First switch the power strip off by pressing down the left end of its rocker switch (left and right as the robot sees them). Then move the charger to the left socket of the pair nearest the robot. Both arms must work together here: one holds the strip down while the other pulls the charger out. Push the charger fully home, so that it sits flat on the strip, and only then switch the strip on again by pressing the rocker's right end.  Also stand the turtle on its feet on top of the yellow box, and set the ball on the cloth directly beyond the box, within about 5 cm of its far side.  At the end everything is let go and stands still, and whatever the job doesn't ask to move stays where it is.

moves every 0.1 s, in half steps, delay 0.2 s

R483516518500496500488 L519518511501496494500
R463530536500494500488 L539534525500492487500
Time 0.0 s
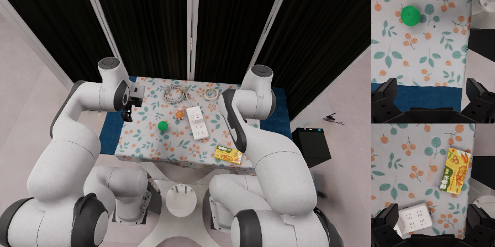C563 R564708358499600499493499400085e554623241 L437706368499600502491502400085e429624249

R445546552500490500490 L556552535500490480500
R449546547497492501500 L550554530499490484500
R445552552496494500488 L554562532497490483500
R443552555496494503488 L558564536498488481500
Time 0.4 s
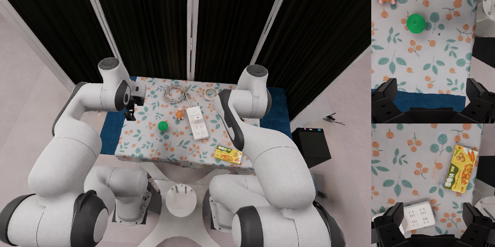C563 R560710362500600501497501400073e555622244 L442708371505600504493504400085e429623251

R437552563496494503488 L565568539499486479500
R449542553 L551558533497488483500
R445544556496496500487 L551560533497488483500
R443548561497494501488 L556562537498486481500
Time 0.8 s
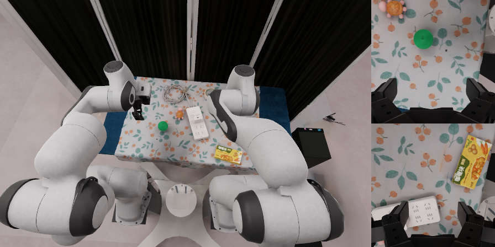C563 R553717369500600501501501400061e555619253 L450715376513599504498505400085e429620258

R436552567497494501491 L563566540499486479500
R446546554496496503500 L550558530497488483500
R443548555496496503489 L549560532497488483500
R442550559496496503488 L552562535498488481500
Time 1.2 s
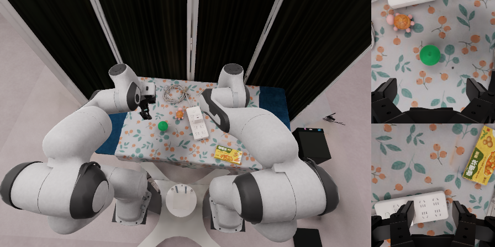C563 R545723376501600501506501400048e555616264 L457722381522597505504505400085e429617267

R434554566496494503489 L560564541499488479500
R443546555496496503500 L547556535499492484500
R442550557496496503488 L548560538499492484500
R443552561497494501488 L550560543500492482500
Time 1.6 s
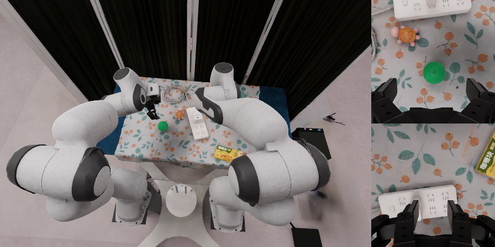C563 R538728383501600501510501401037e554615275 L465729385531595507511503401085e429616277

R437556568497494501490 L558564551500490480500
R448548555 L546554544500492487500
R448550560498494499488 L547558546500492487500
R447552561498492499488 L552560549500492485500
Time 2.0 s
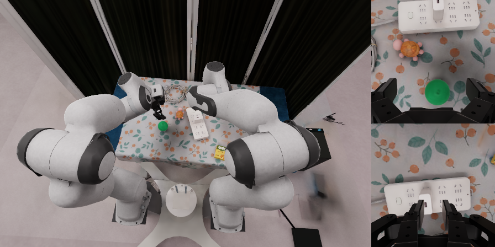C563 R530734390499600501514501401024e553616287 L473736388540591509517502401085e431615286

R445554567499492497491 L555564552501492483500
R451548557499494497500 L545558545501494487500
R455548554499494497488 L527546537501496494500
R462542548499496497488 L511530527
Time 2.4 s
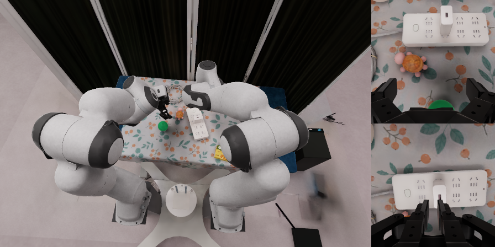C563 R523740397499600501518501402012e551618297 L481742393548587511522500402085e435616296

R466538544499496497490 L503518521
R471534539 L501510516
R473530534 L500510513
R478526529499498497500 L499510511
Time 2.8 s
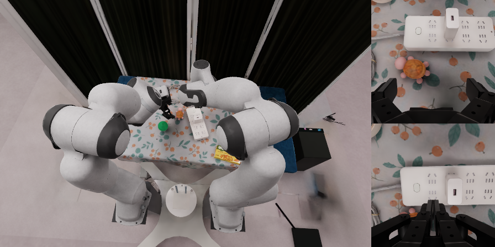C563 R518745402499600500521500402001e550621306 L483746395549586511523499403085e438617302

R481524526 L500512509
R482522525 L501510507
R483520523501498498499 L502506505
R483520523 L501502503
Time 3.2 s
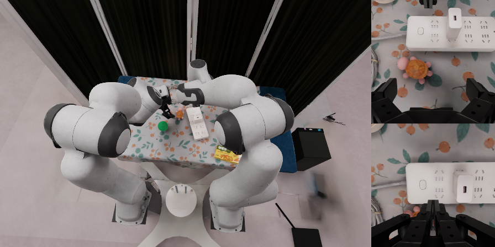C563 R515747405499600500522500403001e549622310 L483746396549586511523500403085e438617303

R486518520
R489516515
R492514512
R493512510
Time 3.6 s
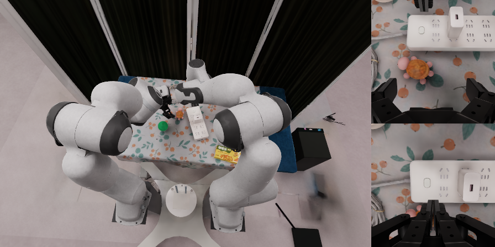C563 R513748407499600500523500403001e548624312 L483747397549587511523500403085e439618305

R496510509
R496510509
R495510506
R496508505
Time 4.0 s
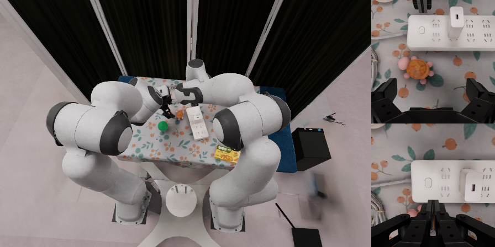C563 R513749408500600500523500403001e548624313 L483747397549587511523500403085e439618305

R498506504
hold
hold
hold
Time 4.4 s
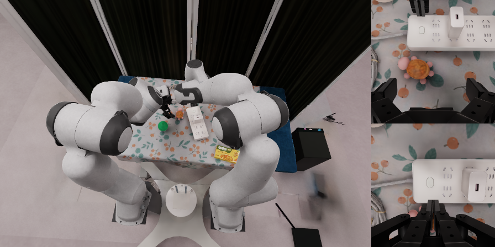C563 R512750409500600500523500403001e548625314 L483747397549587511523500403085e438617305

R503496499
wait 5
L500502496
L500502496
R500526504499500497499 L500502496
R499556513501500494499 L500502496
R495578520501500494499
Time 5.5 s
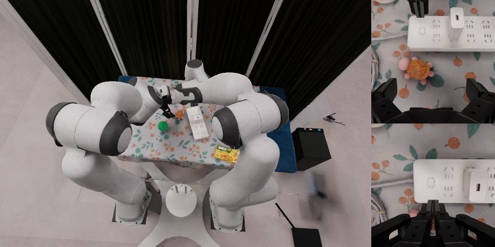C563 R512750409500600500523500403001e548625316 L483747397549586512523500403085e438617304

R493596519
R491602515500500496499
R494590508
R496574505
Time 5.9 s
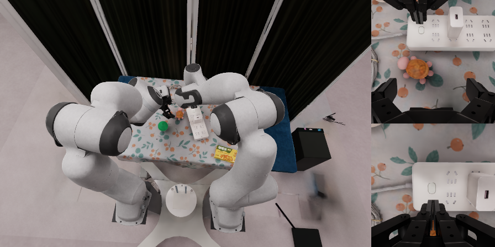C563 R513759410503600501523500403001e547628320 L483747397549586511523500403085e438617304

R496552505
R497536505
R498528504
R498526504
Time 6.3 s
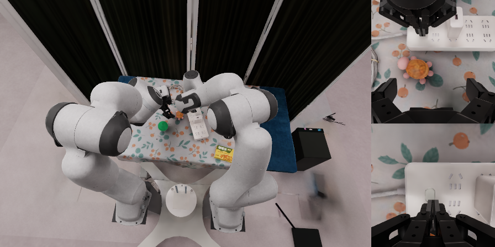C563 R513769409504600500523499403001e546632325 L483747397549586512523500403085e438617304

R498536499
R501546494
R501542494
R501540494
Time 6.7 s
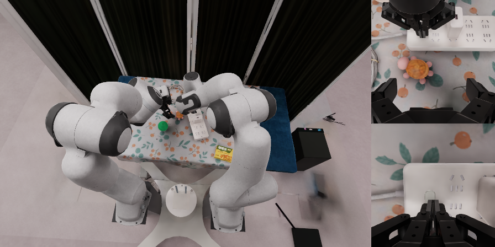C563 R513771409504600501523499403001e545633326 L483747397549586512523500403085e438617304

R501540494
R501540494
R497506501
R497470507
R497458507
R496446505
R497416496
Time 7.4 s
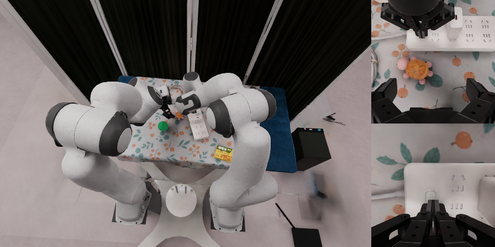C563 R513770410505600501523500403001e545633326 L483747397549586511523500403085e438617304

R498390490
R504402458495500502523
R513426435496500503523
R518456418494498504521
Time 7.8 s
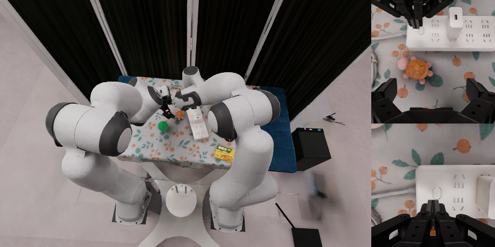C563 R513759412506600503522502403003e546629321 L483747397549586511523500403085e438617304

R524486412494498504540
R521500417494496504532
R518504429496496505525
R511504443497496505516
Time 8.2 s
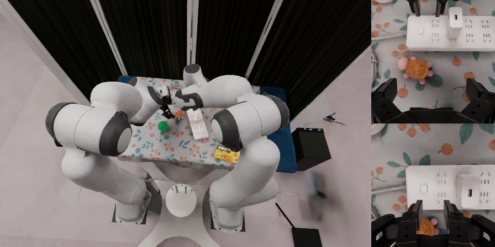C563 R515752404506600502522501402032e547624312 L483747397549586511523500403085e438617304

R509502453497498505508
R505502460
R504502467
R504502469499498506500
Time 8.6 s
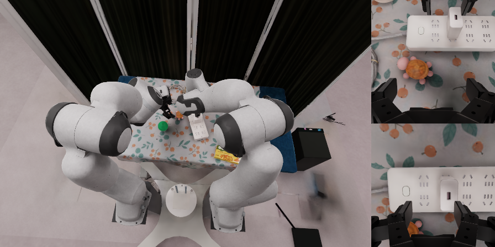C563 R517753397507600501522499402052e548622308 L483747397549586511523500403085e438617304

R504502469499498506500
R503500470500496504500
R500500476500496504500
R500498482500496504500
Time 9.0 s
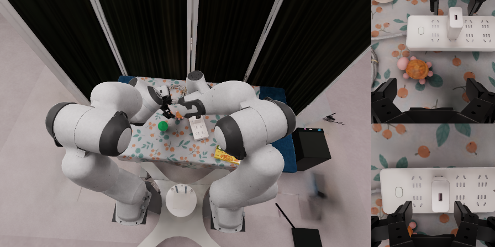C563 R518753395507600501522499402052e548621306 L483747397549586511523500403085e438617304

R498498486500498504500
R499500488499498506500
R499500488499498506500
R498500490
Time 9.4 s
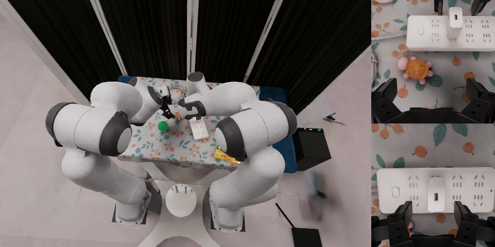C563 R518753393507600501522500402052e549620304 L483747397549586511523500403085e438617304

R499500493
R499498497
R498500499
hold
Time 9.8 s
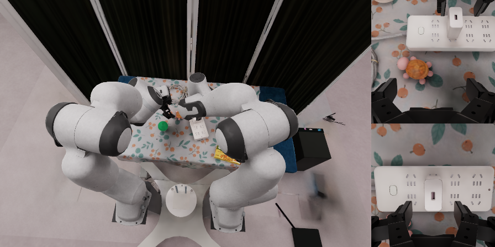C563 R518753392504600501523500403052e549620304 L483747397549586511523500403085e438617304

hold
hold
R500508500 L525514507503500495471
R500514500498500504500 L552526511503500488471
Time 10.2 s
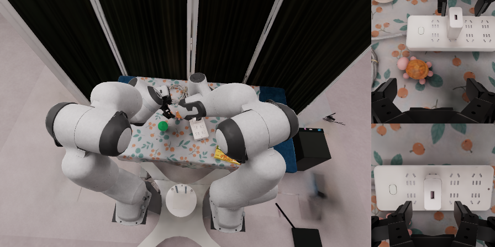C563 R518753392504600501523500403052e549620303 L483747397549586511523500403085e438617304

R500520500499500506500 L576542518503502484475
R500520500 L563540521502502490484
R499522502 L568548530503502488465
R496526503 L573550537504500486471
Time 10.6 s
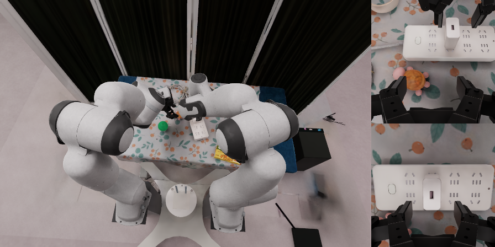C563 R519754391502600501523501403052e549620303 L491749396556582513523500403056e441618307

R496530503498500504500 L584554542504500482474
R496526505 L569544537503502488484
R497528505 L573548537502502486466
R497528505 L573548537503502484473
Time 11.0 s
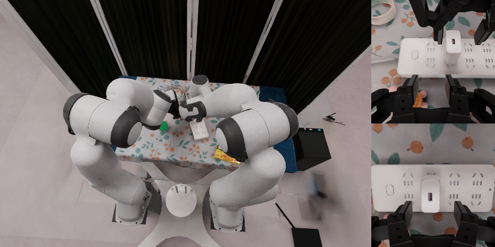C563 R519756391501600501523501403052e549620304 L499754398561578515524500403031e445621313

R496528505 L574546535504502482475
R496526505 L568544530502504486485
R496532505 L552544526501504489494
R497534505 L540542523499502493500
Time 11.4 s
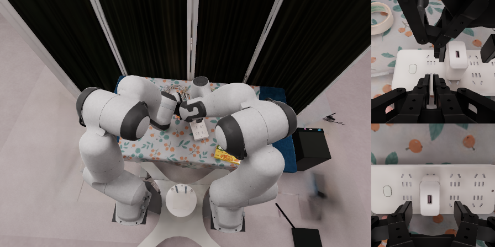C563 R519758391500600501523501403052e549621306 L507760400566573517524501403004e449625320

R497532505 L528534520501502494500
R499534506 L523530517
R499532506 L519528516
R501532507 L517526515
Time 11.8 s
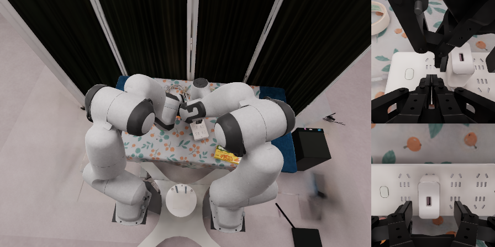C563 R518761391499600501523501403052e549622308 L511765401567572517523501403001e452628325

R501526507 L517524515
R503522508 L516522514
R503516508 L516522514
R503512508 L514522513
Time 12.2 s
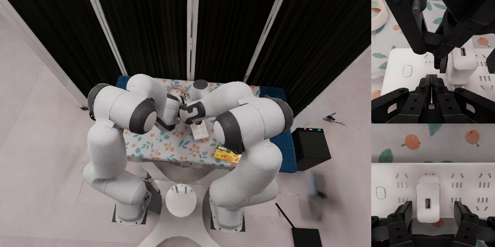C563 R518764390499600500523501403052e549623310 L511768400567572517523501403001e453630327

R503512508499500497460 L514516513
R503512508499500497460 L515512516
R502510510499500497460 L515508516
R502508510499500497460 L515508516
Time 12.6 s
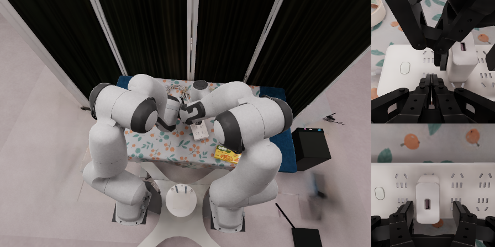C563 R518765390499600500523500403045e549623311 L511770400567572517523501403001e453631329

R503508504497500496468 L515508516
R504510497497502496474 L515508516
R504510497496502498474 L512508517
R504510497496502498474 L507508512
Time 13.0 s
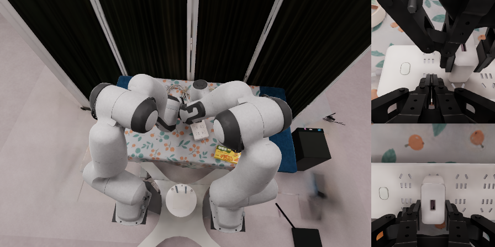C563 R518765392499600501523501403026e548623311 L511770400568572516523501403001e454631329

R502510496 L504508511
R500510496 L501508507
R500510496 L502508505
R499510493 L500508504
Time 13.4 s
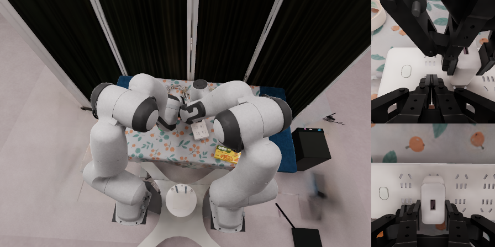C563 R518765392500600501523501403026e548623312 L513770401569570516523500403001e454631330

R499510493 L500508504
R499508493 L500508504
R499508493 L500508504
R499508493 L500508504
R499508493 L500508504
R499508493 L500508504
R499508493 L500508504
R499508493 L500508504
R499508493 L500508504
R499508493 L500508504
R499508493 L500508504
R499508493 L500508504
R499508493 L500508504
R498502495 L486530491
R500496496 L474548481
R498494495 L468556474
R498486495 L468556474
R500478496 L468556474494502508499
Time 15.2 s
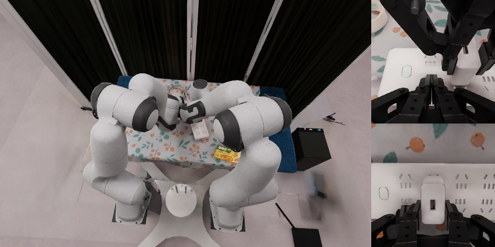C563 R518765393500600501523501403026e549623312 L513770402571569517523501403001e454632330

R500470496 L468556474493502510499
R499464497 L468556474493502510499
R499456497 L468556474493502510499
R501448498 L468556474493502510499
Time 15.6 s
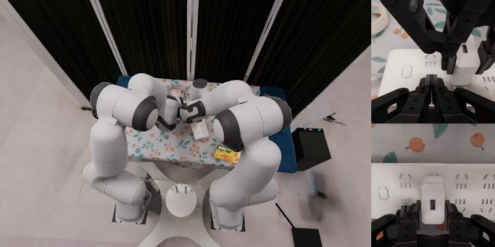C563 R518765393500600500523500403026e548623312 L513770402572567518523502403001e453632330

R501448498 L468556474493502510499
R499450497 L468556474495502511499
R499450497 L471550478494502513499
R499450497 L474544479494502513499
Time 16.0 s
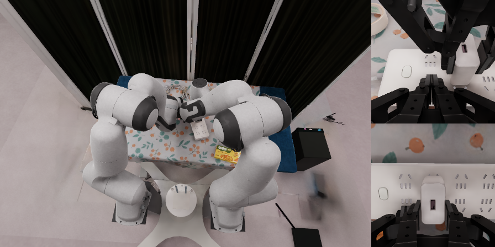C563 R519764393500600499523499403026e548624312 L513770401572567518523501403001e453632330

R499450497 L477540483494502513499
R499450497 L479536484494502513499
R499452497 L482530487494502513499
R497454496 L485526489494500513499
R497462496 L485526489492500512499
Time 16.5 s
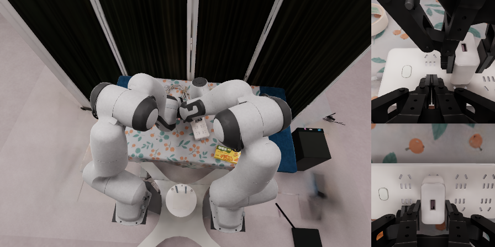C563 R519763393501600498522498403026e549623311 L513770402572567518523502403001e453632330

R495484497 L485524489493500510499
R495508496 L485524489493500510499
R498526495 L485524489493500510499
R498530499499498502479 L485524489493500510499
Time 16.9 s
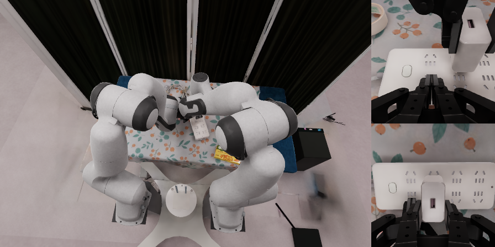C563 R519755393501600500522500402024e549621305 L513770401572567518522502403001e453632330

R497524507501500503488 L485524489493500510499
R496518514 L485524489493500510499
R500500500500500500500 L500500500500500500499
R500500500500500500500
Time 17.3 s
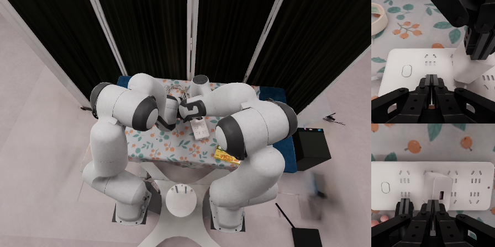C563 R519757391500600499523499403001e549621305 L513770401572567518522502403001e453632330

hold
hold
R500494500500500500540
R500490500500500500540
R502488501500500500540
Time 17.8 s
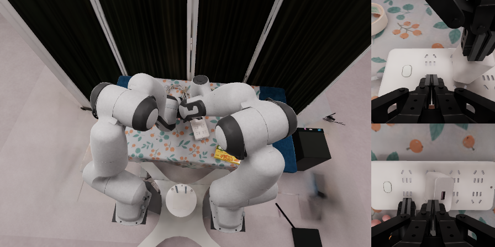C563 R519757391500600500523500403003e549621306 L513770401572567518522502403001e453632330

R503486504500500500540
R505484504500500500531
R507484508500502500523
R507484508500502500515
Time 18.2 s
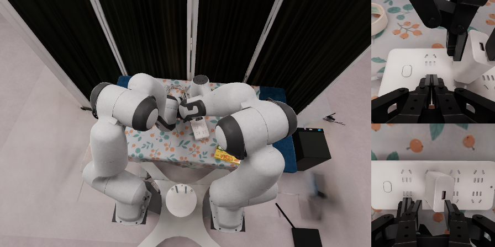C563 R519757391500600500523500403033e549621306 L513770402572567518522502403001e453632331

R506484507500500500507
R504484506
R502484505
R502484505
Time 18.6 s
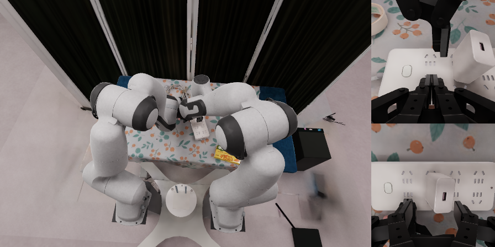C563 R519757392499600500523500403052e549621306 L513770402572567518522502403001e453632331

R503484504
R504486502
R504488500
R504492497
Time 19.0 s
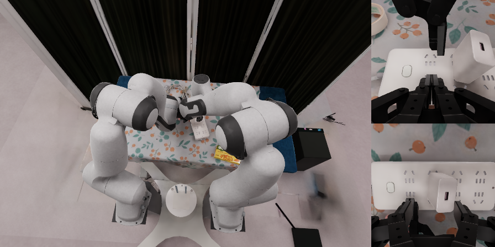C563 R519756393499600500523501403052e549621306 L513770402572567518522502403001e453632331

R502494496
R502498496
hold
hold
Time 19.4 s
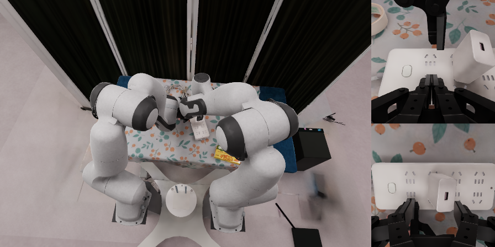C563 R519755393500600500523500403052e549620305 L513770402572567518522502403001e453632331

hold
R501504489514504502500
R504508482528508506500
R506510472542510509500
R510510460549514509500
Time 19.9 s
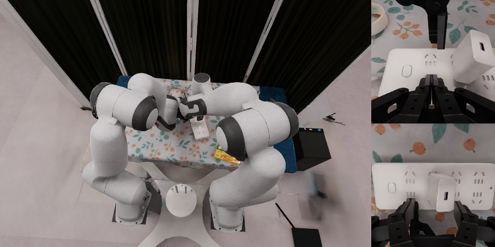C563 R519755393498600504523504403052e550620303 L513770402572567518522502403001e453632331

R510510460543512507500
R508512464536510508500
R503516479523508507500
R499520493514506507500
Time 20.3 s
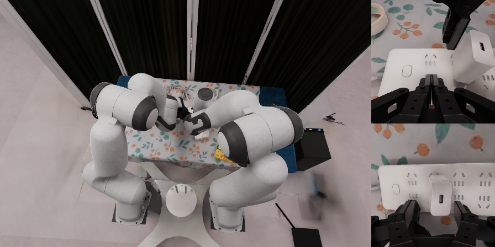C563 R520757390496597522518523404052e550619300 L513770402572567518522502403001e453632331

R494516499508504506500
R489520504504504506500
R484524506504502506500
R481526507502502505500
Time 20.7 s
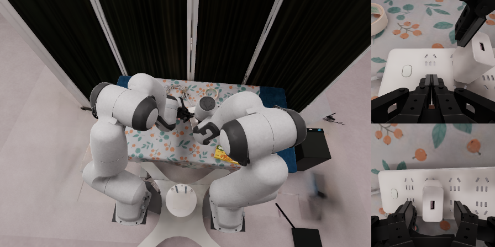C563 R522759388496596529516530406052e552619300 L513770402572567518522502403001e453632331

R481530509502500505500
R478530510502500505500
R477532511502500505500
R478526510502500505500
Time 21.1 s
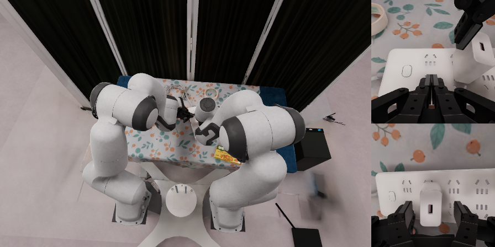C563 R523761388497595530515530406052e552619303 L513770402572567518522502403001e453632331

R479520508501500507500
R480516506501500507500
R480512504502502505500
R482510505502502505500
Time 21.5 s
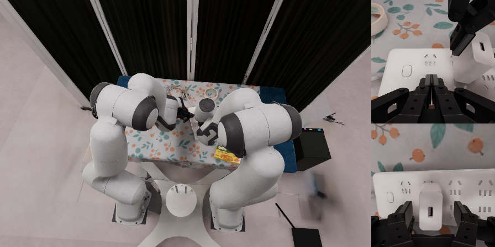C563 R522763389497595530516530406052e551620306 L513770402572567518522502403001e453632331

R482510505502500505460
R483510503502500505460
R490508502501500503460
R495506502501500503460
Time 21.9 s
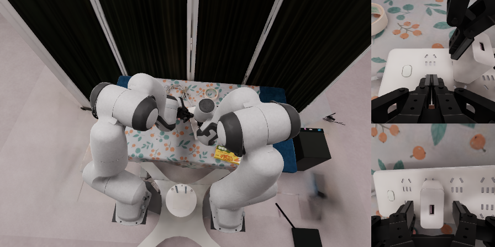C563 R521764389495595530515531406045e551621307 L513770402572567518522502403001e453632331

R497502501500500500469
R501502498500500500474
R501502498500500500474
R501502498500500500474
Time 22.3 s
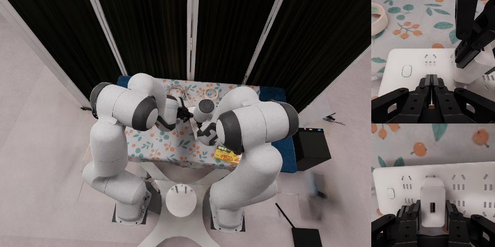C563 R520764390494595531514531406026e550621308 L513770402572567518522502403001e453632331

hold
hold
hold
hold
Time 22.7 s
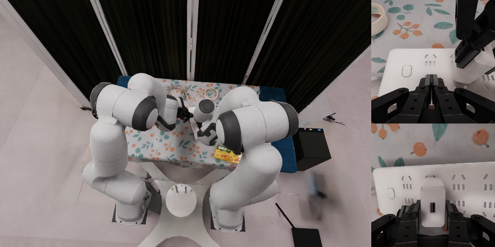C563 R520764390494595531514531406026e550621308 L513770402572567518522502403001e453632331

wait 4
R500496500492498498490 L490516493
R499490502486496496490 L484530488
R499490502486496496490 L482532487
R501484503483494494490 L483532485
R500478504480492495490 L483532485
R500472504475490493490 L483532485
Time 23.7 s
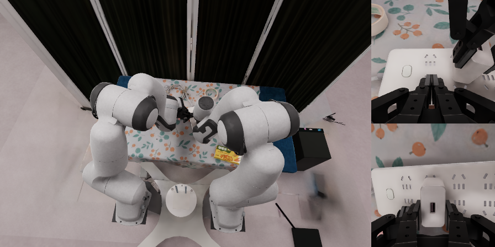C563 R520764390495596526514527405026e551621308 L513770402572567518522502403001e453632331

R500466504470488493490 L483532485
R500462504468488492490 L482532487
R500460504468488492490 L482532487
R501464503472488494490 L483532485
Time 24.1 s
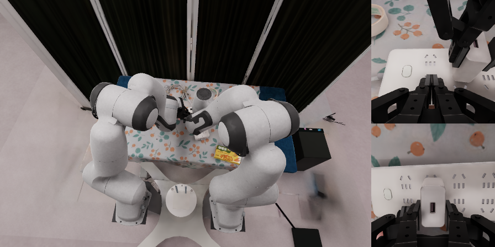C563 R520763391497599514517515403026e551621308 L513770402572566519522503403001e453632331

R499470502481490498490 L485528489
R497480501488494501490 L489522490
R497484496492496503490 L489520490
R496486494492496503490 L489520490
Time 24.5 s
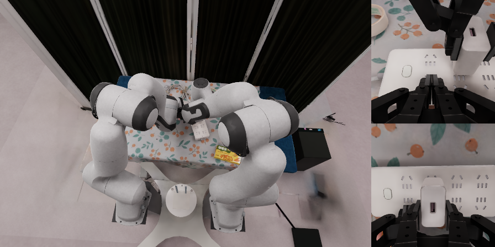C563 R520760392501600503521503402026e551621308 L513770402573566519522503403001e453632331

R496484494494496504490 L489520490
R497482496495496502490 L489520490
R499482497 L489520490
R501486498 L489520490
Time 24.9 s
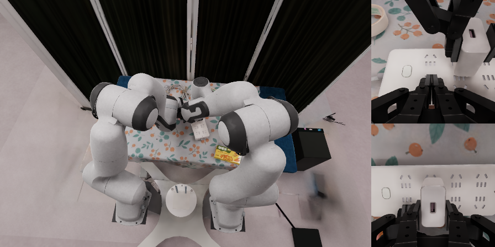C563 R520760392501600501521501402026e551622308 L513770402573566519522503403001e453632331

R502490496 L489520490
R503492495 L489520490
R503494495 L489520490
R503496495 L489520490
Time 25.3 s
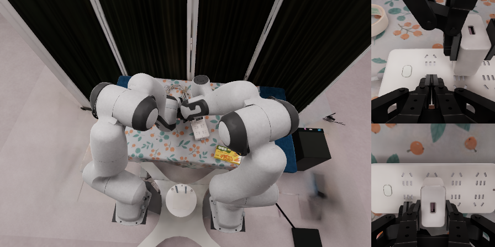C563 R519758392500600499522499403026e552621308 L513770402573566519522503403001e453632331

R503500495 L489520490
R503502495 L489520490
R503504495 L489520490
R502502496 L489520490
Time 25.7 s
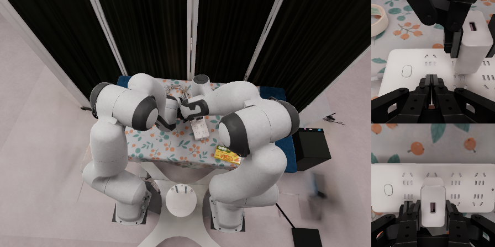C563 R520758392500600500522500403026e551621307 L513770402573566519522503403001e453632331

L489520490
L489520490
L489520490
L489520490
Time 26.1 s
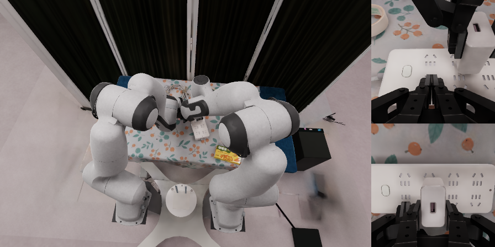C563 R520758391501600499522499403026e551621307 L513770402573566519522503403001e453632331

L489520490
L489520490
R504502478 L489520490
R511502452 L489520490
R516502428 L489520490
R518500418 L489520490
R514496436 L489520490
R513492444 L489520490
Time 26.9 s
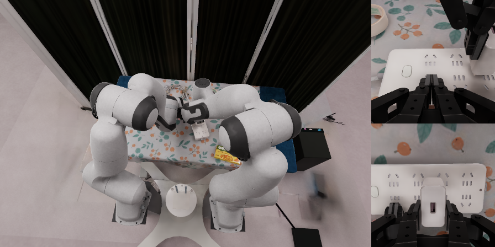C563 R521759385500600498521498402026e551620303 L513770402573566519522503403001e453632331

R511492452 L489520490
R510494456 L489520490
R507496461 L489520490
R501496474 L489520490
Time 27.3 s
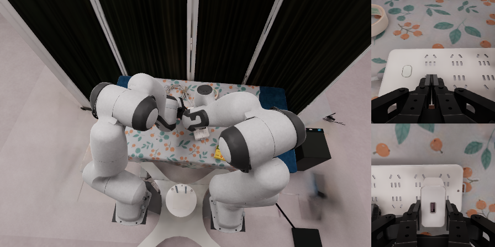C563 R524759377500600499521498402026e550618296 L513770402573566519522503403001e453632331

R498500486 L489520490
R494502495 L489520490
R494506499 L489520490
R493508501 L489520490
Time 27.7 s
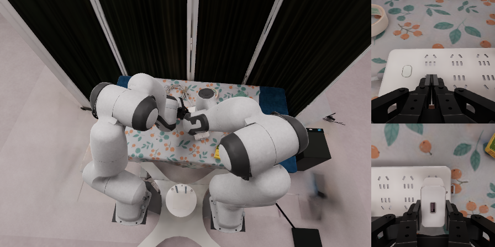C563 R525758373501600499521499402026e550617292 L513770402573566519522503403001e453632331

R493508501 L489520490
R492510503 L489520490
R492514503 L489520490
R492516503 L489520490
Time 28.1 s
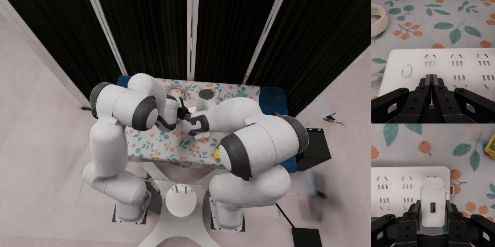C563 R525759372501600500521499402026e550617291 L513770402573566519522503403001e453632331

R492520503 L489520490
R491522505 L489520490
R491524505 L489520490
R490524507 L489520490
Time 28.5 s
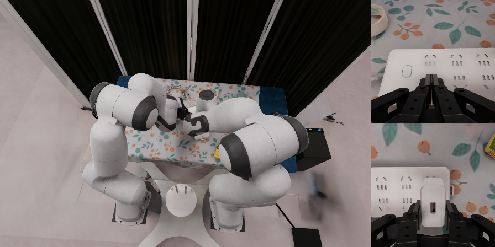C563 R525759372501600500521500402026e550617292 L513770402573566519522503403001e453632331

R492520507 L489520490
R492516507 L489520490
R494512508 L489520490
R494510508 L489520490
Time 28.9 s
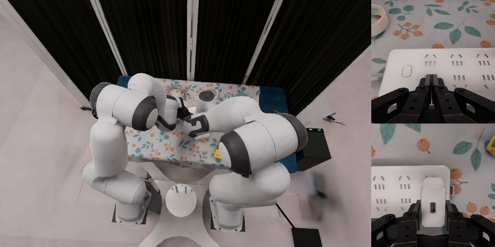C563 R525761372500600500521500402026e550617293 L513770402573566519522503403001e453632331

R494510508 L489520490
R495510506 L489520490
R495510506 L489520490
R496508505 L489520490
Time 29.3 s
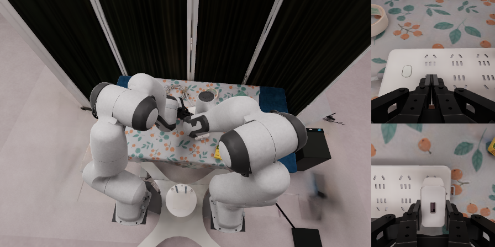C563 R525761372500600500523500403026e550617294 L513770402573566519522503403001e453632331

R496504503 L489520490
L489520490
L489520490
R502494501 L489520490
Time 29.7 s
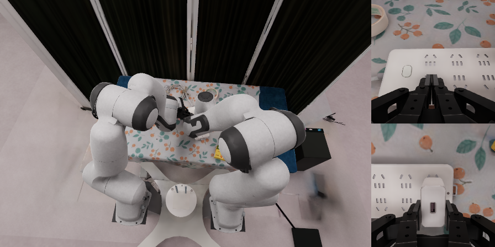C563 R524763372500600500522500403026e550618296 L513770402573566519522503403001e453632331

R502494501 L489520490
R502496501 L489520490
R503496499 L489520490
R503496499 L489520490
R503496499 L489520490
R503496499 L489520490
R503504499 L489520490
R503512499 L489520490
R503520499 L489520490
R501528498 L489520490
R499536497 L489520490
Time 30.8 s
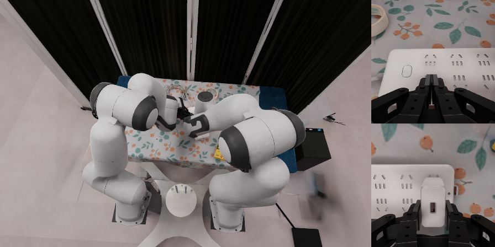C563 R524763373501600500522500403026e550618297 L513770402573566519522503403001e453632331

R498540499 L489520490
R499546497 L489520490
R501552498 L489520490
R501552498499500506490 L489520490
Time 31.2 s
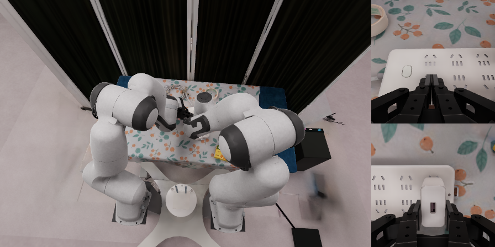C563 R524764373502600500522500403026e550618298 L513770402573566519522503403001e453632331

R501550498499502506490 L489520490
R503548499498502508490 L489520490
R500500500500500500490 L489520490
L489520490
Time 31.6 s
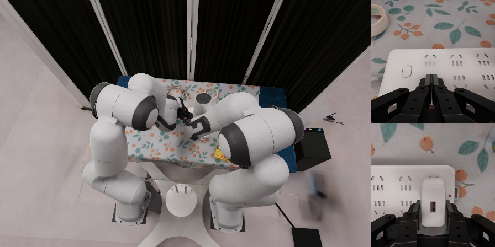C563 R524765373503600501523500403027e550618299 L513770402573566519522503403001e453632331

L489520490
L489520490
R500502500500500500526 L495496496
R500504500500500500526 L500470500
R500504500500500500526 L500470500
R500504500500500500519 L500470500
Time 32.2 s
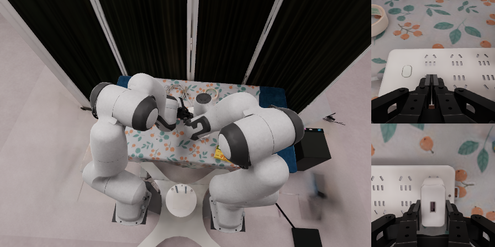C563 R524765373503600501523500403033e550618299 L513770402572566518522503403001e453632331

R499484497500500500511 L493440501495494502514
R500462496 L484408501490490502500
R500436496 L472402503483480503512
R497414492 L461410497478470505500
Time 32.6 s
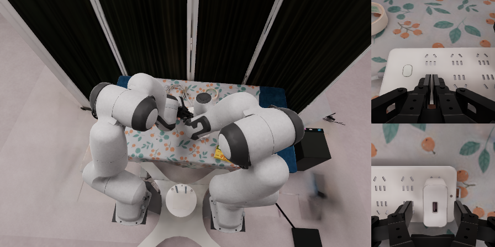C563 R524765374503600502522501403052e550618298 L512768402571568517523501403008e453631329

R496404500498498504495 L451430491472464509512
R495402506498496504495 L445448485467462509511
R493436534497496505472 L450458485468464507519
R491470558496496505476 L454462485471466506512
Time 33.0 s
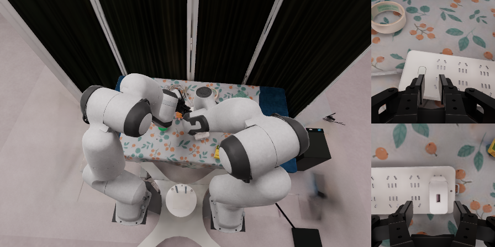C563 R524754375503600502521501402049e550616290 L507759405565573519536492407024e450626323

R488502569495496506479 L456466486475470506510
R488524583492496507465 L458466487475472506513
R488536592491496505473 L458466487476472504511
R489538594491496505477 L458468487478472505512
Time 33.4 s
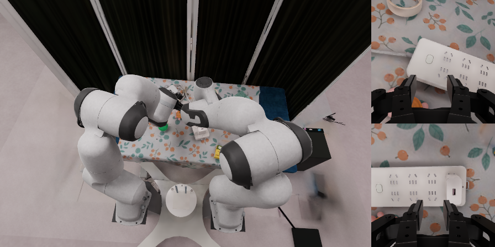C563 R523745383502600504520504402025e550616288 L501756405558579519551482416039e448624319

R492532569491496505483 L453466487475468506517
R492526540492498503492 L447464486470464508511
R494520517493498501500 L458468485478474505508
R496512505494498499500 L461468484478474505512
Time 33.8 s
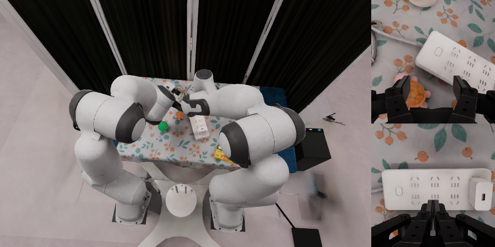C563 R522749395500600502521502402001e551619300 L495753406551584517565475428062e446622316

R497508501 L465472481479474503512
R498508499 L465474479476476504508
R496508498 L473478477482482500500
R496508498 L478478476482484500511
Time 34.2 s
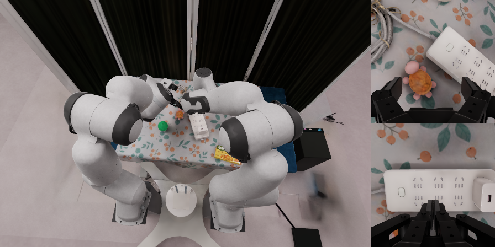C563 R522749396501600501522501402001e551620303 L490750408546587516574472438074e444621314

R497506501 L480480473483486499512
R497502501 L480478473480486500510
L479478475481486498500
L476478476480486500500
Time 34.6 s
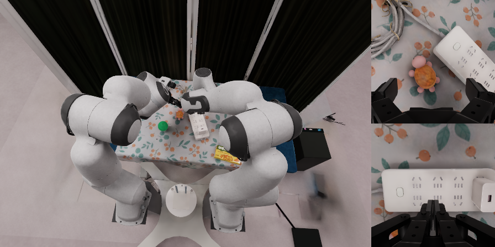C563 R522750396501600500522500402001e551620304 L487749408542589514579471446084e443620313

L480478477483488499500
L484480477487492499500
L491482476490494498500
L496484476491498496500
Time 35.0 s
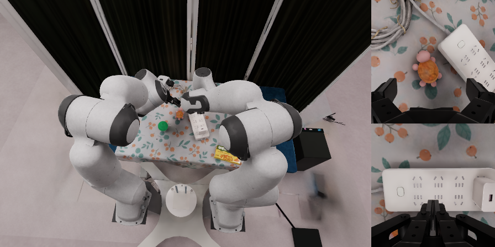C563 R521750396500600500522500402001e551620304 L484748408540591512583470453085e442620312

L496486476491498496500
L496486476493498497500
L496486476493498497500
L494488480495500497500
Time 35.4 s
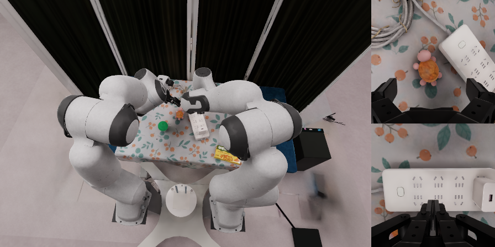C563 R522750396500600500522500402001e552620304 L484748408540591511584469455085e442620311

L495490482
L497494488
L501498494
hold
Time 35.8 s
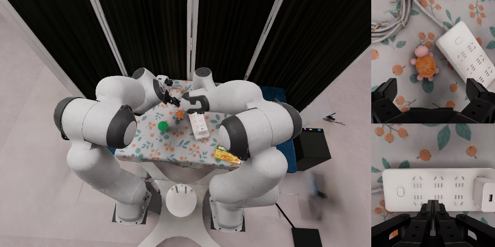C563 R522750396500600500522500402001e552620304 L483746406541591509583467456085e441619310

L504504502
L503504504
L503504504
L503504504
L503504504
L503504504
L500504504
L500504504
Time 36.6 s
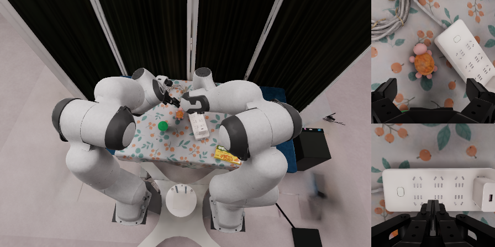C563 R522750396500600500522500402001e552620305 L483745405541591509583467456085e440619309

L500504504
R496504527 L500504504
R493510557 L500504504
R489514585 L499502506
R490518579 L499502506
R489542581497500505499 L499500506
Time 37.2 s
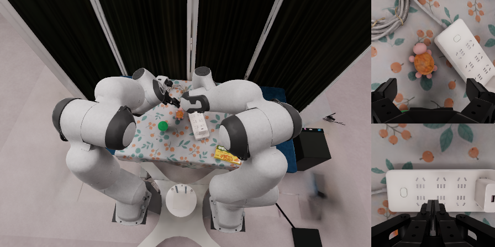C563 R521749399501600501522500402001e552621306 L484746404541591509583467456085e440619309

R489562581497500507499 L501498507
R489562570497500507499 L501498507
R489578557496500509499 L499498506
R490592544498498510499 L500500504
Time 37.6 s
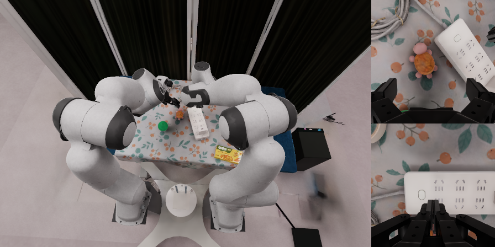C563 R521752407500600500522500402001e552624314 L484746405541591509583467456085e440619309

R493596530500498509499
R496594518501496507499
R498576514
R499556513
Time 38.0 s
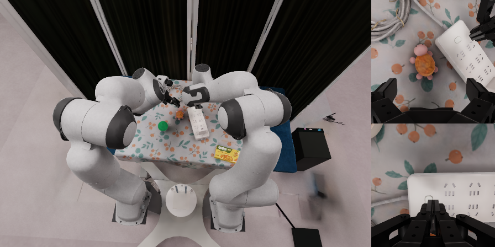C563 R520762411497600498521499402001e553629323 L484746405541591509583467456085e440619309

R499540513
R499534513
R500542509
R502554505
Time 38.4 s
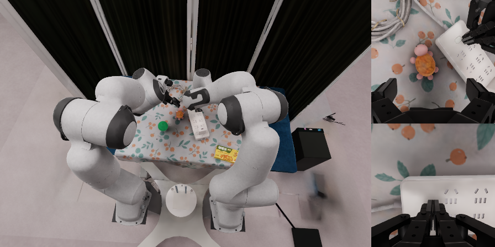C563 R520769410496600497521498402001e554632327 L483746405541591509583467456085e440619309

R500550504
R500542504
R498542504
R498540504
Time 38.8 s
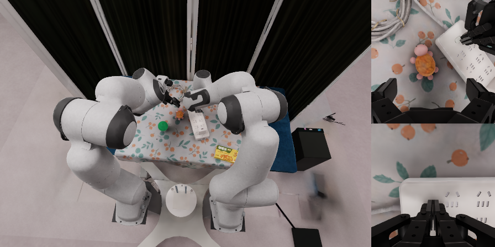C563 R520771410496600498522499402001e554633328 L483746405541591509583467456085e440619309

R498506510
R496470518
R496458518
R495448515
R497422507501498498499
R497400501500498496499
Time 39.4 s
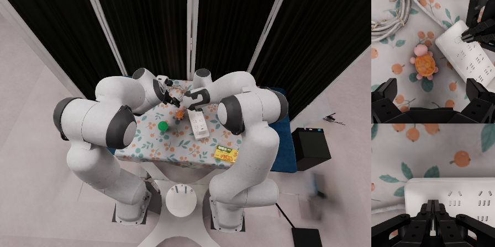C563 R520768412497600499522500402001e554632326 L484746405541591509583467456085e441619309

R524396487498502499514
R547400475498504504510
R570426464498504510522
R585454456496502514513
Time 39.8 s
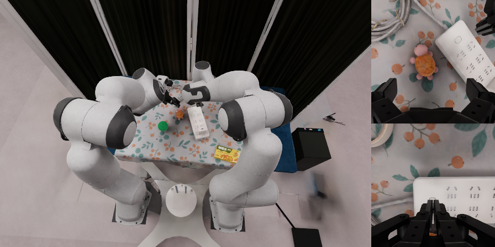C563 R522755412500600500521500402007e554627319 L484746405541591509583467456085e441619309

R578476455496500514511
R577486454495500515516
R569486455495500515514
R565484460498500514511
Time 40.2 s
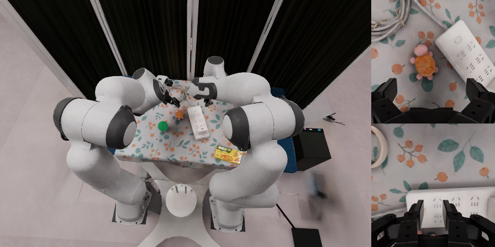C563 R534746408496600498518499402026e556622310 L484746405541591509583467456085e441619309

R545486470499500511500
R536488475499500511513
R528490478499498511513
R526492481499498511511
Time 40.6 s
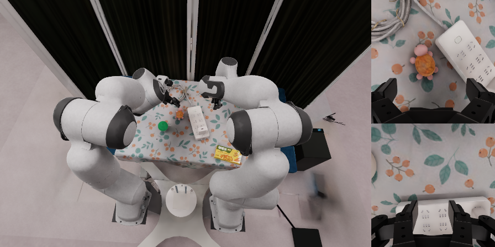C563 R545744403492600496516498401041e557620304 L484746405541591509583467456085e441619309

R526492483499498511500
R522494486500498509500
R517494488500498509500
R514494489500498509500
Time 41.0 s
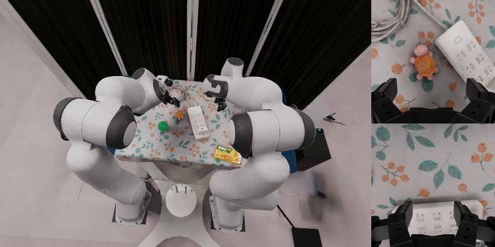C563 R549743401490599495516497401052e557619302 L484746405541591509583467456085e441619309

R514494489500498509500
R516494490502498510500
R512496493502498510500
R505498494503498508500
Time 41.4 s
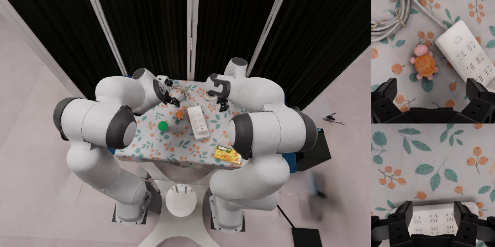C563 R552742400489599495515496401052e558619301 L484746405541591509583467456085e441619309

R500500496501498507500
R497500496501498507500
R496500498501498507500
R496500498501498507500
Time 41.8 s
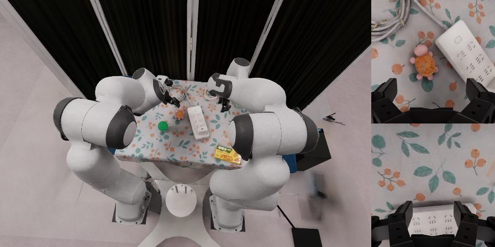C563 R553742399488599495515497401052e558618300 L484746405541591509583467456085e441619309

R498500499502498505500
hold
hold
hold
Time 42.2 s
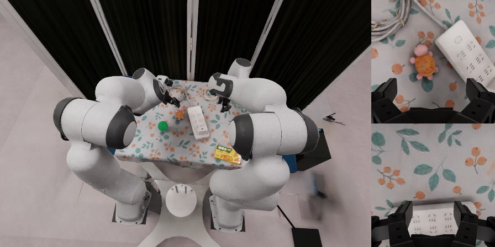C563 R553742399486599495515497401052e558618300 L484746405541591509583467456085e441619309

hold
hold
hold
hold
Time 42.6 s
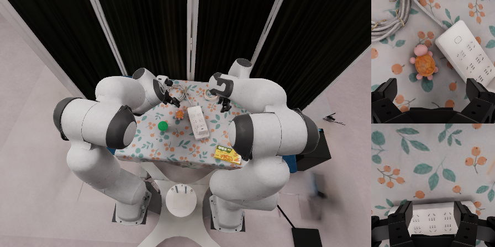C563 R553742398485599495516497401052e558618299 L484746405541591509583467456085e441619309

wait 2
R527494490499502502505 L504510500497494507495
R553486481499502506505 L511520501493488514495
R576480469498504510500 L514532502492484523500
R567480470496502509500 L514532502492488521500
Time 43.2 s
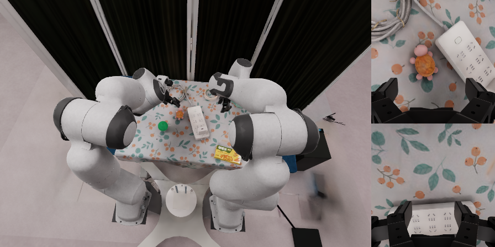C563 R554741398485599495515498401055e558618299 L484746405540591509584467457082e441619309

R571478467496502509505 L515538505492486521494
R570478464494502508505 L514542509490484522494
R576476460493504510500 L512544512490482526500
R560480466494502508500 L508538515492486523500
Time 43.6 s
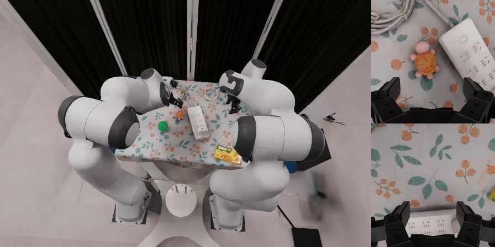C563 R565739395481598495513498401060e559617296 L487749404531595509590474464076e443620311

R564480466496502509505 L509540518492486523495
R566478467495502511505 L507542519491484524495
R575476462494504513500 L507544519489482528500
R562480472495502511500 L504538515490486522500
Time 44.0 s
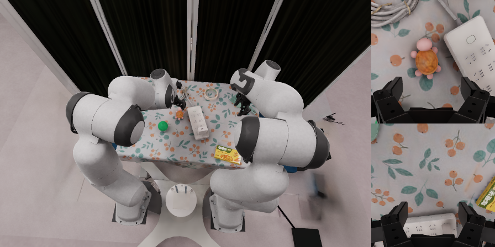C563 R575736390477597494511497401065e561617293 L489753404521598507594482472070e446621314

R565476473495502511505 L503540512489486524495
R569476475495502511505 L499542511488484525495
R577472472494504513500 L497546512487482527500
R565478479495502511500 L497538512489486524500
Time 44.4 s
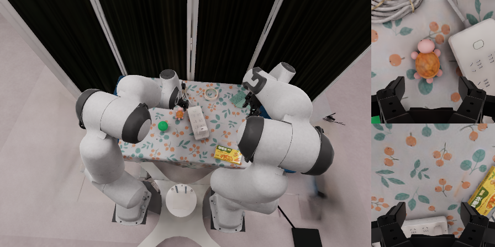C563 R586734384472596493510496401070e562617291 L492758405511599505597490480065e450624318

R570476478495502511500 L494544513490492517500
R573478477493502510500 L492552512492496512500
R581476474492504512500 L488560512495498511500
R568484481493502510500 L489550510496498509500
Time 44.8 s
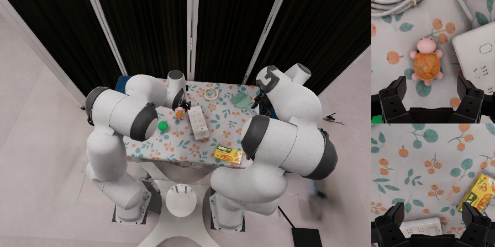C563 R596730380468594493508495400071e564617290 L494763405504600502599496485064e455627321

R575486482493502510509 L490552513497498505500
R578488479492502512509 L493554514
R589486475490502513507 L494560513
R575488482490502511500 L495552511
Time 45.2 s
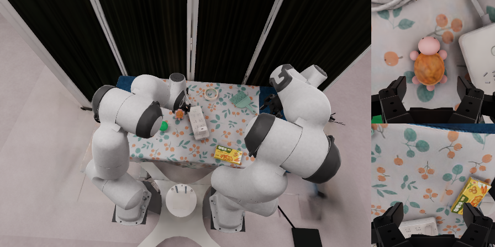C563 R605727375463593493505495400077e566617290 L493769405501600500599499486064e458630325

R580488480491502509505 L497544512
R583488479490500511505 L496534514
R591484474490500511500 L496528514
R578488479491500509500 L496522514
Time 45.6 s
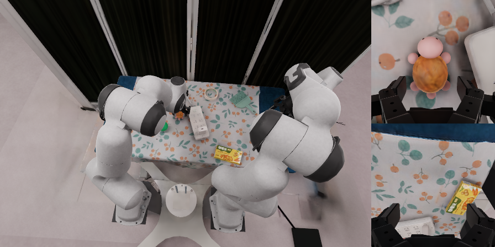C563 R615724371459591493503493400083e570618292 L493775405501600500599499487064e460632328

R557496487490500507500 L496518514
R533502496491498505500 L495514511
R517506501492496503500 L495512511
R513504501493496501500 L495512511
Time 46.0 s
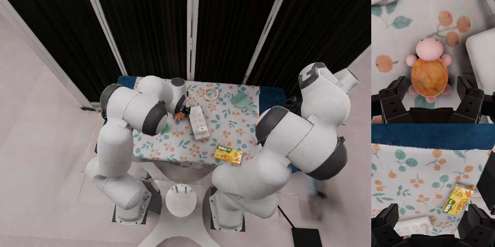C563 R624722368455589493502493400085e574619295 L493777405501600500599499487064e461634329

R513504501493496501500 L495512511499502502460
R511502501493498501500 L495510511499502502460
R513504501494498499500 L497508507499502502460
R512504499 L496506503499502502460
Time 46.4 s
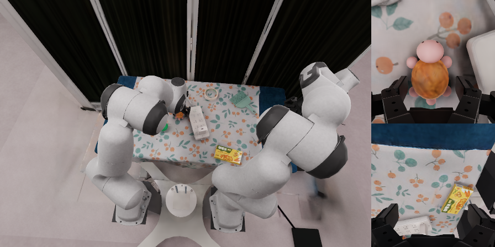C563 R625722368454588492502492400085e575620296 L493778406500600500599500487050e461634329

R508504497 L497504501499500502460
R504500495 L496504498499500502460
L496504498499500502460
L496504498
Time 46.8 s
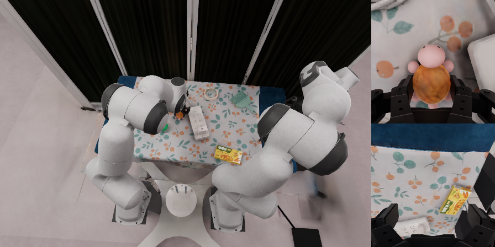C563 R626723368454588489504490401085e576620298 L493778407500600500599500487044e461635330

L496504498
L496504498
R496498500 L496504498
R496498498 L496484498
L496464498
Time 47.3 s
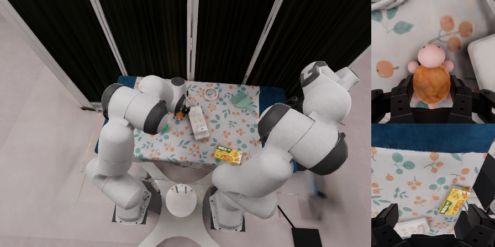C563 R627723368454588489503489401085e576620298 L493778407500600500599500487044e461635330

L496434498
L498404499
L500382496
L502386492
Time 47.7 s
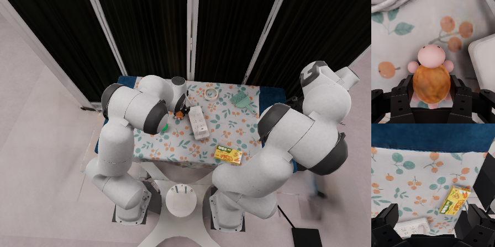C563 R627722368455588489503489401085e576620298 L492776408499600500599501485044e461634329

L500392485
R496502498 L500406480
R496502498 L501418478
L499428478
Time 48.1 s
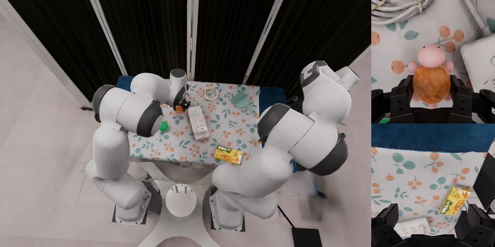C563 R627722368455589489503489401085e576620298 L492765410499600500599501485044e457630325

L499434478
L499440479
L499446479
L500448480
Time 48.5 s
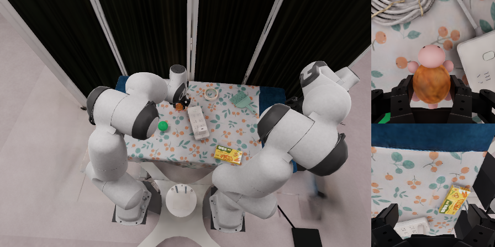C563 R626722368454588489503489401085e576620297 L492758409499600500599501485044e455627322

L500448480
L500448480
L500452480
L500458480
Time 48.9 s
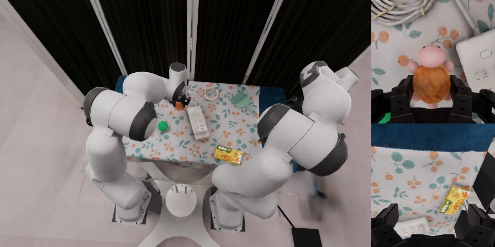C563 R626722368455588489503489401085e576620297 L492755409499600500599501485044e454626320

L500464482
L500468482
L500468482
L501470483
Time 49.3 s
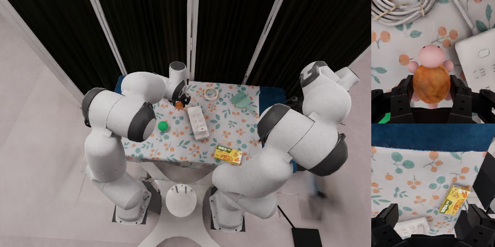C563 R626722368455588489503489401085e576620297 L492753409499600500599501485044e453625319

L500478485
L497490488
L494502489
L494508493
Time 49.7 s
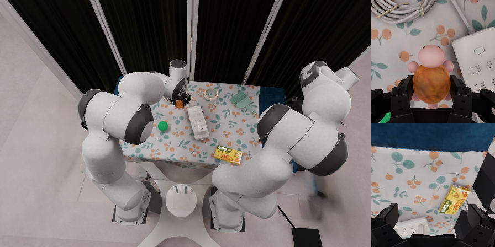C563 R626722368455588489503489401085e576620297 L493749408500600500599500486044e451624317

L498508499
L501504503
L504502506
L503502508
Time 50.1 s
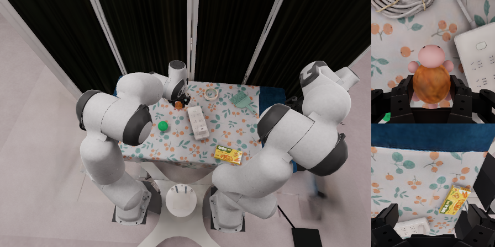C563 R626722368455589489503489401085e576620297 L492749406499600499599501487044e451623316

L503502508
L503502508
L503502508
L504502506
L502502505
L503502504
L501502503
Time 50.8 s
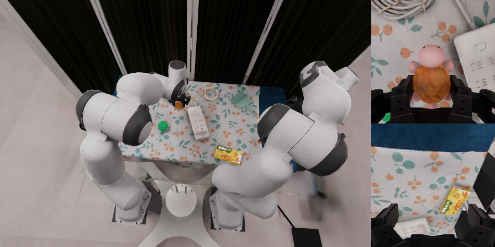C563 R626722368455589489503489401085e576620297 L492749406500600500599500487044e451623316

L501502503
L524504482500494500490
L545504461500486500490
L564504444500482500490
L573504428500478500490
L571502423500476500490
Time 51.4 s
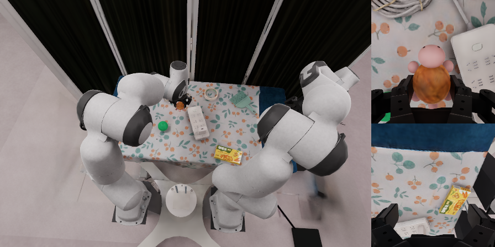C563 R626722368455589489503489401085e576620297 L495749405500600500600500490044e452623315

L565500422501476498490
L561496422501476498490
L559492421501476498490
L557490421501476498490
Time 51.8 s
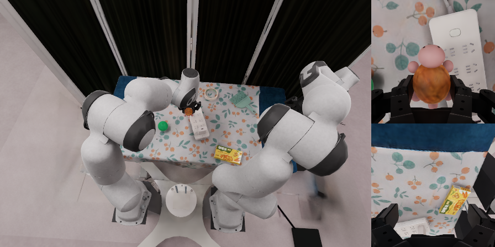C563 R626722368455589489503489401085e576620297 L508751395499600500600501501044e454623313

L559490421501476498490
L559490421501474498490
L558492423501474498490
L558492423500474500490
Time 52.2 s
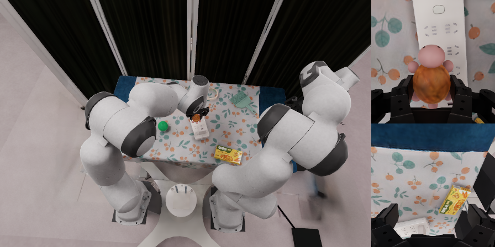C563 R626722368455589489503489401085e576620297 L518751385499600500599501512044e456623310

L558494423500476500490
L557494425500476500490
L559494426500476500490
L560494429500474500490
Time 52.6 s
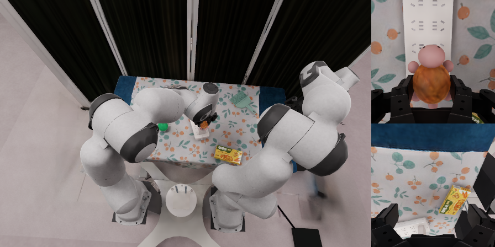C563 R626722368455589489503489401085e576620297 L529751374500600500597500524044e458622307

L561494431500474500490
L564494433500474500490
L568496435500476500490
L569498437500476500490
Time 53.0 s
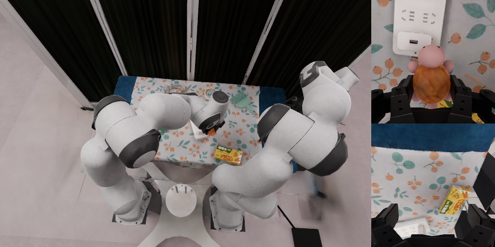C563 R626722368455589489503489401085e576620297 L538751363500600500594500535044e460622305

L571502438500476500490
L573504439499474502490
L574506442499474502490
L574516442499474502490
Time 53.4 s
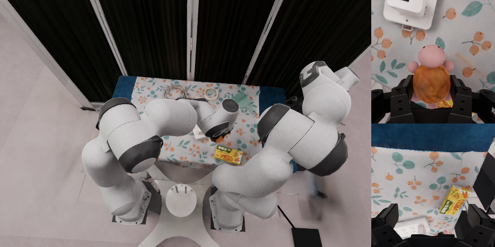C563 R626722368455589489503489401085e576620297 L548751352501600500589499546044e463623303

L574526442498472504490
L567530447498474504490
L554552461498482504490
L540566477498490504490
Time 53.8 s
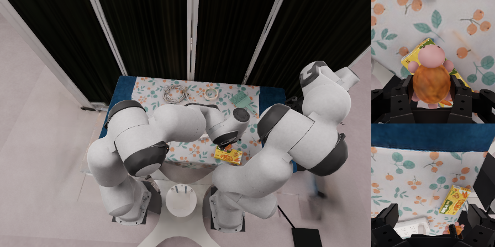C563 R626722368455589489503489401085e576620297 L558752342501600500582499557044e468625301

L528564491499494502490
L520564500
L514554504
L514546504e537524497
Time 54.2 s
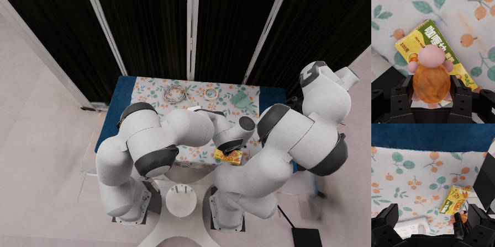C563 R626722368455589489503489401085e576620297 L563761337500600500579500561044e474629302

L512538503e532522493
L513530501
L513524500
L513520501
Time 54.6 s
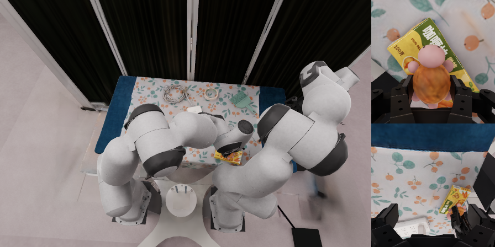C563 R626722368455589489503489401085e576620297 L563768338499600501579500562044e479632303

L511520505
L511520505
L509520504
L510514502e518512489
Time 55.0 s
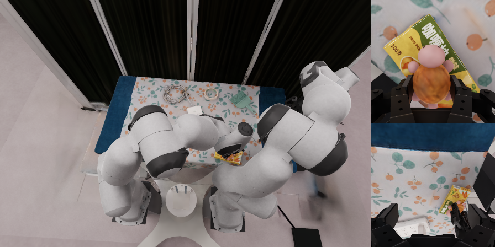C563 R626722368455589489503489401085e576620297 L564771337499600501579500562044e481633302

L510508502e515510487
L510504502
L510502502
L510502502
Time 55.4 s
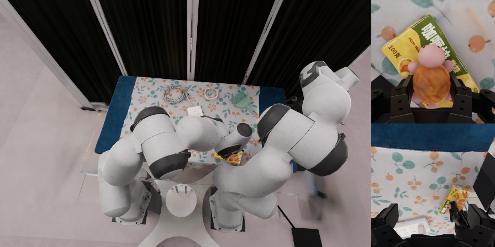C563 R626722368455589489503489401085e576620297 L564773338499600501578500562044e482634302

L509502504
L507502503
L505502503
hold
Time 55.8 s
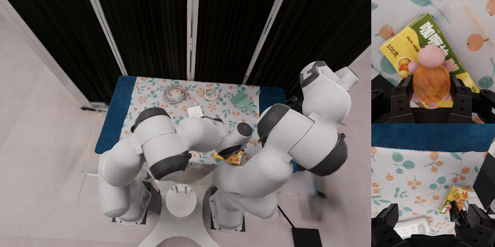C563 R626722368455589489503489401085e576620297 L564773338500600500578500562044e483635301

hold
hold
hold
hold
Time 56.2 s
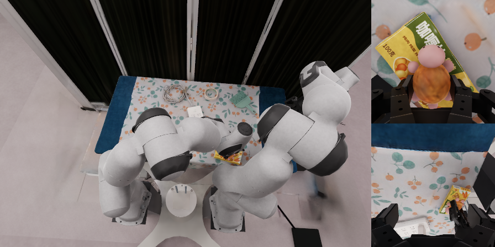C563 R626722368455589489503489401085e576620297 L565773338500600500579500562044e483635301

L498500499500500500525
L498500499500500500525
L498500499500500500525
L498500499500500500517
L498500499500500500508
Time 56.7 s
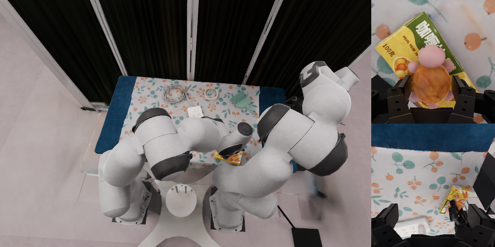C563 R626722368455589489503489401085e576620297 L565773338500600500579500562055e484635301

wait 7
L498454499
L498410499
L485368504
L470340508
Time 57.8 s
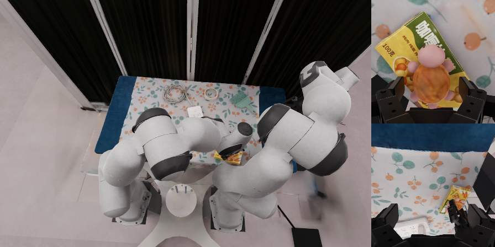C563 R626722368455589489503489401085e576620297 L565772338501600500579500562068e482634301

L440368520
L413410530
L389456534
L402484525
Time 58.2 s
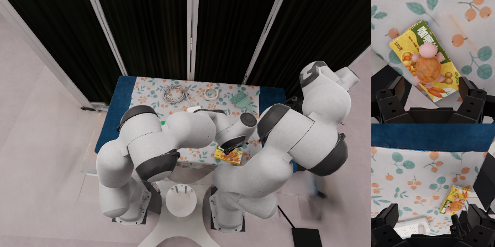C563 R626722368455589489503489401085e576620297 L564752341502600500578498562068e473627299

L402494525500502504506
L405492528501502503506
L401490533
L417486527
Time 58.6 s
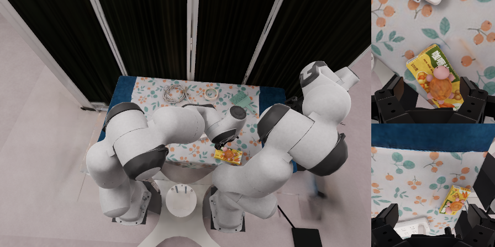C563 R626722368455589489503489401085e576620297 L552752345500600499578501563072e466624299

L416486529
L411486529
L402486534
L419488526
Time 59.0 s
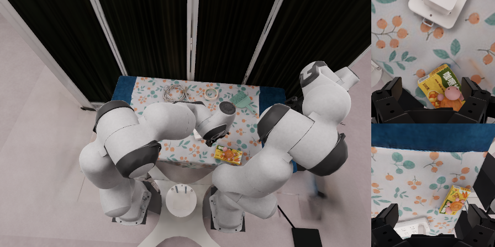C563 R626722368455589489503489401085e576620297 L540752351499600498578502563073e460621300

L417488527
L414488528
L405490533
L419490526
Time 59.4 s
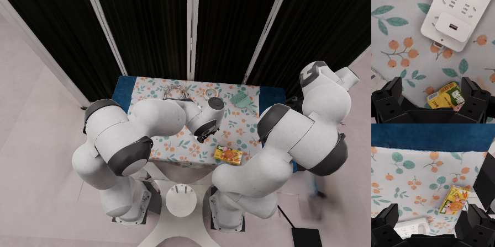C563 R626722368455589489503489401085e576620297 L531751356499600498578502563073e455620300

L417488527504502497505
L415488526504502497505
L406490531
L423490524
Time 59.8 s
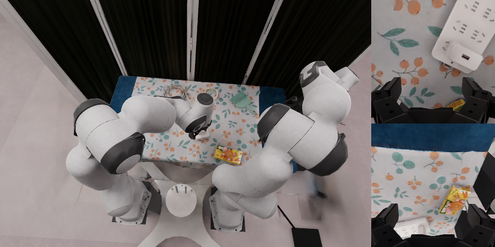C563 R626722368455589489503489401085e576620297 L520751361499600498578502563077e449618300

L420492524
L417492525
L409492530
L424492522
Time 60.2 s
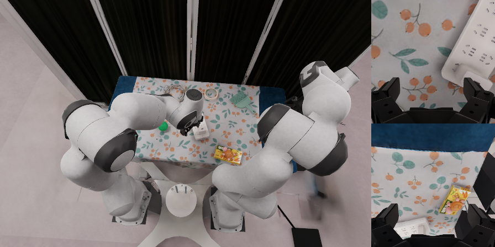C563 R626722368455589489503489401085e576620297 L509751366499600498578501563078e444617300

L421492523
L420492524
L411492529
L425494523
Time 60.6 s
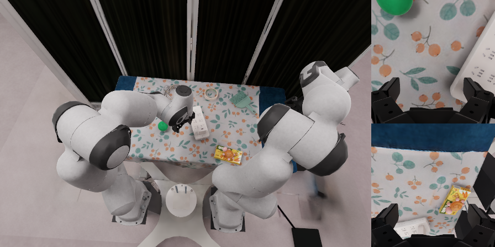C563 R626722368455589489503489401085e576620297 L498751371499600498578501563078e440617300

L424494522503502499505
L421494523503504499505
L417494527
L426494521
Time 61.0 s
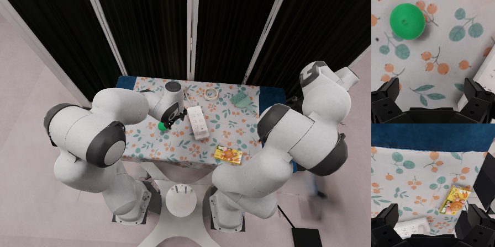C563 R626722368455589489503489401085e576620297 L487751376500600498578501563082e436616300

L434494518
L444494511
L450496508
L455496506
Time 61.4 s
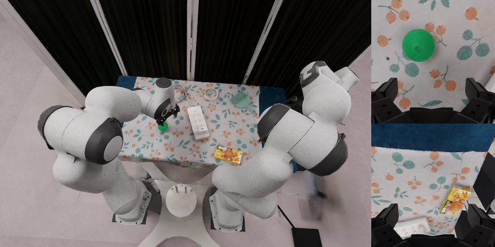C563 R626722368455589489503489401085e576620297 L477751381500600499578501563083e434616300

L461496504
L466496502
L469496501
L471496500
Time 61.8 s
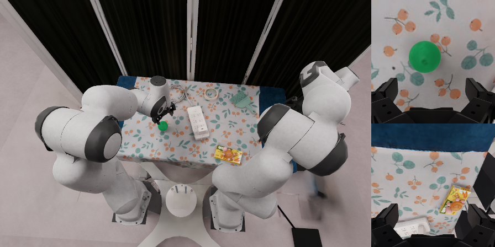C563 R626722368455589489503489401085e576620297 L471751384500600499578501563083e433616300

L471496500
L473496501
L478494499
L484494497
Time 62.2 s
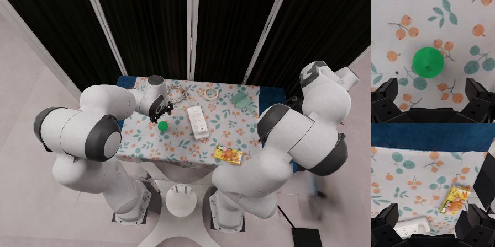C563 R626722368455589489503489401085e576620297 L469751385500600499578501562083e432616300

L486494496
L489494495
L489496495
L492496494
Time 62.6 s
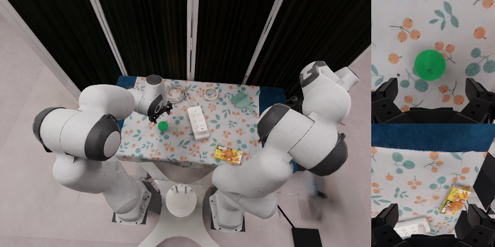C563 R626722368455589489503489401085e576620297 L468751385500600499578501562083e432616300

L494498493
L498498495
hold
hold
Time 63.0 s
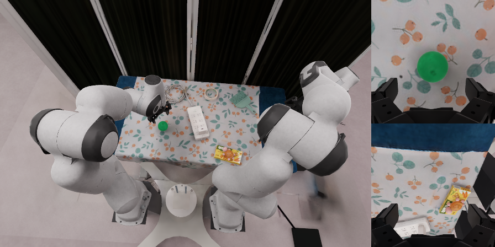C563 R626722368455589489503489401085e576620297 L466750385500600499579501562083e430616299

hold
hold
hold
hold
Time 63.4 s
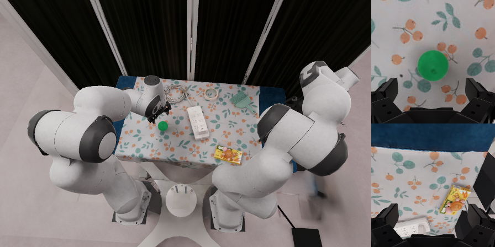C563 R626722368455589489503489401085e576620297 L466750384500600500579500561083e430616299

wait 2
L502532501
L504562500
L505572498
L504588497
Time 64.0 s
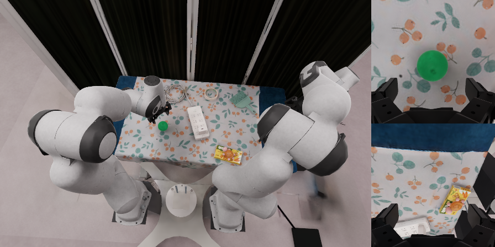C563 R626722368455589489503489401085e576620297 L466751385501600500579499562083e431616299

L506594501
L506600505
L506604507
L503588508
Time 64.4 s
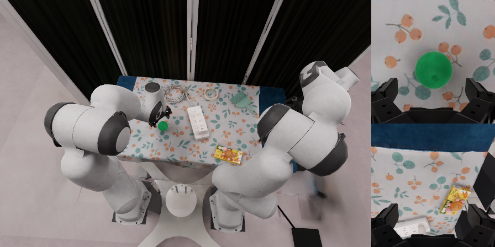C563 R626722368455589489503489401085e576620297 L466761383502600500578499562083e439618305

L499568511
L500540515
L501518521
L506506520
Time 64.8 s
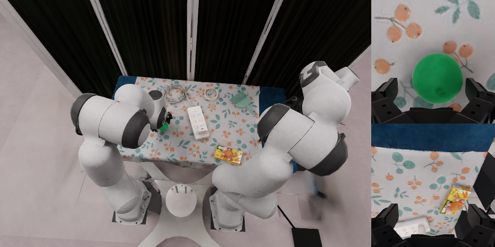C563 R626722368455589489503489401085e576620297 L467773382500600499578500562083e450622312

L507502519
L508502517501500498460
L507504514500500500460
L505504513500500500460
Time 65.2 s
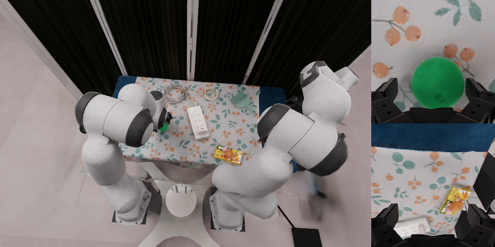C563 R626722368455589489503489401085e576620297 L466774383500600500579500562081e452623314

L503506508499500502460
L501504503499500502460
L500504500499500502460
L499504497499500502460
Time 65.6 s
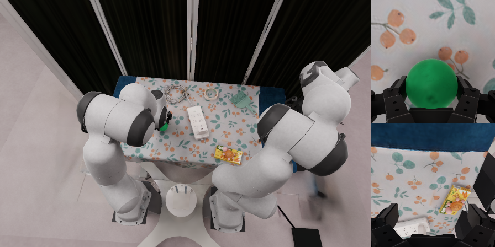C563 R626722368455589489503489401085e576620297 L467774385500600501579499562056e452623314

L500504496499500502460
L500504496499500502460
L500504496
L500502496
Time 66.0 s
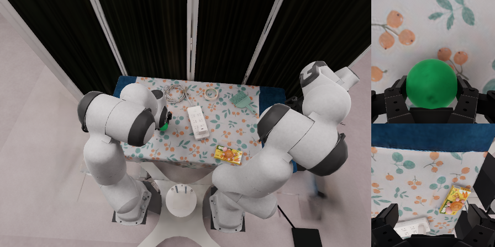C563 R626722368455589489503489401085e576620297 L467774385500600501579500562055e453623315

L500502496
L500502496
L500482496
L500462496
L500420496
L500380496
L503348493499496493490
L506330487499494488490
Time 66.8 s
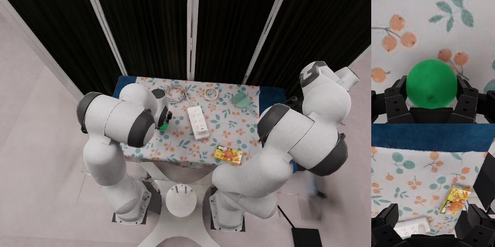C563 R626722368455589489503489401085e576620297 L466772385496600500580503560055e451622312

L506366483499494488490
L503410479501496489490
L497452479502496492490
L491480481
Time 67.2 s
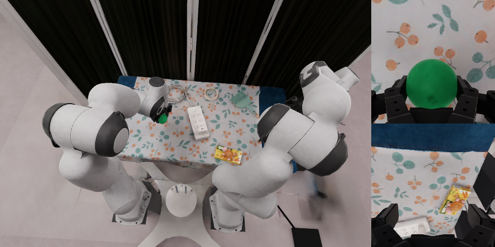C563 R626722368455589489503489401085e576620297 L468753387497600500579502561055e436617303

L490490480
L490492480
L492488483
L494486489
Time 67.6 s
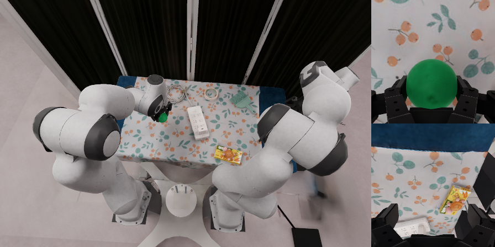C563 R626722368455589489503489401085e576620297 L468750386498600500579501561055e431616300

L499488493
L500492496
hold
hold
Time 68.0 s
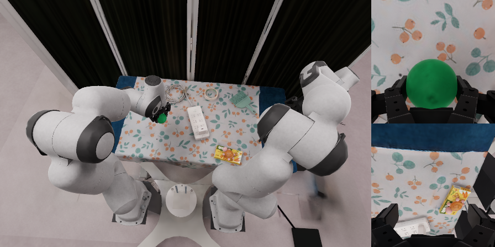C563 R626722368455589489503489401085e576620297 L467749384500600501578500562055e428616298

L501504503
L500504504
L500504504
L500504504
L500504504
L500504504
L500504504
L500502504
L502502505
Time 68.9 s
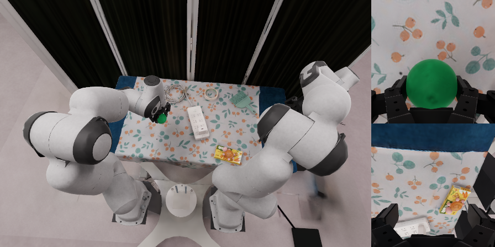C563 R626722368455589489503489401085e576620297 L467749384501600500578499562055e427616298

L502500505
L504498506
L504498506
L505498504
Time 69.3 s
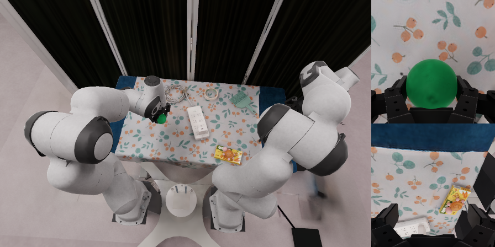C563 R626722368455589489503489401085e576620297 L467749384500600500578500562055e428616298

hold
hold
hold
hold
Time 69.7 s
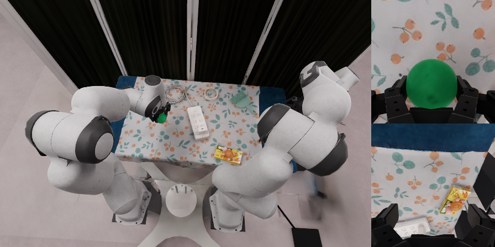C563 R626722368455589489503489401085e576620297 L467749385500600501578500562055e428616298

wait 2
L530500492
L558500485498502499490
L584502480
L569502484
L571504485
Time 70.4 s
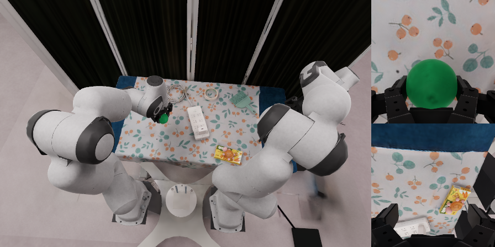C563 R626722368455589489503489401085e576620297 L471749383500600501579499561055e429616298

L573504486499500502490
L583502483
L565502488
L568502487
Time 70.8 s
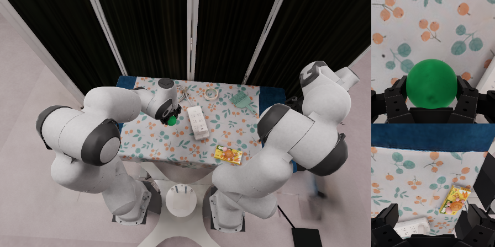C563 R626722368455589489503489401085e576620297 L483749380500600500580500560055e433616300

L570502486498500499490
L582502485
L564502490
L567502489499500502490
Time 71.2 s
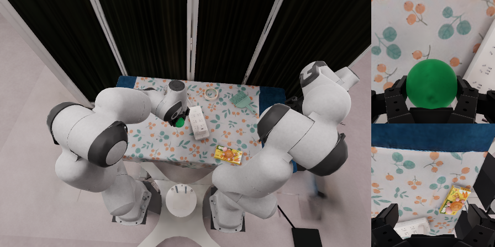C563 R626722368455589489503489401085e576620297 L496749377501600500580499560055e439617301

L571502489
L584502486499500502490
L565500488
L569502488
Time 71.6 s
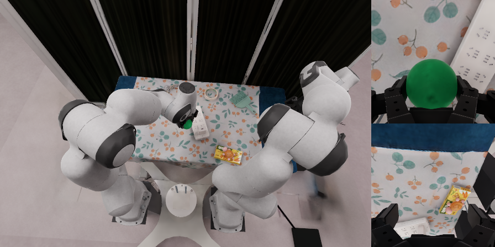C563 R626722368455589489503489401085e576620297 L505749375500600501581499559055e444618301

L571502489497500501490
L583500488
L563498492
L568500492
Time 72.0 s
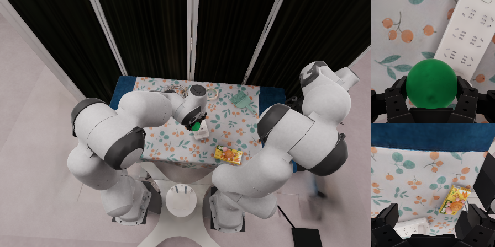C563 R626722368455589489503489401085e576620297 L516750372500600501582499558055e450619302

L572500492497500501490
L585498489
L567498494
L571498494
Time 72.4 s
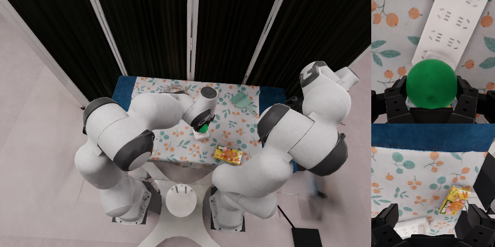C563 R626722368455589489503489401085e576620297 L527750369500600501582499557055e456621302

L574498493499500502490
L586498491
L567496494
L571498494
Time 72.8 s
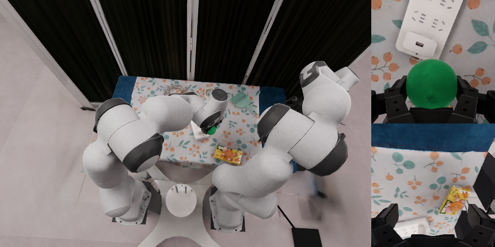C563 R626722368455589489503489401085e576620297 L538750366500600501583500556055e463623302

L575498495498500499490
L587498494e545528517
L567496498
L567514498
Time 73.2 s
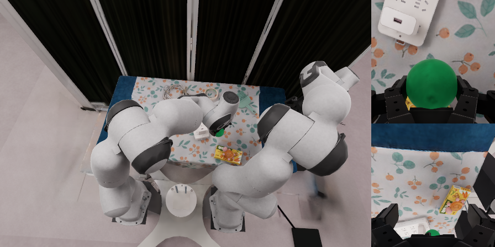C563 R626722368455589489503489401085e576620297 L549751363500600501584500555055e469626303

L565530504
L560536508499498502490
L546554510
L533564515
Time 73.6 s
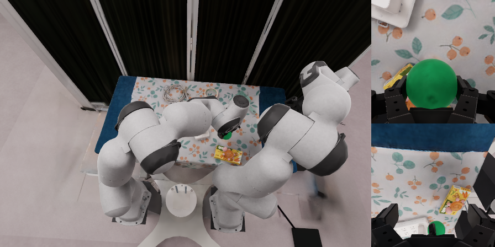C563 R626722368455589489503489401085e576620297 L560754360500600501584500554055e475630304

L520562518
L517556521
L514544522501498494490
L514532522501498494490
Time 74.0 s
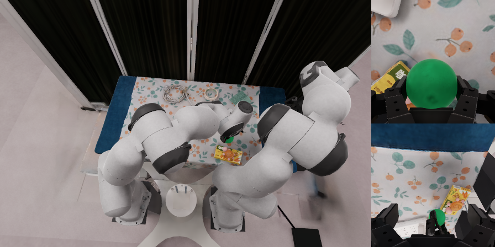C563 R626722368455589489503489401085e576620297 L563764359497600500584503554055e482635305

L511522523501500494490
L511514523502500492490
L512510521502500492490
L512508521502500492490
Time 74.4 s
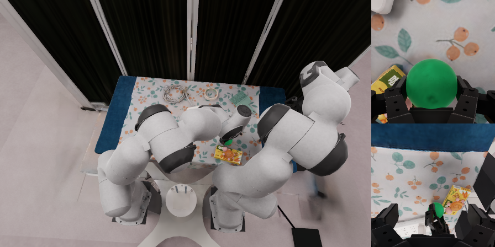C563 R626722368455589489503489401085e576620297 L563771359496600500584503555055e486639307

L512508521502500492490
L512510521501500494490
L512506521501500494490
L510502520501500494490
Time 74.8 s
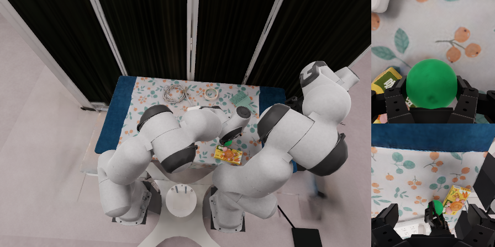C563 R626722368455589489503489401085e576620297 L564774359497600500583503555055e487640307

L510500520501500494490
L509500519501500494490
L509500519501500494490
L509500519501500494490
L509500519501502494490
L507502514
L503502508
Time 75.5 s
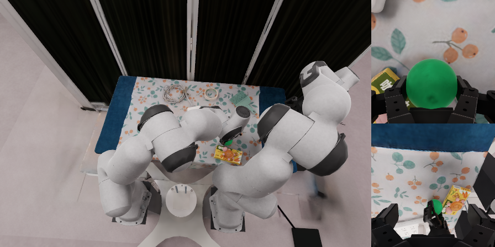C563 R626722368455589489503489401085e576620297 L564774360498600500583502556055e487641308

hold
hold
hold
hold
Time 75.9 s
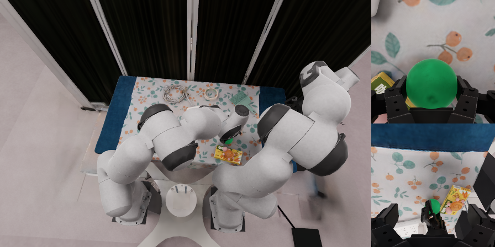C563 R626722368455589489503489401085e576620297 L565774362500600500584500555055e487641309

L499500497500500500530
L499500497500500500530
L499500497500500500530
L499498497500500500522
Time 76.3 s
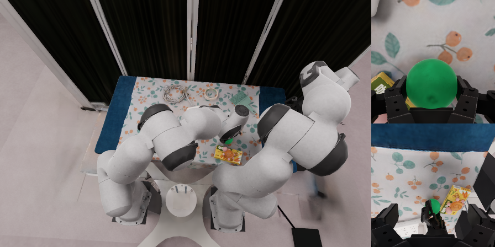C563 R626722368455589489503489401085e576620297 L565774362500600500584500555063e487641309

L501492498500500500513
L501490498500500500505
L500490500
L498490499
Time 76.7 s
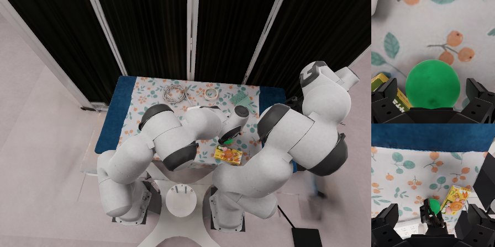C563 R626722368455589489503489401085e576620297 L565775362500600500584500554085e488642309

L498492499
L496492498
L496494498
L495494497
L495496497
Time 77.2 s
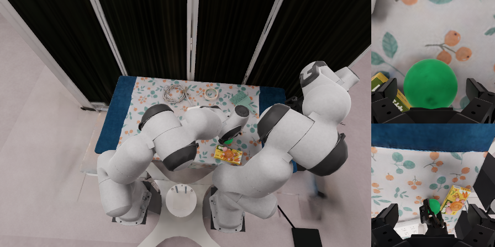C563 R626722368455589489503489401085e576620297 L566775362500600501584500554085e488642309

L495476497
L493458497
L493418497
L492386498
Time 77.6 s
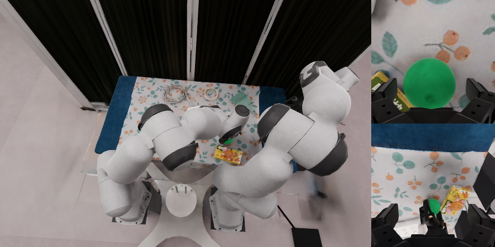C563 R626722368455589489503489401085e576620297 L566773362501600500584499554085e487641309

L481364498
L472354498
L450360499
L430370498
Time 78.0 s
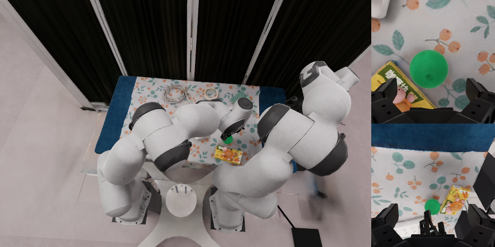C563 R626722368455589489503489401085e576620297 L566758362501600499584499554085e481635306

L435418496502496505500
L448458493502496505500
L467492491502496505500
L479512492502496505500
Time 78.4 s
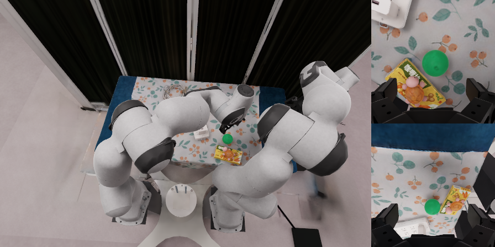C563 R626722368455589489503489401085e576620297 L561739363502600499584499554085e470627303

L485516495502498505500
L488512497505498504500
L491508500
L496504503
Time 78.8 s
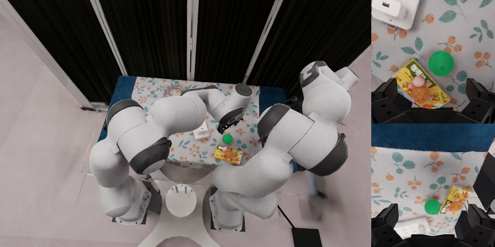C563 R626722368455589489503489401085e576620297 L558738361500600499584500554085e468625302

L500500504
L502498505
L502498505
L503498504
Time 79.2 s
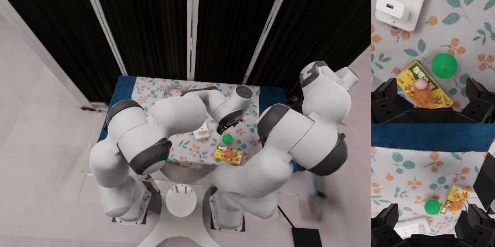C563 R626722368455589489503489401085e576620297 L557739361499600500584501555085e468625302

hold
hold
hold
hold
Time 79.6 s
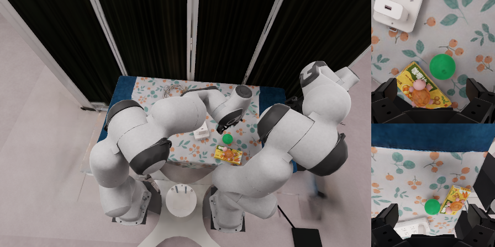C563 R626722368455589489503489401085e576620297 L558739362500600501584500555085e468625302

hold
hold
hold
hold
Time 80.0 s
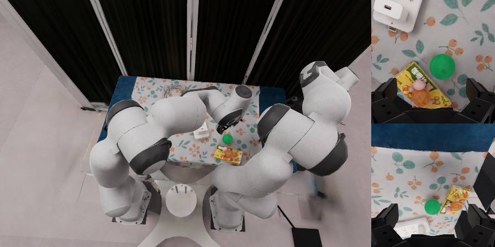C563 R626722368455589489503489401085e576620297 L558739362500600501584500555085e468625302

hold
hold
hold
hold
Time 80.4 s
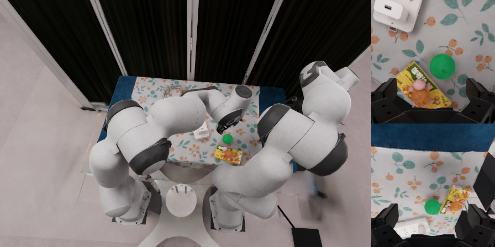C563 R626722368455589489503489401085e576620297 L557739362500600501584500555085e467625302

hold
hold
hold
hold
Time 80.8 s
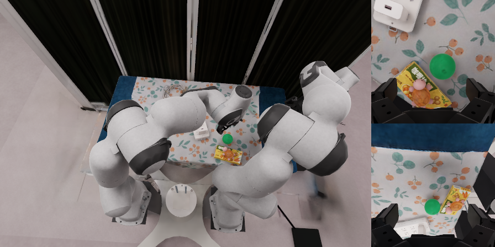C563 R626722368455589489503489401085e576620297 L557739362500600501584500555085e467625302

done
